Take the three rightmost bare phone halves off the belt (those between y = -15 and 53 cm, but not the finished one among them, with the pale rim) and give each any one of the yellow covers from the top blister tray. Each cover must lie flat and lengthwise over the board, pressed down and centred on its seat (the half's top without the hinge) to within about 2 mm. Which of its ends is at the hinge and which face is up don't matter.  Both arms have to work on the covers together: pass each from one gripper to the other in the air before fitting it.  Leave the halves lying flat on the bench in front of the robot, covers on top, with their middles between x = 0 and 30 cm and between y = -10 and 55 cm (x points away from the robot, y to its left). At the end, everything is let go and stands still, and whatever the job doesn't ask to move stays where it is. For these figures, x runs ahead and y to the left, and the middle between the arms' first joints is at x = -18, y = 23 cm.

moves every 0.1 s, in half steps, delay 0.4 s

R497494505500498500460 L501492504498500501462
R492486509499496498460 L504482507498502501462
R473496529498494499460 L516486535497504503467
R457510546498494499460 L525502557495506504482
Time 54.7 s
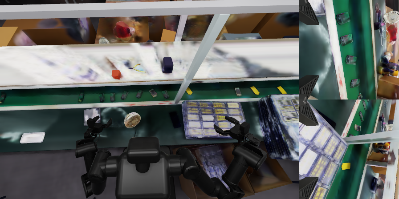C567 R628731302461559570587499549108e603724194 L404770323520559578597497478108e408752196

R430530560498492499460 L540528580492510502500
R415542566499492498460 L543552590490512503500
R401548566500494500460 L550558600488514501500
R394550564500496500470 L552556606486516502500
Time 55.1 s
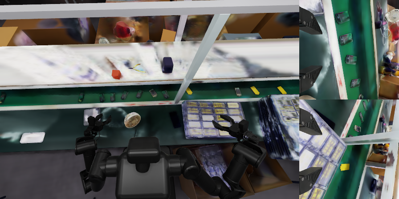C567 R625730306460560569586499551069e605724197 L406769327520562576597497477073e404753203

R388550560500496500483 L554534613487516506500e472480641
R385550556502498499493 L555516617486514508500
R382546553502502499500 L555502617486512508500
R379544550502502501500 L554496615486510510500
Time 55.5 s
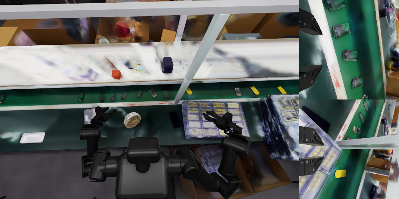C567 R609739319459561568585498553021e605728202 L414779346525568569595497469071e398754225

R377540548504502499500 L544500595488506510500
R377542548503504497500 L541506576490506509500
R376540553505506496500 L525514545492504507500
R376542555505508496500 L518512526493502506500
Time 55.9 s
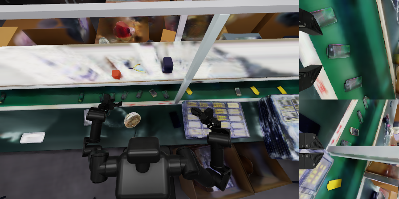C567 R588749331462561569586496551007e601735209 L425783369527576559592498461071e396749253

R379546556505510494500 L507510510
R382546561504512493500e441542576 L505502503
R391554569503514489500e436536579 Le489494499
R399560575504516486500 Le489494499
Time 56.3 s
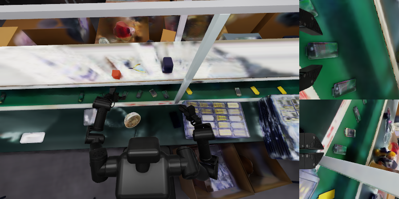C567 R566758342470560574589490544007e594745220 L432785382525581553591500458071e401741271

R415568579504518484500 L495500504
R428572581503518482500
R456562571503518480500
R473552558501516481500
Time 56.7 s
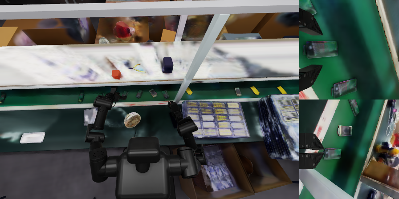C567 R547769356486559579593480531007e581753234 L433786382524582552591500458071e401740273

R490534536500512485500
R495520518500506492500e492496523
R500506508e508496512
R503502503
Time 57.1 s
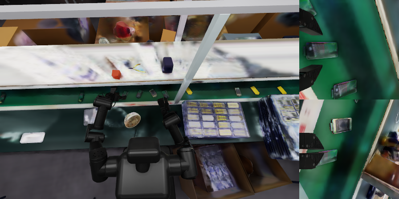C567 R538782372506558581593466516007e566757247 L432786382524582552591500457071e401740273

hold
hold
hold
R502504508 L504510507
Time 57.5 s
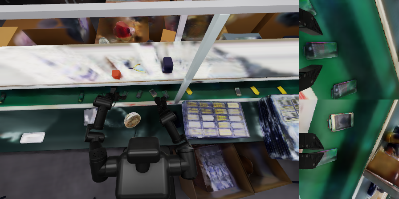C567 R537786375513557581591461512007e563756251 L432786383524582552591501458071e401740273

R509504516 L509520516499496498500
R516506527 L516532527499494498500
R523508535 L518540534501494498500
R528510540 L513536523
R529508542e523484531 L507532508498496501500
R528508540e523482531 L501520504
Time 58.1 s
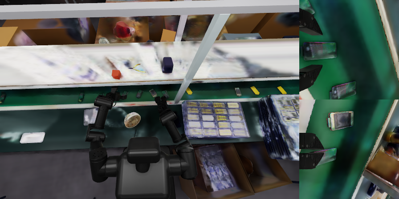C567 R538786377513557581591461513007e564756253 L433788385523582552591500459071e403740274

R529506542 L504512501
R517512530 L500508500500500500468
R512514519 L501506498500500500468
R505516509 L501504498500500500476
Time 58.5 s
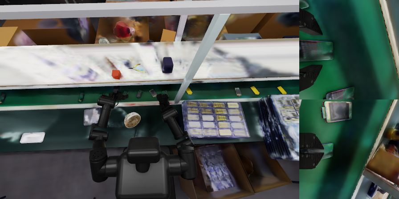C567 R543789385513557581592462513007e566754258 L435795389522582553592500462071e407741276

R501514504 L501504498500500500490
R494508500 L501504498500500500490
R489504499 L501504498498500501490
R468502499e494498508 L501502498
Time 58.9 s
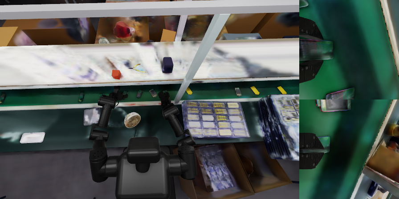C567 R546791390513557581591461512007e568752261 L435796390522582554593500462049e408741276

R454500499e484498511
R442498500
R439500499
R449500498
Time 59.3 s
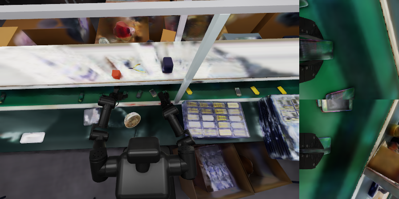C567 R545793391514557581591461512007e567752262 L435796390522582554593500462049e408741276

R464500498
R483482499e505494511
R492462500e515490514
R501464504496496507500
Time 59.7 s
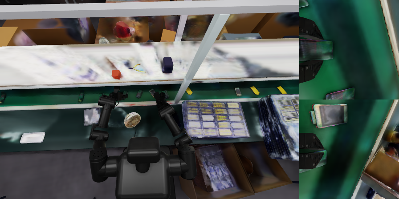C567 R535793390513557581591461512007e562752264 L435796389521582553593500462049e408741276

R500484500489494520500
R511492495477492534540
R511490495467490545540 Le489496499
R520480503475494536540 Le489496499
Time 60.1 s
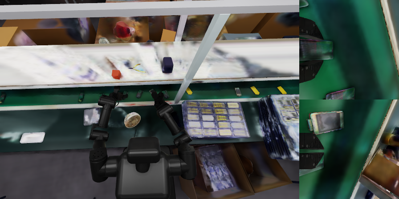C567 R531789390512558580592463514007e562750266 L435796389521582553593500462049e408741276

R518484505482496524537e531472528
R509494502491498513526e523482516
R512494505499502502515
R502500499500500500506
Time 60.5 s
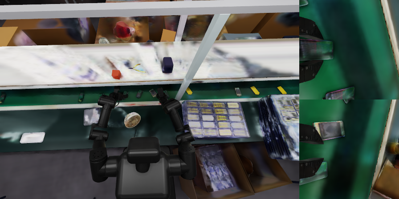C567 R530789388489573568596491526039e566747270 L436796389522582553593500462049e407741276

hold
hold
hold
hold
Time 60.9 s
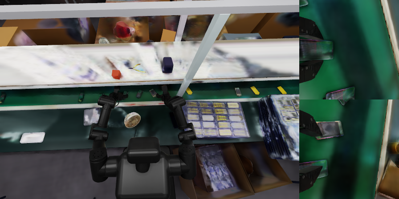C567 R532787388482575564596500527069e570744273 L436796389522582553592500462049e407740276

hold
hold
R503496497503504497460 L500496500
R505490496505506494460 L501492498
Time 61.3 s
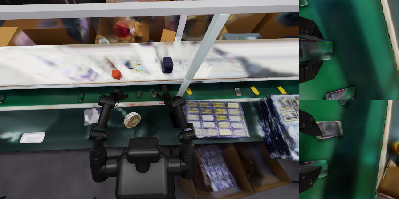C567 R532787388482575563596500527070e570744273 L436796389522582553592500462049e407740276

R515498479508512485460 L500478487502504499490
R530504466512520478464 L498464478502508499490
R535510450509512472476 L490450443506526505490
R547506447508506469486e533512457 L485442406510540507490
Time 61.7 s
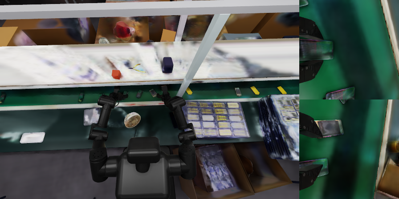C567 R533787388485575565597498526054e570745272 L436796389522582553593500462049e406740276

R542508471506502477500e541500478 L470456384507544508490
R526518495501498489500 L471464377501546504490
R512510505 L471494377498534501490
R505504503 L478520375496520495490
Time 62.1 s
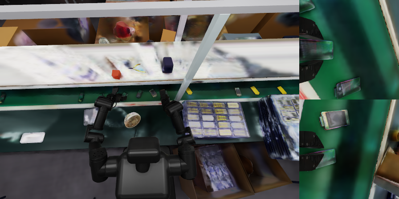C567 R540786381505570571597479515011e568750265 L433790379527582551587502451049e397739270

L489540384496514493490
L491544405499510496490
L499538438499506498490
L501528466499504498490
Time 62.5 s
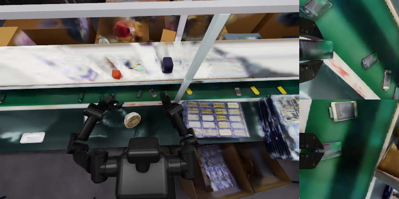C567 R545789379510569572595471514007e573749262 L427786354538582542571503430049e376732251

L502512491
L499506498
Re511494503
Re514494504 L501502502
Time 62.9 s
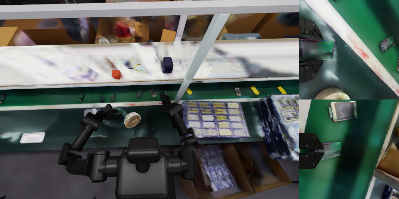C567 R545789379510569572595471514007e573749263 L425796337542582538567500425049e370730236

L501500502
L502500499
L502500499500500500516
L500500500500500500516
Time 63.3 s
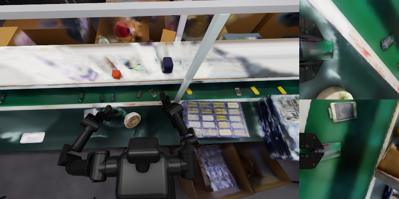C567 R545788379510569572595471514007e574749263 L425797336543582538566500425049e370730234

L502500501502500499512
L503496503502500499505
L502496501
L503494503
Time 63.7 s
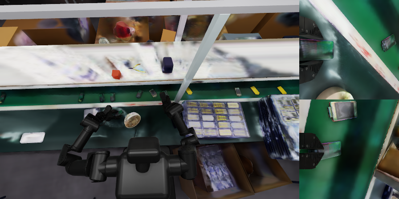C567 R545789379510569572595471514007e575748263 L425797336543582538566500425055e370730234

L503494503
L501496502
hold
hold
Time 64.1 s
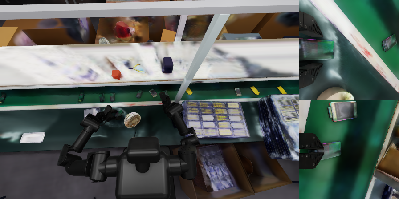C567 R545788379510569572595471514007e575748263 L425798336543582538566500425064e370730234

hold
hold
R503502510 L500494500501498498507
R504506520 L500488500500494494507
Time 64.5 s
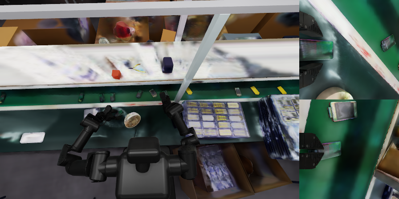C567 R545788379510569572595471514007e575748263 L425797336543582538566500425064e370730234

R506510534 L502470501501484489505
R504512543 L503454503504476484500
R506512542501500498500 L507432510506468477500
R505512538 L509420516505460476500
R500518521 L529428544504460478500
R498518507 L551442567502460479500
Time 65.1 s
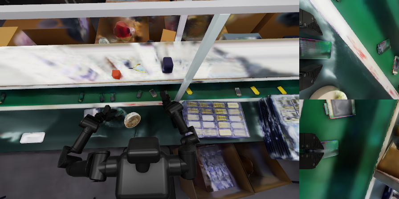C567 R546790384510569572595471514007e575747266 L426793336545579542572496431070e372732232

R492514500 L572472590499476490500
R491510496 L580502597498492501500
R471510494 L585520598496500509500
R452510493 L588526593493506512500
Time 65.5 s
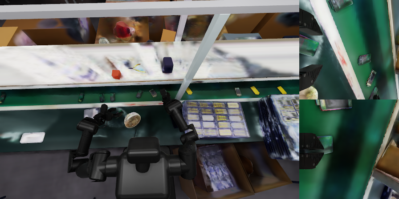C567 R547793390511568573594470514007e574745270 L430780342542571556587484454070e382744230

R433510492 L590520595493510512500e540466622
R433510492 L588516595496510514500e541454619
R443510491 L584512590496510516500
R456510492 L585508584497510518500
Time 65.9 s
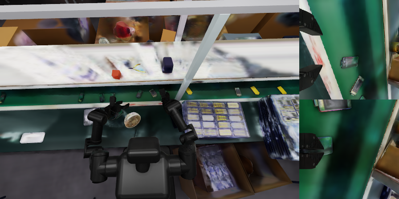C567 R545793391512567573594470513006e572745271 L445782361537573558591485461070e399751251

R475490493 L572506569498510515500
R486472494 L557506554498510513500
R495472497496496509500 L533512534497506511500
R498482499494494516500 L520510519498504509500
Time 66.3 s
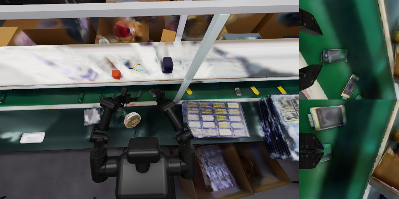C567 R534793391511567573595470513006e565746272 L463785380533578553589493456070e409743274

R508492493489490526540 L506510507e496480514
R505490490486484537540 L503504503e486486508
R517488495489490528540e552480501 L489502505
R515492496492494517538e538482503 L496502501
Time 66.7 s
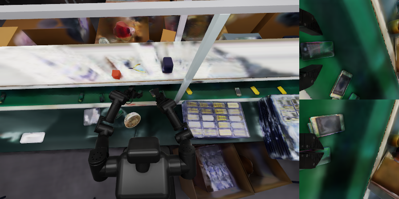C567 R531790389506570571595475517006e565745273 L474786389529582550587499451070e418734286

R504496499496496509526
R507498502499500502516
R502498501500500500506
hold
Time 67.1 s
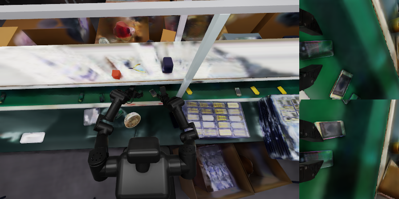C567 R531789387484575564596497527049e573743273 L475787390529582549587500450070e418732288

hold
hold
hold
R507498502500510500500 L501508504502498499500
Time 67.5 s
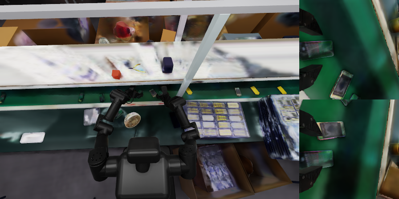C567 R532789387482575563596499528070e575742273 L474787390528582549587500450070e418732288

R514496504499518502500 L504518507502496499500
R507498502499520504500 L509534508498492499500
R512500505499522502500 L512540513498490499500
R502504499499512502500 L509534508500494500500
R495504497 L504528499
R498504499 L501518498e494498500
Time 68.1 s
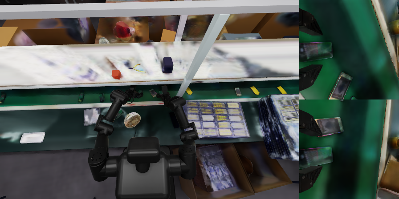C567 R534787388488575565598499520070e573743273 L474789391527582551588501452070e419733287

Re512494505 L503514497e492494502
Re512494505 L496506501500500500468
L499502498500500500468
L501500498500500500476
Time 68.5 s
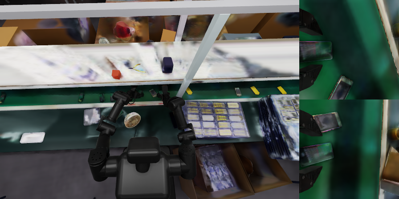C567 R536788388492575565599500512070e569745273 L476795393526582552590500455070e422734287

R496500499 L503500497500500500490
R496500499 L503502497499500498490
L504502499499500498490
hold
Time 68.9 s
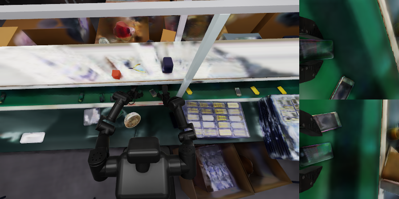C567 R536788388492575566599500512070e570744273 L475796393525582552590501456050e421733288

hold
hold
hold
hold
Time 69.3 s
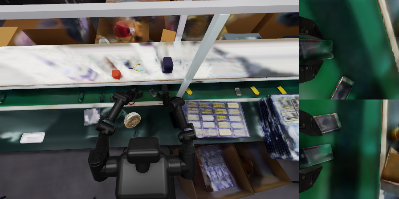C567 R535788388491575565599501512070e571744273 L475796393525581552590500456050e421733287

R504508505500494500500 L499498498
R507514510500490500500 L499494498
R515524514499488498500 L493482496501504504490
R512530519499484498500 L482470497504506507490
R512530511499490498500 L453454480511518516490
R509522504 L428446459515530525490
R500516500 L411454438517538528490
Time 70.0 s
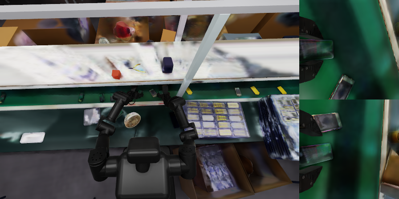C567 R535790390488575565598501517070e573742274 L475796392526582551589500455050e419733287

R501514498 L415462423514544527490
R499508498499500498468 L414470412509548524490
R499504498499500498468 L421472406506548519490
R498502499500500500475 L427478398502548514490
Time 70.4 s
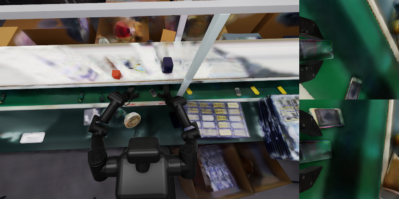C567 R537794392484575564597501523070e576740275 L464788386524581553581514443050e405730283

R498502499498498501489 L431482393497550511490
R498502499498498501489 L437490389493550506490
R499502498500500500489 L442494386490548503490
L446502380488548501490
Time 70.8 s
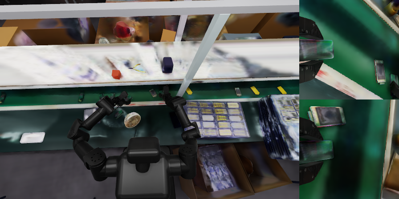C567 R537796392485575564597500523050e576740275 L446782367529582549554528420050e379719271

L454508378485548498490
L462518376480546495490
L464526377480544495490
L474540381479544493490
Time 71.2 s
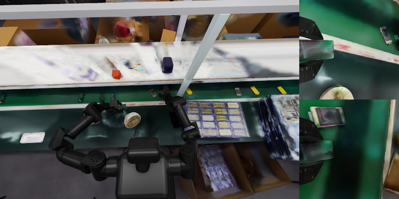C567 R537796392485575564597500523050e576740275 L434779344542586530520524405050e365706255

L481552383477542492490
L490556409481532493490
L498556434488522493490
L501544460493512496490e509532502
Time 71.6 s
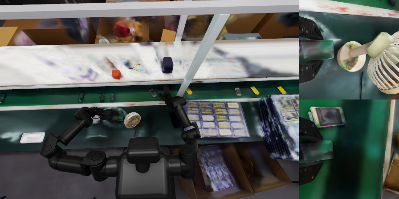C567 R537796392485575564597500523050e576740275 L428783318551586502485511402050e361702246

L500534477495506497490e508528500
L503518495
L498512501
L499504502
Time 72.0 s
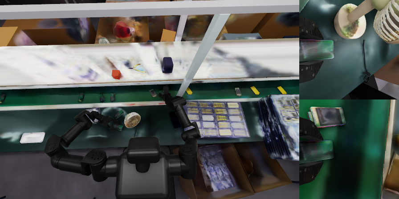C567 R537796392485575564597500523050e576740275 L426793301554582481465501406050e362705246

L500502500
hold
hold
L500502500501500502516
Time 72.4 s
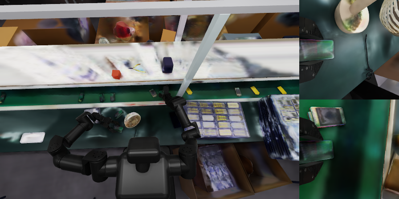C567 R537796392485575564597500523050e576740275 L426797299554581479463500407050e363709246

L500502500501500502516
L500498500500500500513
L500498500500500500505
hold
hold
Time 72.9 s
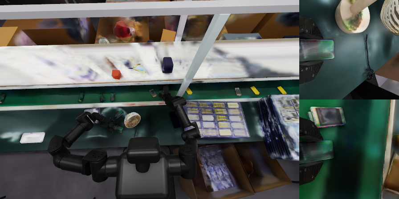C567 R537796392485575564597500523050e576740275 L426797299554581479463500407056e363709246

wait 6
R500496500
R499494498
R496480493500494500490
R490466488499488498490
R478450469503470495490
R462440449503452495490
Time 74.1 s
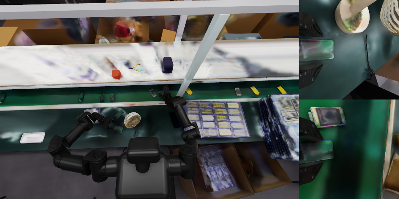C567 R537796392485575564597500523050e577740275 L426797299554582479463500407064e363709246

R463448430503446495490
R463456421503444495490
R462466411501444496490
R461468407501444498490
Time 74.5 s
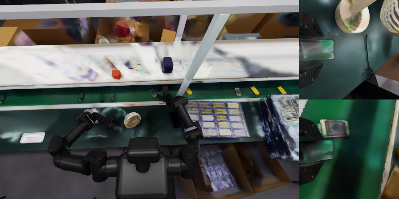C567 R533791385475577559592500539050e582737274 L426797299554582479463500407064e363709246

R458472400502444499490
R461476393500444500490e545464475
R459482387498442501490e536472475
R456486384499444502490
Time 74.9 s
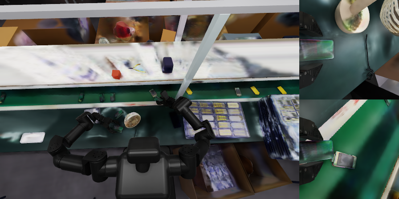C567 R524784366455578543569500573050e597728270 L426797299554582479463500407064e363709246

R459494381499444504490
R459498379499444504490
R461506380499444502490
R459508381499442504490
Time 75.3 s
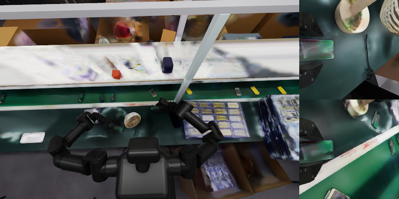C567 R514780342440578519533502594050e606721266 L426797299554582479463500407064e363709246

R461512388501442504490e491522496
R462516392501444504490e481532499
R458524398502444506490
R461532403503442503490
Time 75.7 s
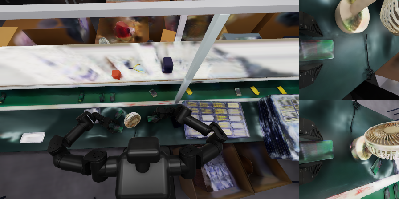C567 R506781317436576491492504600050e610718263 L426797299554582479463500407064e363709246

R469540422505450503490
R472544439505456503490
R484538465502472501490
R485526486502484501490
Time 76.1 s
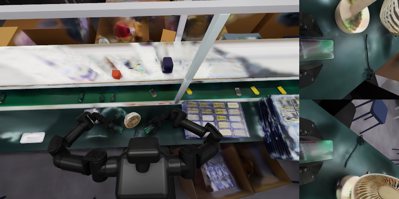C567 R499786294443575466452503587050e606724263 L426797299554582479463500407064e363709246

R496516499502494501490
R496508501e493512496
R499504502e494510495
R495498504
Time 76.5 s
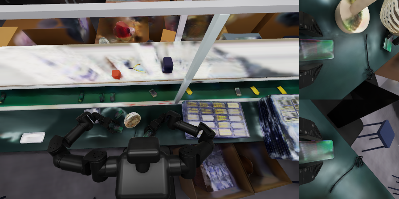C567 R495795283453575453431501572050e600729266 L426797299554582479463500407064e363709246

R497498503
R499498504
R499498504502498499516
R499498504502498499516
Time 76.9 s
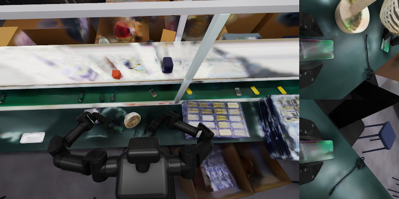C567 R495797282453575453430501571050e598731266 L426797299554582479463500407064e363709246

R497498503502498499513
R499498502502500499506
hold
hold
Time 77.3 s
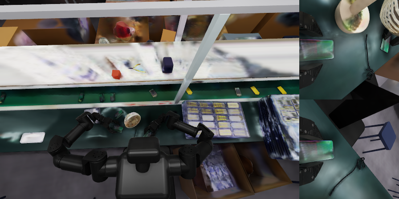C567 R495797282454575453429501571056e598731266 L426797299554582479463500407064e363709246

hold
hold
hold
hold
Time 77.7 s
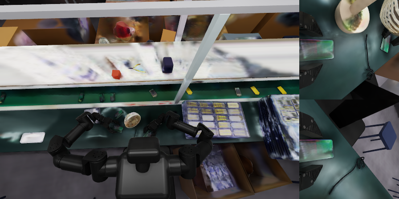C567 R494797282454576453429500571065e598731266 L426797299554582479463500407064e363709246

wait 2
R502494501497502497534
R504486501494506495534
R526468511490514488526
R548454523487520483511
R576444540486526479500
R597440547485530477500
R611440553491534478500
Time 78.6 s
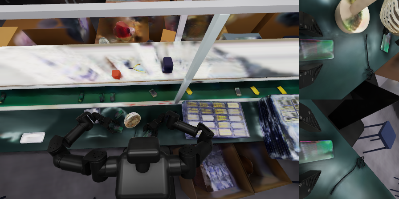C567 R496795282455576452432506573092e599730266 L426797299554582479463500407064e363709246

R615442552493534477500
R620446546495536476500e550436463
R619446545498540478500e546436457
R623450537500542477500
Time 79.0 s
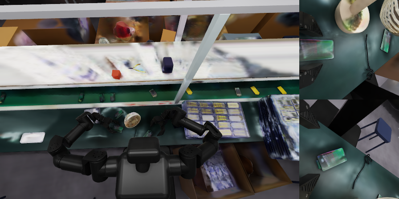C567 R513784289458577452450524583099e607721265 L426797299554582479463500407064e363709246

R625452537502544477500
R627454534503548476500
R630456531505550476500
R632460524507552475500
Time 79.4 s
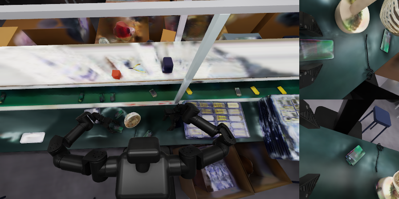C567 R537773299459582461479534592099e617706257 L426797299554582479463500407064e363709246

R633462522509554474500
R636466517512554476500
R636470515512554478500e488398437
R640476509513554482500e483414440
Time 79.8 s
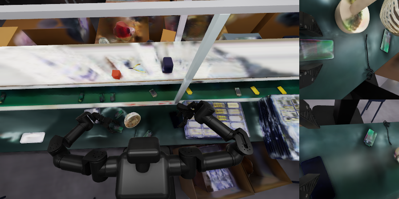C567 R563764305462590477518532593099e624686246 L426797299554582479463500407064e363709246

R642480509513554482500
R641488505514554485500
R639490505516552489500
R639496505517550493500
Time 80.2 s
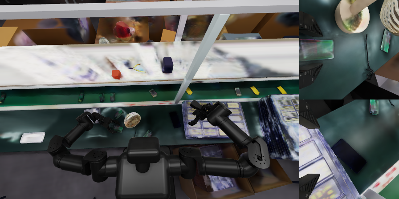C567 R590758309472596499557518580099e623666233 L426797299554582479463500407064e363709246

R640498507517548495500
R640504507518544497500
R640508509518542499500
R636514508520542503500e504514501
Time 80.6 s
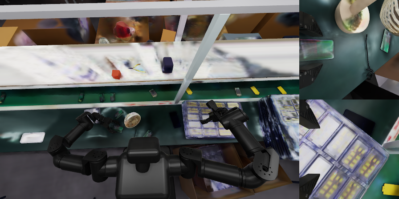C567 R619755311485597518584503554099e621659223 L426797299554582479463500407064e363709246

R631520512521540507500e509520510
R608524506519534507500
R583526507517530508500
R545518506512522507500
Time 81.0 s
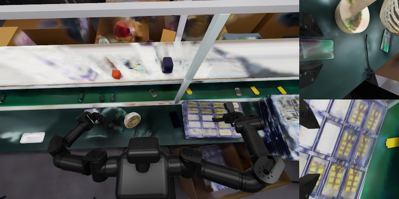C567 R648756314495594535597496525099e621661219 L426797299554582479463500407064e363709246

R518512503509514504500
R503506503505504503500
hold
hold
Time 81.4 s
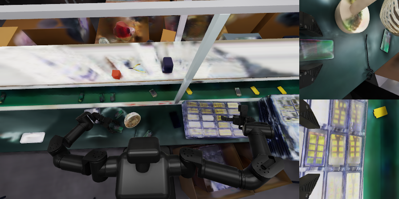C567 R667759315500588547600499501099e622665220 L426797299554582479463500407064e363709246

hold
hold
hold
hold
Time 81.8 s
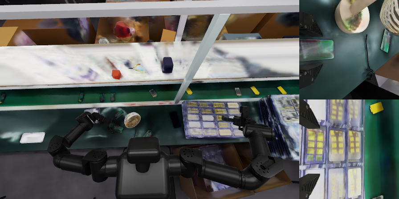C567 R669760315501587550600500497099e623667220 L426797299554582479463500407064e363709246

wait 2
R500502513500500500476
R498502523500502500476
R493502554500502500480
R491500578502502499490
R483506607
R483510622502502499500
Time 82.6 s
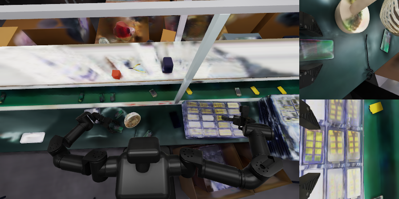C567 R669761317501587550600501497090e623668222 L426797299554582479463500407064e363709246

R481514614
R484514596
R491512563
R491510540
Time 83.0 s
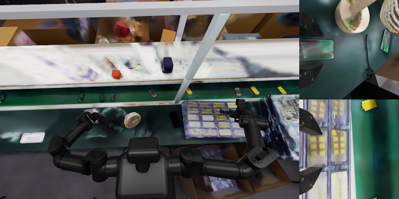C567 R668763333503587549600500495075e625675232 L426797299554582479463500407064e363709246

R500504515
R500498506
R501494502
R501496502
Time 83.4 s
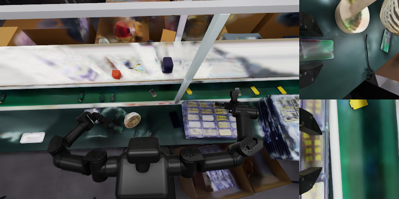C567 R665767349502587550600500495075e624686246 L426797299554582479463500407064e363709246

hold
R499496502
hold
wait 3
R499504498
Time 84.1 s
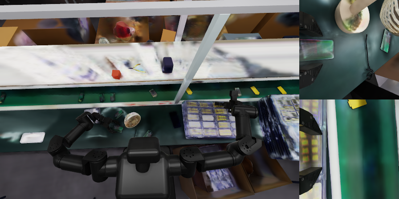C567 R665767351502586550600500495075e624688248 L426797299554582479463500407064e363709246

R501510496
R503518489498502499500
R506522484
R503516489
R503512489
R504508491
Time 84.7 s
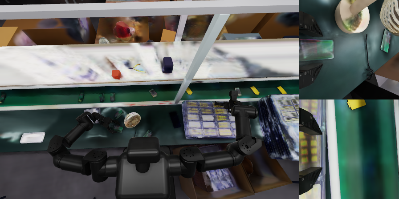C567 R665768351502586551600500495075e624688248 L426797299554582479463500407064e363709246

R504508491
R502508493
R502508493
R504508493
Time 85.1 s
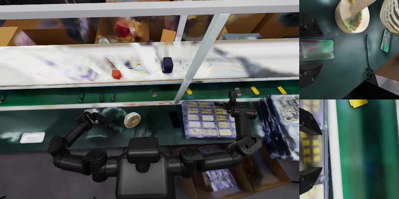C567 R665769350503586551600500494075e624687247 L426797299554582479463500407064e363709246

R502508493
R502506493
R502506493
R506508492
R508508493
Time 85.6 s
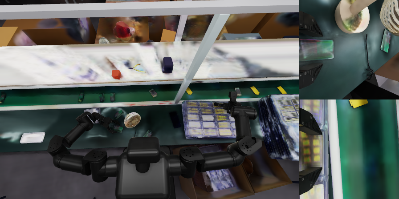C567 R665769350503586551600500494075e624687247 L426797299554582479463500407064e363709246

R510508493
R511510495
R507508496
R503508495
R499502498
R499494498
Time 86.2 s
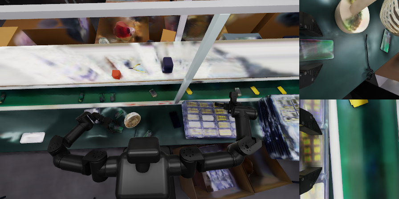C567 R666769349503586551600500494075e624687247 L426797299554582479463500407064e363709246

R500490500
R500486506
R498490509502500501516
R498498507502500501516
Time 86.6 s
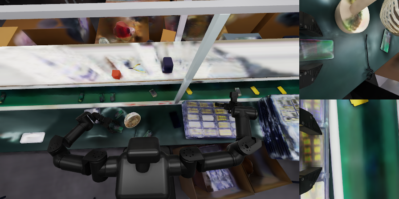C567 R667769349503587550600500494075e624688247 L426797299554582479463500407064e363709246

R498504507502500501523
R496508509500500500516
R495514510500500500510
R493514512
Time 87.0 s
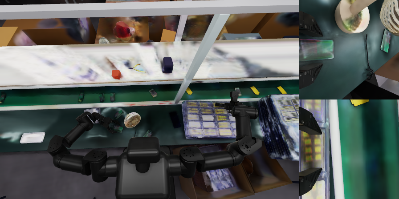C567 R667769349503587549600500494081e624688248 L426797299554582479463500407064e363709246

R500510506
R499508502
hold
hold
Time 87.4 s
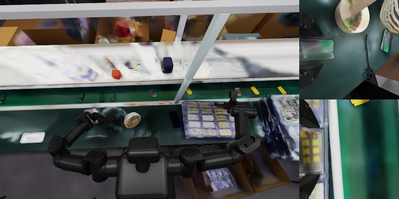C567 R666771350503587549600500494101e623689249 L426797299554582479463500407064e363709246

hold
hold
R502500501
R504502501
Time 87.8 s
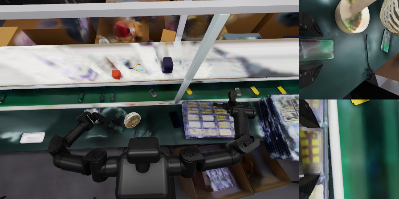C567 R666772350503587549600500494101e623690249 L426797299554582479463500407064e363709246

R502504499500500500484
R500502500500500500484
R500502500500500500487
R499504498500500500493
R499504498500500500493
R499504496498500501493
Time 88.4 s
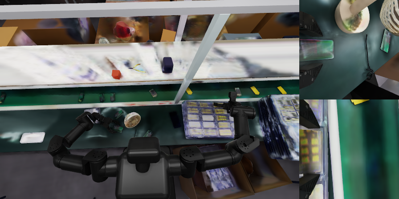C567 R666772351503587550600500494096e623690249 L426797299554582479463500407064e363709246

R499500496
R499498498
R500490500
R498482501
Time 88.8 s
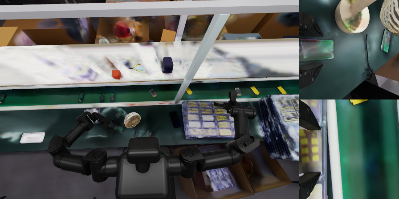C567 R666772351503586551600500494093e623690249 L426797299554582479463500407064e363709246

R499480502
R502480506
R503486503
R501488504
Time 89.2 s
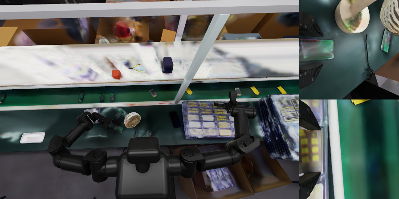C567 R666772350503587549600500494093e623689249 L426797299554582479463500407064e363709246

R503490503
R503492503
R503492503
R501492504
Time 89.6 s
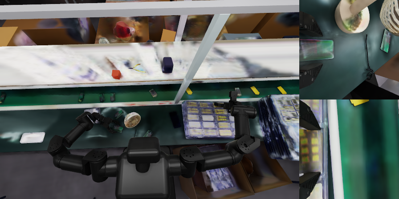C567 R666770350503587549600500494093e623689249 L426797299554582479463500407064e363709246

R503494503
R502496501
hold
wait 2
R494490500501500504490 L501490502499498498506
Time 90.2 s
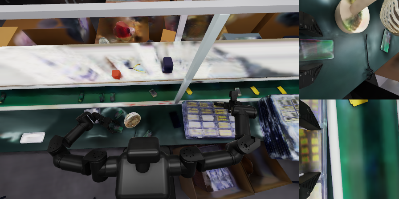C567 R666769350503587550600500494093e623689249 L426797299554582479463500407064e363709246

R489480499502500508490 L501478502500498494506
R464466492504498513490 L502450508503496489505
R439458484505498517490 L503428512502494487500
R416454475504496522490 L509400518504492484500
R394454466503494526490 L519380522505492482500
R386454465505492530490 L526372524505492480500
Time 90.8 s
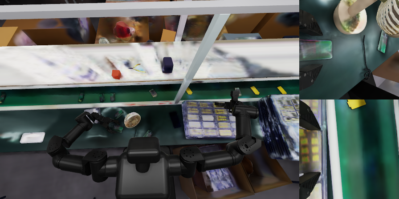C567 R664766350499586551600505494093e624687247 L426794299557580480465501406069e362707245

R382452466505492532490 L534372525504492478500
R380452466506492536490 L545376525504494478500
R380450468507492538490e493456460 L555378524504494478500
R383450469506490542490e492460467 L571386521503494474500
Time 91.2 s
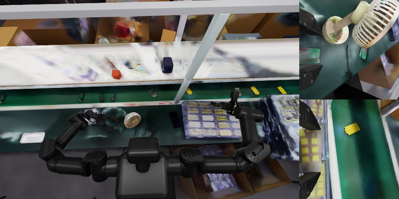C567 R644755346481582555597524498093e625679237 L429772302568572485471507404070e359700241

R382452468504488543490 L581394520502496472500
R383452469505490544490 L594404516502496472500
R381448470506490548490 L603410516502496472500
R381446472506488550490 L609418510502498472500
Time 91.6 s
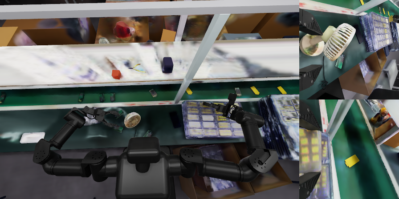C567 R618743341456569558586550506093e624671228 L440747307580559490479512403070e359695239

R382444474507488552490 L613422509503498474500
R380442474505488553490e500498500 L616424506501498475500e524560547
R380442474504488555490e500500508 L616424504501498475500e533570555
R382446474502488556490 L614424504500498473500
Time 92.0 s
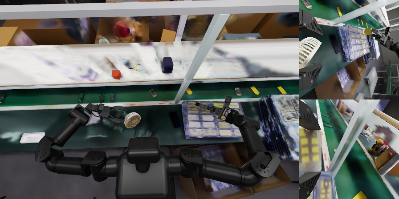C567 R593731335431546556563576515093e623668223 L459727311591541494486517402070e360698244

R380448473502486556490 L612422505500498473500
R376444474500486556490 L610422506501498475500
R376442476498486557490 L607426504501498475500
R378444473497484553490 L593440504502496477500
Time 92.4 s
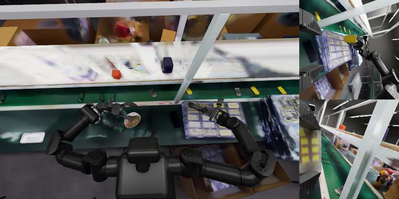C567 R568716331415511551527593524093e623669223 L483712314597524497493519402070e365708254

R378448473494484550490 L578458502500496479500e562552540
R396456478493488542490e502538549 L552480501500498485500e548546521
R413464480493490533490 L532494503499498488500
R442478486492492521490 L514500506500498494500
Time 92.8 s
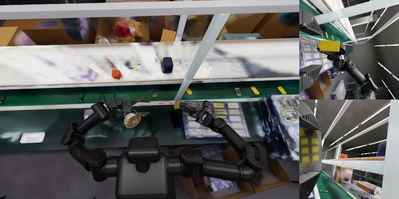C567 R544704326413475543485596525093e625675229 L505696316600505501500520402070e376719267

R461486488494494514490 L506504500
R484494496498498507490
R493500496
hold
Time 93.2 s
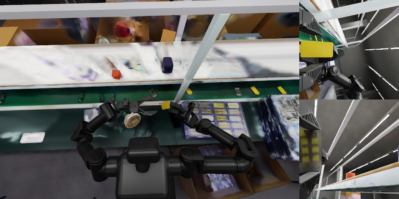C567 R525695323420454539458589519093e625682237 L515692316600495503504521402070e384726272

hold
hold
hold
hold
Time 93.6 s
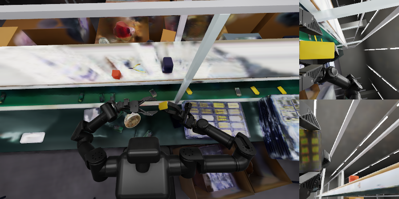C567 R522693322421451538454587517093e625684239 L516693317600495503504521402070e385727272

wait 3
L506498500
L515498500
L525498501500502500500
L532498503501504498500
L528500502
L521500502
L515498502
L509500502
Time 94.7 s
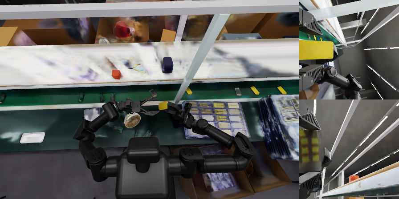C567 R522693322422451538454587517093e625685240 L519692316600494501503521402070e388728274

L504500501
hold
L501498502500498500468
L501498502500498500468
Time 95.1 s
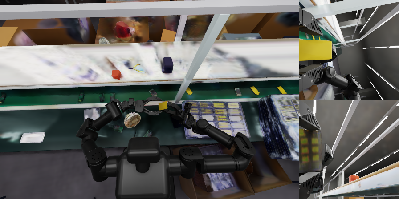C567 R522693322422451538454587517093e625685240 L523693317600493500502521402070e392729276

L499498498500500500476
L498498501500500500490
L498500501500500500490
L498500501500500500490
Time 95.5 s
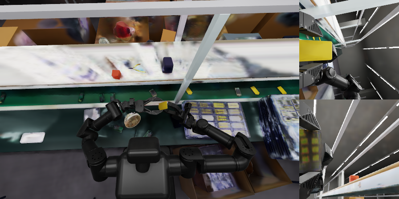C567 R522693322422451538454587517093e625685240 L524693317600493501502521402056e392729276

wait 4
R500500500500500500516
R500500500500500500516
R500500500500500500513
R501500502500500500507
hold
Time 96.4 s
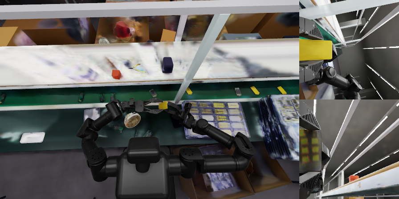C567 R522693322422451538454587517094e625685240 L524693317600494501502521402049e392729276

hold
hold
hold
hold
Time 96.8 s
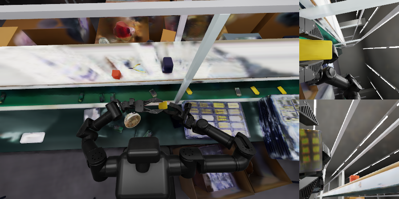C567 R522693322421451538454587516108e625685240 L524693317600493501502521402049e391729276

hold
R509504502501498496493 L492498500499498502490
R519510501502498491493 L481498499497496505490
R546522509503498482494 L457506502498494509490
R566532512503496476500 L438516508499490511490
R594544523505498465500 L416536518494488516490
R609552525504498457500 L405550524491488519490
R622558527505502453500 L397558534491486519490e440472436
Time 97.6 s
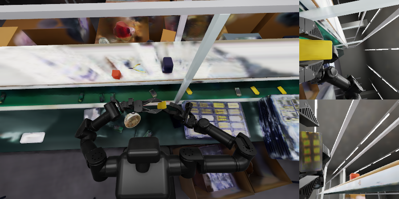C567 R524695322419455536457589516104e625683239 L521693317600496503504519402049e388727274

R624560526504504451500 L396562536489484518490e448472436
R624562524503506447500 L395566541485482519490
R621558523503506445500e498470499 L396566543481484522490
R622558519503508445500e495466497 L395568541479484523490
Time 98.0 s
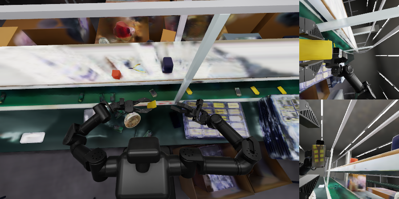C567 R543706325408477532481597516101e625679235 L503701322599508512510516402049e375720264

R621564515500508444500 L395568541479482523490
R622564510500510442500 L396572536478480525490
R620558513500510444500 L397574532478480525490
R622556510501510446500 L400578523478480525490e489476476
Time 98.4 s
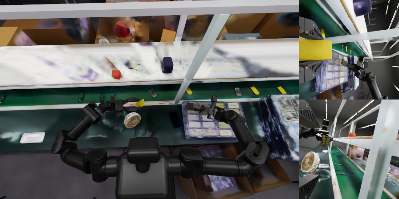C567 R567720329407513535520596518101e625675234 L481715330595525521520507402049e366712253

R622556510501510448500 L401584516478480525490e491482478
R626554509501512448500 L406588505478482525490
R623552508500512450500e494474500 L408592498481482526490
R625550507499510454500e495478506 L415598487483482526490
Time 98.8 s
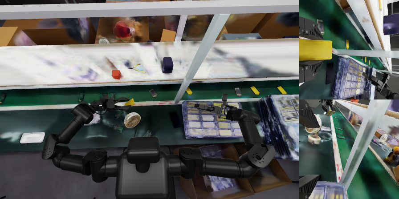C567 R592735331423550540559579515101e624671233 L460730337585545529533497406049e362704247

R626554505499510454500 L419604480482482524490
R626552505500510458500 L425608470484484523490
R626552503499510461500 L428610467488486522490
R623554506500510465500 L437610462490488522490
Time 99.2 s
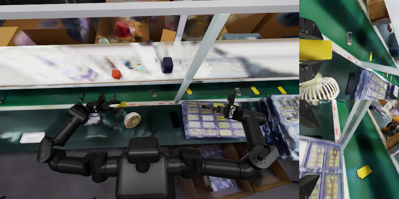C567 R618746334450574546585552510101e624667232 L440748338570564532547492412049e360699242

R614556506499510469500 L443610460490488522490
R595554504499510473500 L456592465491488519490
R572550504500506477500 L470576469492490517490
R542540502501504483500 L486552479495494512490
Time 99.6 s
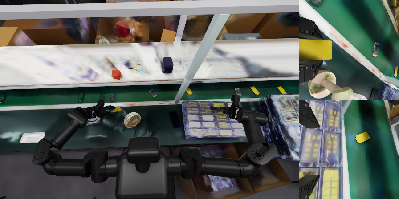C567 R645756336479584549597523503101e624668234 L425769334554577533558494419049e358695239

R518532499501504489500 L498534486496496507490
R503518497 L502516493
R497508497 L503506495
R498504499 L501502498
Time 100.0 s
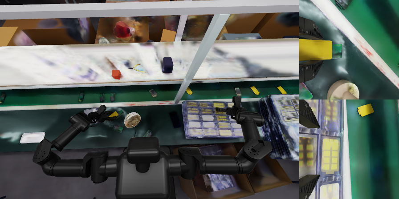C567 R664766337498586550600504498101e624674238 L415786329540585534566499424049e358695238

L503502495
L503502495
L503502495
L501502498
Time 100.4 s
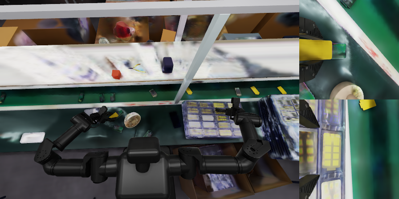C567 R665769337502586551600500496101e625675238 L415789328537587533567500425049e359696238

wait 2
R499502496 L508504506
R500506492 L517506514
R504508486 L529506529503502497490
R506510486 L539506541505502496490
R505510490 L538510539
R503506495 L533508536503502497490
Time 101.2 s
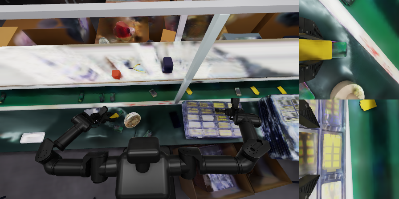C567 R665770337501586551600501497101e625675238 L417791328537587532566499425049e359699239

L519510524
L508514512
L502514506
L501510504
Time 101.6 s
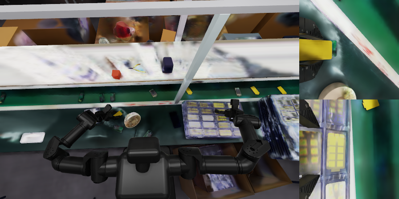C567 R665772335501586550600500497101e625674237 L424793334539586533565500424049e362708243

L499510502
L498512499
L497512497
L498510499
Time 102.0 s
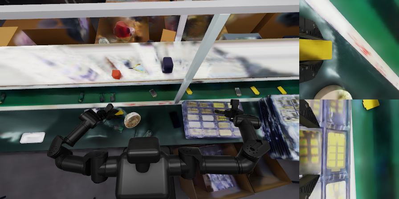C567 R665772335501586550600500496101e625674237 L426795336540585534565500424049e363712245

L498506499
L498506499
L498506499
L498506499
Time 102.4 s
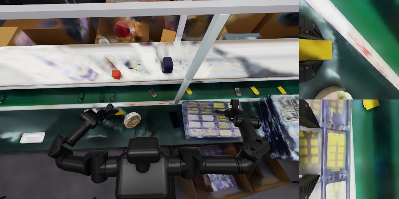C567 R665772335501586550600500496101e625674237 L426796337540585534565500424049e364713245

L498504499
L498504499
L498504499
L498504499
R502502499 L499504498498498501514
R504504499 L499500498498498501510
R504504499498500501484 L499500498500500500507
R500504500498500501484 L501496504
R499502502500500500487 L501496502
R496504499498500501493 L501496502
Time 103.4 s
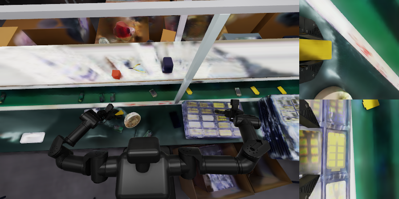C567 R665772335502586550600500496101e625674237 L426797336540585534565499424054e364713245

R496506499498500501493 L501496502
R496504499500500500493 L501496502
R496502501 L501492502
R498498499 L501488502
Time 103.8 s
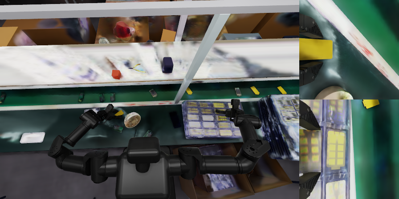C567 R666772335502586550600500496093e625675237 L426797336540585534565499424058e364713245

R497492497 L499484504
R498484499 L499484504
R501482502 L501488504
R502482506 L501494502
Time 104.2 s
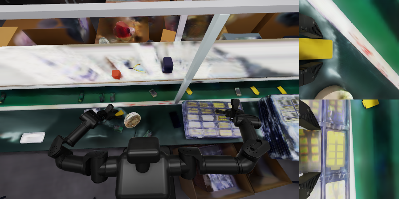C567 R666772335502586550600500496093e625675237 L426796336540585534565499424058e363713245

R501488504 L501496502
R501490504
R501492504
R501492504
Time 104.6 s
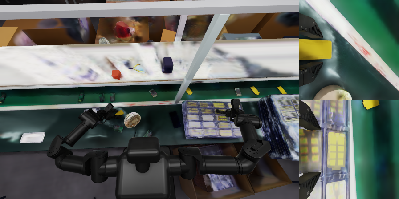C567 R666771334502587549600500496093e624674237 L426795336540585534565500424058e363712245

R501492504
R501492504
R501494502
hold
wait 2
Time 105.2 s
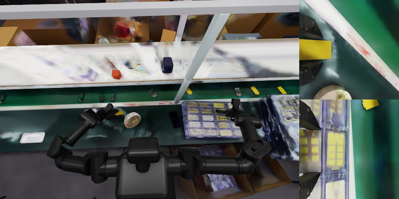C567 R666770335502587550600500496093e624673237 L426794336540585534565500424058e363712245

hold
R496490499499500504490 L500490500499500498513
R491480498500500508490 L502480501498500494513
R470464498503500512490 L505454511499500490509
R448456494503500518490 L509432518500500487500
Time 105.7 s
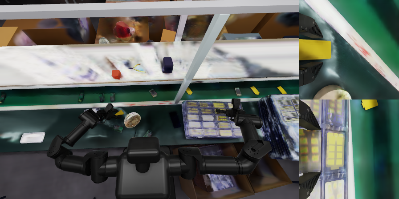C567 R666769335502587550600500496093e624673237 L426794336540585534565500424058e363711245

R415450487503498524490 L519406530504502484500
R396448485504498528490 L533390534505506480500
R382448482506496534490 L547382534508508477500
R380450483506494536490 L556382529512510476500
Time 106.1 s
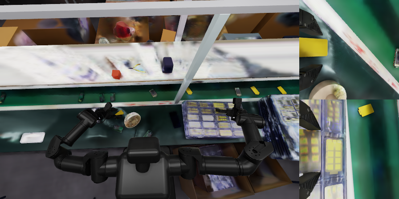C567 R660764334495586551600508496093e624670235 L428787337545583532564495424069e363710245

R380448483505494538490 L566386518514514475500
R378448483505494540490 L576388511515516473500e511522516
R381446485508492541490e489476478 L585396498519520472500e512530511
R380446483507490544490e491482484 L588402489521520471500
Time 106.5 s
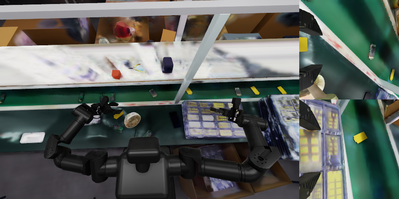C567 R638753332474580554595531499093e622662228 L436765342559574532559488420070e363708247

R384450482505492546490 L591410478519522474500
R381448485506490550490 L595414470521522473500
R382444487507490552490 L598416463523522472500
R380442489505490553490 L598422457522522475500
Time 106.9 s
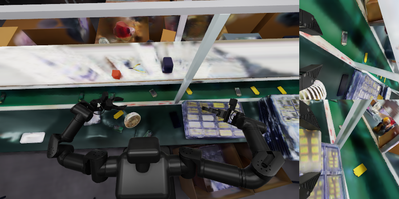C567 R611740329448565555581558507093e620658223 L452742343576556532546487412070e364711250

R380442489505488555490 L599424453520522475500e536552523
R380440489506488557490 L598422449522522477500e541556528
R381440491504488557490e509520524 L597422447522520477500
R379440491502488556490e509524533 L595422445521518477500
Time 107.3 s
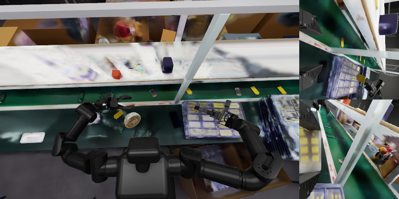C567 R587728327425538554553583516093e620659221 L472724337590535525529495404070e368717253

R378444490499488554490 L595426447519518478500
R378442490499488554490 L595430447519518478500
R380446489498488551490 L584446459515514481500
R381446491496488549490 L573462471512512484500e566538533
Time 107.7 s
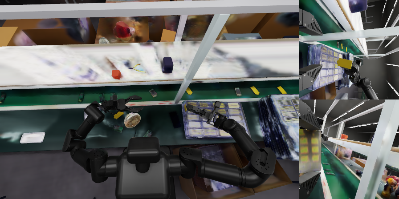C567 R562713325412501548514596523093e622664224 L492707327598516515515507401070e376727259

R399454490493490542490 L552484485507508490500e552532520
R416464489493490533490 L534498494504504493500
R444478493495494520490 L515504502
R465488495496496514490 L506506500
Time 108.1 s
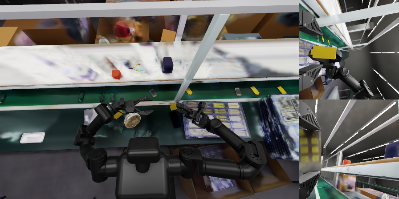C567 R538700324415468541475594522093e625673231 L510694318600500505505518402070e387734267

R485498500498498507490 L502504501
R494502500 L502504501
R500504500 L502504501
R501504502 L501504502
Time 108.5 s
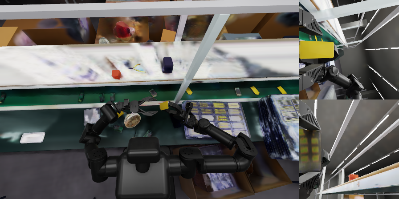C567 R523693322421452538456588517093e625683239 L516692316600495503504521402070e394738269

R501504502
R501506502
R500504500
hold
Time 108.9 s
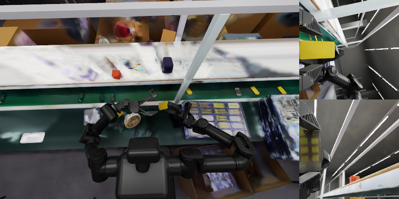C567 R522693322421451537454587516093e625684240 L516692316600495503504521402070e394738269

hold
hold
L508500500
L515500500
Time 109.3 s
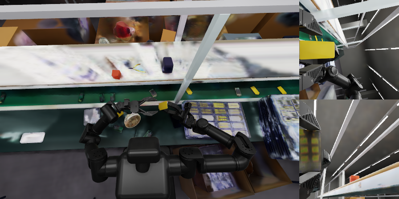C567 R522693322421451538454587516093e625684240 L516693316600495503504521402070e394738269

L525498501499500498500
L532496503
L530498502499500498500
L521500502
L513502502
L509500502
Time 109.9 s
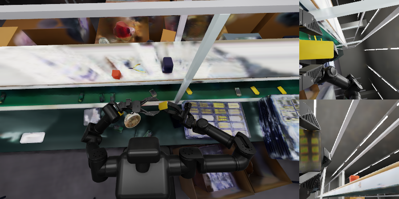C567 R522693322421451538454587516093e625684240 L520693316600495503504520402070e396739271

L504498501
hold
L501498502500500500469
L501498502500500500469
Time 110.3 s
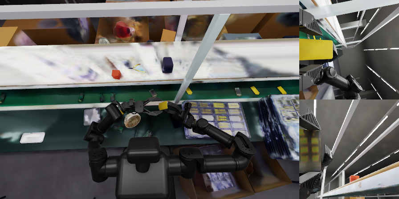C567 R522693322421451538454587516093e625684240 L524693316600494502504520402070e400740272

L500498500500500500476
L500498500500500500490
L500498500500500500490
L500498500500500500490
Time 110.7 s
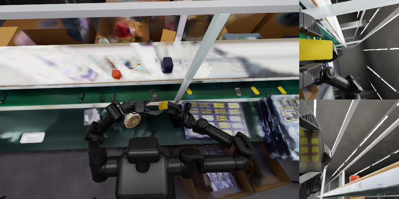C567 R522693322421451538454587516093e625684240 L524693317600494503504520402056e400740273

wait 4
R500500500500500500516
R500500500500500500516
R501500502500500500513
R501500502500500500507
hold
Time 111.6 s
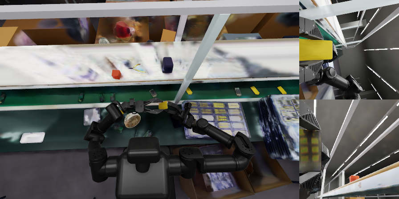C567 R522693322421451538454587516094e625684240 L524693317600494502504520402049e400740273

hold
hold
hold
hold
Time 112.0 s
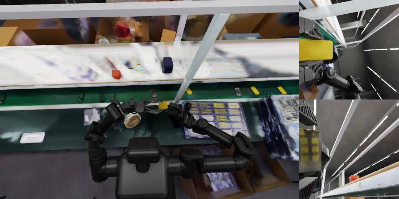C567 R522693322421451538454587516108e625684240 L524693317600494503504520402049e400740273

hold
R508504500501500496466 L493500498501502504490
R519510501500502492466 L487500498500504508490
R545520504500502479470 L458508500503508518490
R566530504502502470482 L435514498505512526490
R596542508503506460495 L406526506505512532490
R609552504501506454500 L387538506506512534490
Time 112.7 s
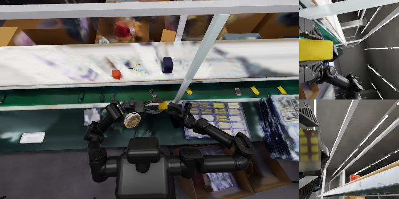C567 R523694322421452538455588516099e625683239 L523693316600496501502520402049e399738273

R622556504499506448500 L378546509503508532490e435456469
R623560502499506446500e483432472 L376550505503508530490e441462463
R626562503498510444500e481430478 L376554505501506531490
R620568498495510441500 L376556505499504532490
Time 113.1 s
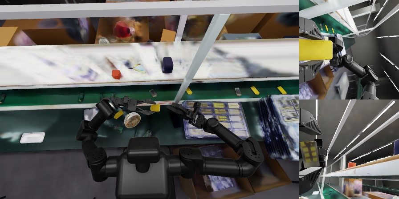C567 R537702322412472538477596516075e625674232 L508698314598515490487522403049e389729273

R620566496493508442500 L376554503499502532490
R622560496494508443500 L376556503499500532490
R622560496496510445500 L379560498497498532490e463468452
R622560496496510445500 L380562495495496533490e467468451
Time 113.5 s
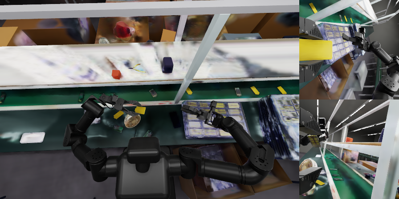C567 R562715322410509543516598515075e622661226 L483708313591538483475519405049e376719266

R624558495495508447500e482464501 L383566492493494533490
R624554495496508449500e483466507 L385574492494492535490
R625556493496510449500 L397588484495492533490
R623554493495510454500 L408600479494490531490
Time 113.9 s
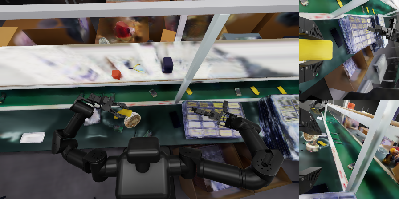C567 R587729321424546547555583509075e618653223 L457720312579558482470512405049e367711256

R625552493496508457500 L424614476495492526490
R627550492496508457500 L436622475496494522490
R625552493497508461500 L447630474495498518490
R623550493498506463500 L453632474498502513490
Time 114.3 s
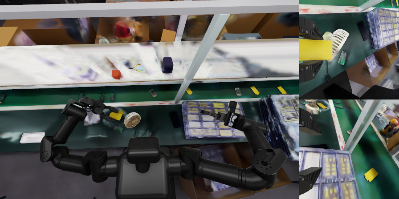C567 R612741320450571549582557502075e616649223 L435736310564575484473503404049e361702246

R621552492498506465500 L462632478500504508490
R617552493499506469500 L462630478500506506490
R594552494499506473500 L472608483499508502490
R576548495498506478500 L478590488499508502490
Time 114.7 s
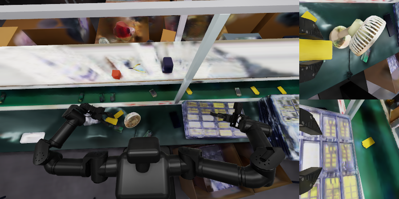C567 R639751319477584550596529497075e617650225 L423760307553584486475499403049e359697240

R541538497500504485500 L486560494501506502490
R520530496499502490500 L492538494500504500490
R503518497 L495518497
R498506499 L497508497
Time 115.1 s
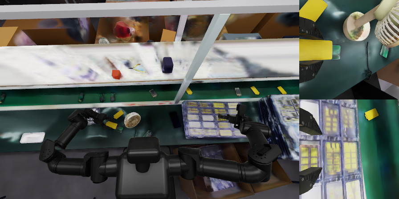C567 R661761319498587550599507492075e619655229 L416784304548586484469500405049e360704240

L498504499
L498504499
L498504499
hold
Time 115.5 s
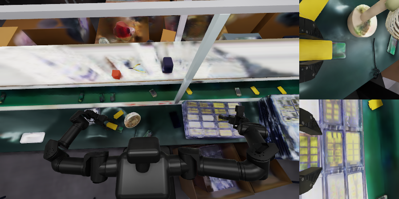C567 R666766319504587549600500491075e621658230 L415790303548586483466500406049e361708241

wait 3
R501506496 L511502495
R502512493 L521506492
R504518491 L537508485
R502520491502500499500 L548510480
R502516493 L548512480
R498512494 L541514482
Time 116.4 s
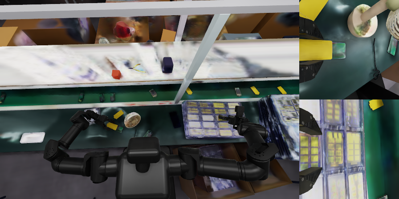C567 R666767318504587549600500491075e621658230 L416791303548586483467500406049e361708241

R498506501 L528514488
R496506501 L514514492
R496506501 L505512496
R496506501 L504510499
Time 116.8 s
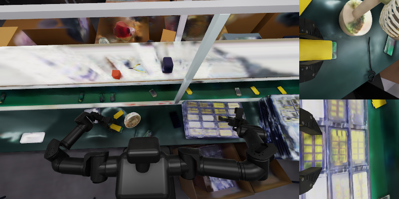C567 R667769316505586550600500491075e621659230 L424793300547587484467500406049e361709240

R496506501 L498512499
R496506499 L496510499
R496506499 L498508499
R496506499 L498508499
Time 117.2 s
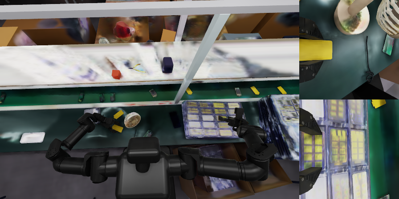C567 R667770316505586550600500491075e621659229 L428796298548586483466500406049e362711240

R496506499 L498508499
R496506499 L498506499
R496504499 L498506499
R496504499 L498506499
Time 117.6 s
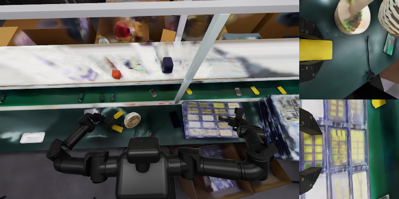C567 R667770316505586550600499491075e621659229 L427797298548586483466500406049e362712240

R496506499 L498506499
R496506499 L498506499
R496504499 L498506499
R496504499 L498506499
R494506500 L498504499501498502514
R492506500 L499502498501498502510
R489506499 L499502498499500502507
R487506500
R487508500 L502492499
R489508499 L502488499
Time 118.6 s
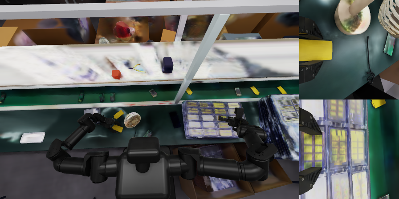C567 R667770316505586550600499491075e621659229 L428797299548586484467501406054e362712240

R489500499 L502484501
R490492501 L503482503
R492488502 L499486502502500499475
R497486505 L499492502502500499475
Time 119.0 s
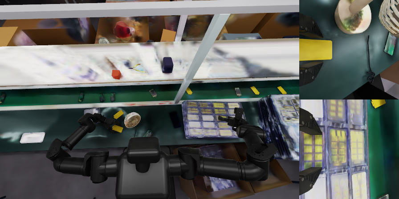C567 R666770317506586551600499491075e621659229 L428797298547587483467500406058e362712240

R501490504500500500515 L499498502500500500481
R501498502500500500515 L501500502500500500493
R502506506502500499523 L499502502
R503510510502500499516 L495506504
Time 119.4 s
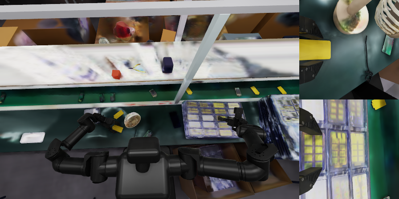C567 R665769316505587550600500491075e621658229 L428795298547587483467500406046e362710240

R503516510500500500510 L495508504
R505516511 L496508501
R502512508 L496508501
R503508503 L494508502
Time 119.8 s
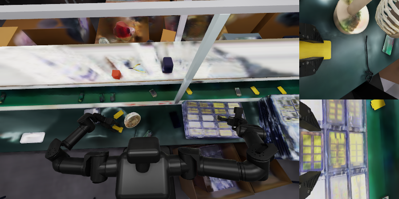C567 R665769317505586550600500491094e621658229 L428795298547587483467500406033e362710240

R502502501 L494508502
L494508502
L494508502
L494508502
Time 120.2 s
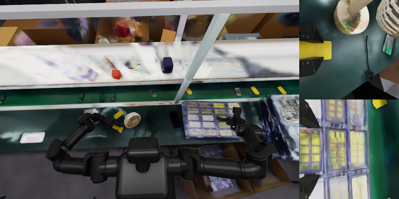C567 R665772318505587550600500491101e622661231 L428795298548586483466500406033e362711240

L494508502
L494508502
L494508502
L494508502
R500500500500500500485 L498500499
R500502500500500500485 L499492498
R500502500500500500487 L499488498501498502527
R499500498498500501493 L502486499500500500527
R499498498498500501493 L501490502500500500520
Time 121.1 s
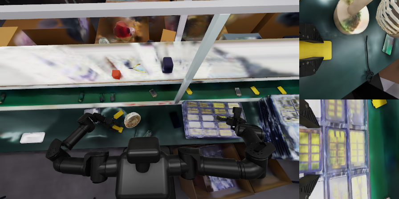C567 R665772319505586550600500491100e622661231 L428795298548586483466500406033e362711240

R499494498500500500493 L499494502500500500508
R499486498 L499494502
R502480499 L499494502
R502482501 L499496502
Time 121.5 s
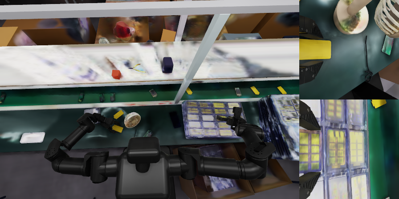C567 R665772319505586550600500491093e622661231 L427794298547587483467500406055e361710240

R501484504 L501496502
R499490504 L501496502
R499492504
R499494502
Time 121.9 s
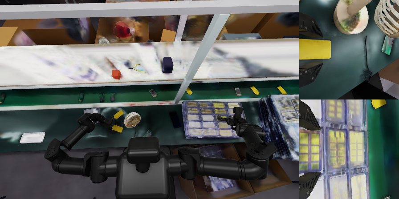C567 R666770318505587550600499491093e621660230 L427794298547587483467500406060e361709240

R499494502
R501494502
R501496502
R501496502
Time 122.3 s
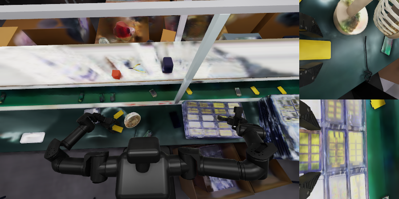C567 R665769318505587550600500491093e621659230 L427793298547587483467500406060e361709240

hold
hold
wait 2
R496490499503496503490 L500494500498496499510
R492482500506494507490 L500488500495492497510
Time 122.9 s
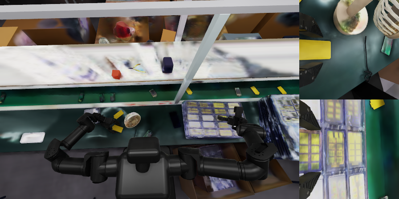C567 R665769318505586550600500491093e621659230 L427793298547587483467500406060e361709240

R472468498511488509490 L501468502490486495507
R448458501515484514490 L506452505485478490500
R417452501518480518490 L510422514479470485500
R393450504521478521490 L514400521476464482500
R380450502522476525490 L519390530475464478500
R376450503524474526490 L526390532474464474500
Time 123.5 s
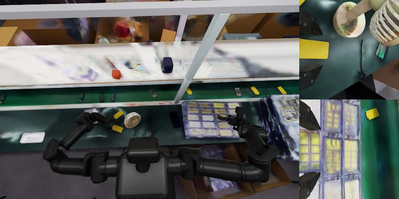C567 R660763319495583556600507499093e620657227 L428788298552583482475495403069e361706240

R376450505525474528490 L533394534475464472500
R374452503525474528490 L536398539477464471500
R376448505525474528490 L542406538475464470500
R376448503525472530490 L547412539475466470500
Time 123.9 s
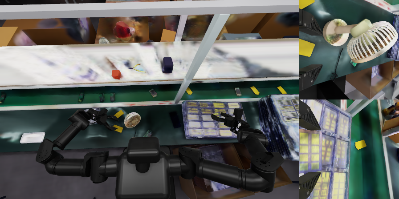C567 R637752321472571565596522518093e618653219 L433767302570570483499477403069e359698239

R378444504528472531490 L554420536475466470500
R374444503528472531490e513524509 L560424535476468467500
R376440503526472532490e513526517 L567432529473470466500
R377442500524472533490 L571436529470470467500
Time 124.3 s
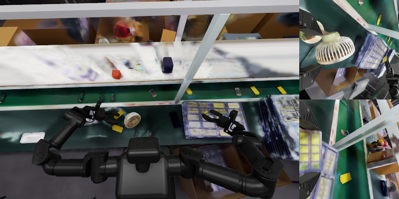C567 R611740322445549568584535542093e617655214 L442745310587549492517456412069e358694238

R380436502526472532490 L579444523468472468500
R380432502526472532490 L585446521468472468500
R382428501525474530490 L594450514464476469500
R381426499523474529490 L600452508460478470500e519584509
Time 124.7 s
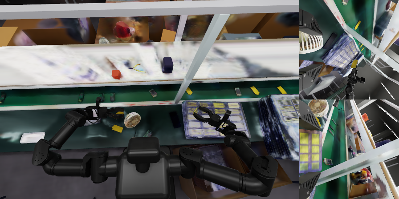C567 R586727322424521561564541565093e620660215 L455728318596525508523435428069e359695239

R383426499522476527490 L605450503459480472500e531606512
R381422499522478525490 L606446498456482471500
R383426499519480522490e507540558 L608444493455486474500
R383428499518480520490e504544565 L613448486453492476500
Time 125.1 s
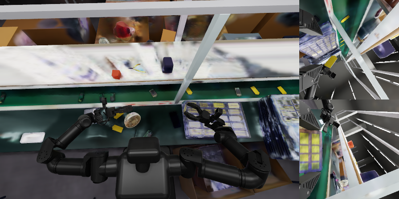C567 R562713322412493547541539583093e623669221 L473716324596507525519414453069e360703241

R399450498513484515490 L605450480454496478500
R414464498510488514490 L598454478453498480500
R441480498507494508490 L577466480460500485500e603576547
R462490499504496505490 L559474481467502487500e589556534
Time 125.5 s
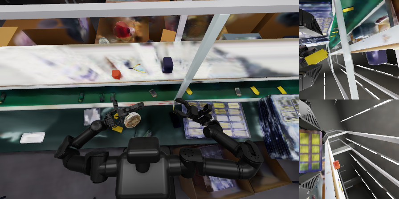C567 R538697323409473531522531593093e625678231 L494706325592500538506401487069e370726246

R484496501 L535488492479500492500
R494498500 L522492491488502495500
L510500497493502498500
L506500498
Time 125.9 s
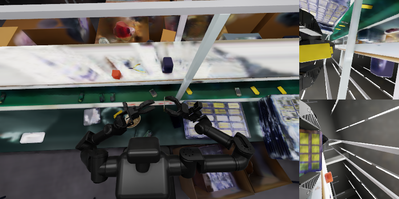C567 R523691323409464523513527595093e625686240 L512699323591502540494402519069e389743256

hold
hold
hold
hold
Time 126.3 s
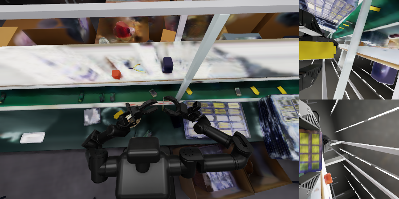C567 R522691323409464522513526596093e625687241 L515697322592502540490404527069e396747259

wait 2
L507500502
L514500504
L523500508
L530500510
L527500507
L522502504
L514502504
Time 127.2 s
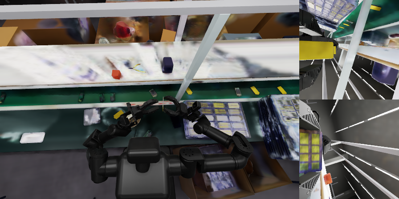C567 R522691323410463522513526596093e625687241 L518697322592502540490404527069e398747260

L509502502
L504500501
Le510506497
L500502500498500501469
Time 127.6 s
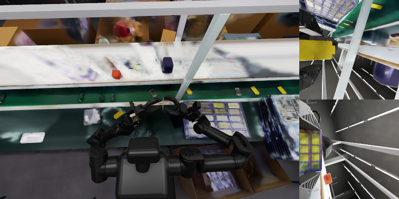C567 R522691323410463522513526596093e625687241 L522697324592502539490404527069e403748263

L499502502498500501469
L499500502500500500476
L498502501500500500490
L498502501500500500490
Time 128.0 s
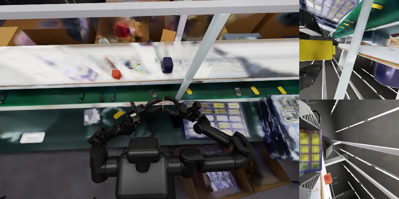C567 R522691323410463522513526596093e625687241 L524697324592502539490404527066e404748264

L498500501500500500490
hold
hold
hold
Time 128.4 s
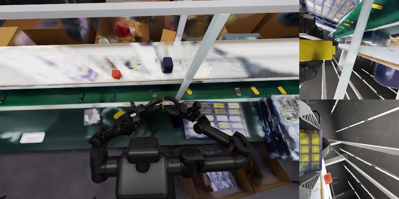C567 R522691323410464522513526596093e625687241 L523697324592502539490404527049e404748264

hold
R500500500500500500516
R500500500500500500516
R500500500500500500513
R500500500500500500507
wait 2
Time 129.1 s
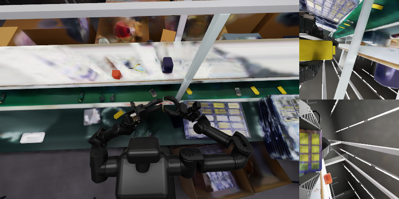C567 R522691323410464522513526596098e625687241 L523697324592502539490404527049e404748264

hold
hold
hold
hold
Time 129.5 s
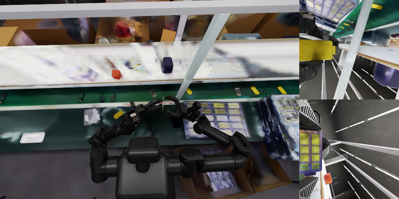C567 R522691323410464522513526596108e625687241 L523697324592502539490404527049e404748264

R502498499 L493504498502502506490
R504498499 L483508499503502510490
R514498498 L467522493508506519490
R520498498 L460540483510510528490
R539504497 L464570471517514539490
R554510493 L477592457522520546490
R572518491 L491614448524522547490
R583522491 L500620444526524547490e478486490
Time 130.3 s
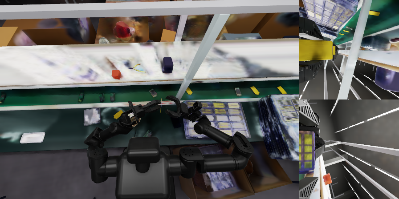C567 R523690322410463522512526596108e625686240 L519702322593511536502403525049e397745263

R583524492 L506626436524526547490e494498493
R578524490 L506622436523526543490
R558518493 L499620434525528543490
R539514497 L491618434527528544490
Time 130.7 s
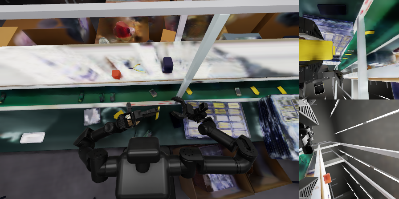C567 R535692320410463521511526596108e625682236 L515722313589536527536407505049e386737261

R516508499 L477614434528526546490
R506506500 L467610430527526544490e502510487
L452604429527524544490e493510477
L441602427527522542490
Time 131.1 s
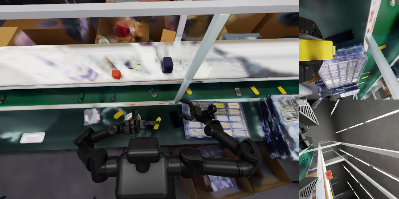C567 R548695318410463521512526596108e625678232 L515747299578560520563425478049e385737260

L428594431527520542490
L421590436527518542490
L435572450523514535490
L451558460517512530490
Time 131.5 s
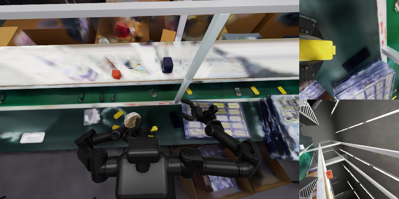C567 R549695318410463522512526596108e625678231 L507770287558578524577458453049e384738258

L474536476512508519490
L494522485505504511490e513518488
L498510494e510514491
hold
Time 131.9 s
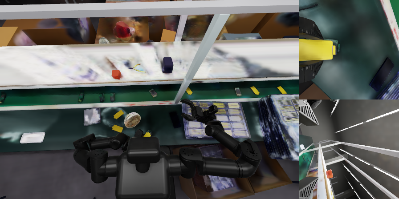C567 R550696318410463522513526596108e625678231 L492787278537586536579492439049e381738252

hold
hold
hold
L510502512
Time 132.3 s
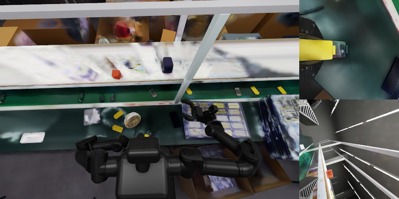C567 R550696318410463522513526596108e625678231 L489791275531587538578500437049e383740250

L517504522
L526506540
L533510551501502502490
L525512543
L515514529
L508516512
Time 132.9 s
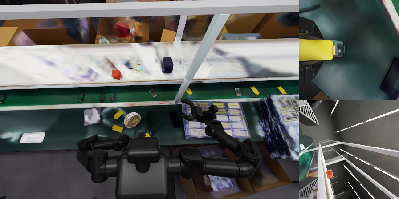C567 R550696318410463522513526596108e625678231 L492792277531587538578500437049e385742252

L504516507
L500514500
L499512496
L496512495
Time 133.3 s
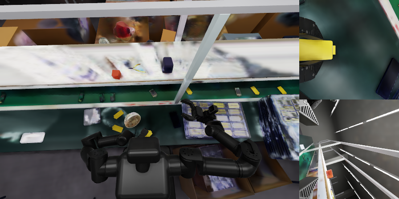C567 R550696318410463522513526596108e625678231 L497795284531587538577501436049e391744257

L497510497
L497506497
L497506497
L497506497
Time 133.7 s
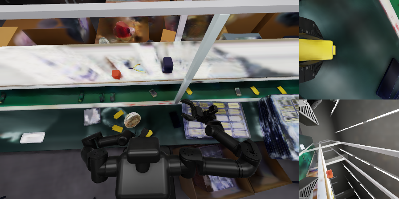C567 R550696318410463522513526596108e625678231 L497796285531587539577501436049e391744257

L497504497
L497504497
L497504497
L497504497
L497504497
L499502498500500500514
L500500500500500500510
L502500499498500501507
hold
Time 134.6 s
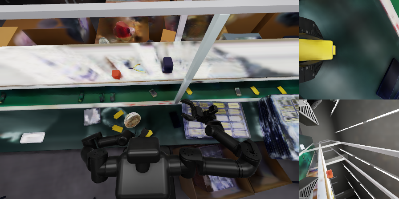C567 R550696318410463522513526596108e625678231 L497797285531587539577501436049e391744256

L504490505
L504484505
L504480507
L506480505
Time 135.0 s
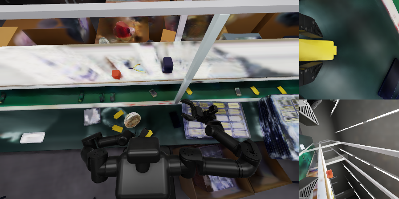C567 R550696318410463522513526596108e625678231 L497797285531587538577500436058e391744256

L506486505502500499475
L506490505502500499475
L503492503502500499481
L503494503501500498493
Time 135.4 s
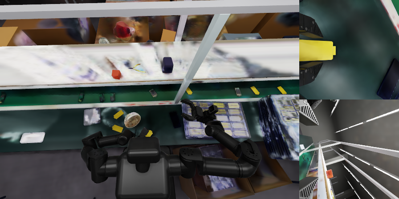C567 R550696318410463522513526596108e625678231 L497796285530588537577500437058e391744257

L502494501
L501494502
L502496501
hold
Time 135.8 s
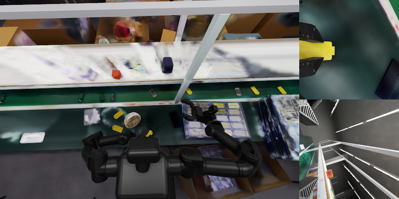C567 R550696318410463522513526596108e625678231 L497795285530587538577501437034e392744258

L502500499
L500502500
L499504498
L497508497
L496510495
L496510493
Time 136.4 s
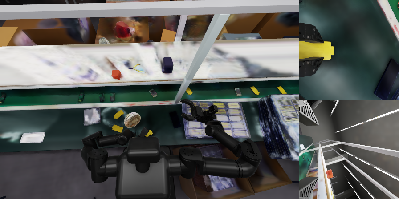C567 R550696318410463522513526596108e625678231 L497794286531587538577501437033e392744258

L496508495
L496508495
L496508495
L496508495
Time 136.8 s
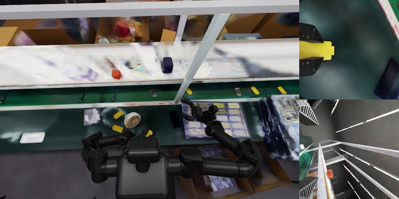C567 R550696318410463522513526596108e625678231 L497795285531587539577500437033e391744257

L496508495
L496508495
L496508495
L496508495
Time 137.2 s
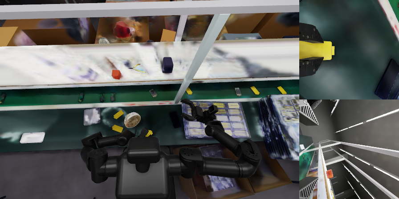C567 R550696318410463522513526596108e625678231 L497795285531587539578500437033e391744256

L496508495
L496508495
L499500498
L500494500
L501488502
L501480504501502502500
L509468495500512500540
L514460492502520499540
L519450488504532499533
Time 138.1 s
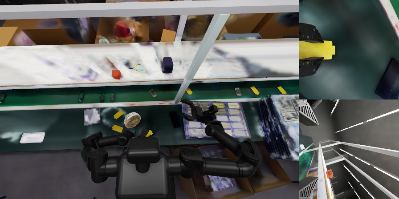C567 R550696318410463522513526596108e625678231 L497795285531587538577500437033e391744257

L525444485502540499515
L526442488504538499505
L524446491504536499500
L517462493502526501500e514460554
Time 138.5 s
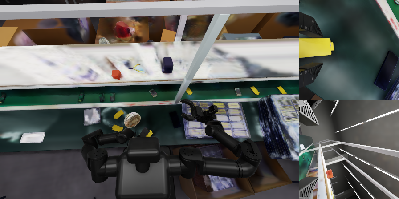C567 R550696318410463522513526596108e625678231 L499788282535588533570500428066e393742262

L509476502504516501500e507466540
L502492499502508501500
hold
hold
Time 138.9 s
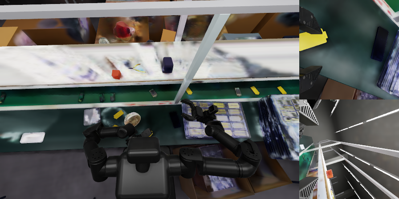C567 R550696318410463522513526596108e625678231 L504778278543587523548500412075e396736273

hold
hold
hold
hold
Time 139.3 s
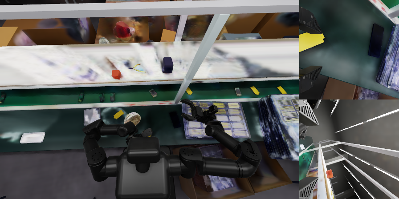C567 R550696318410463522513526596108e625678231 L505775278544587522543501410075e397733278

hold
hold
hold
hold
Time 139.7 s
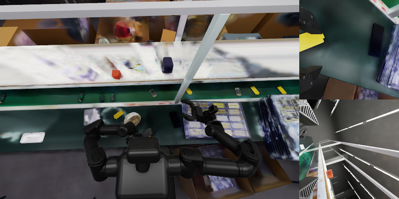C567 R550696318410463522513526596108e625678231 L505775278544587522543501410075e397732278

hold
hold
hold
hold
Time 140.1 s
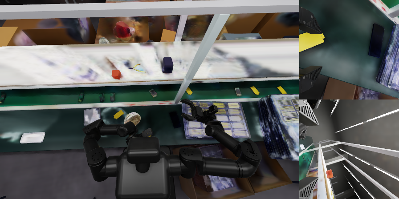C567 R550696318410463522513526596108e625678231 L505775278544587522543501410075e397732278

done
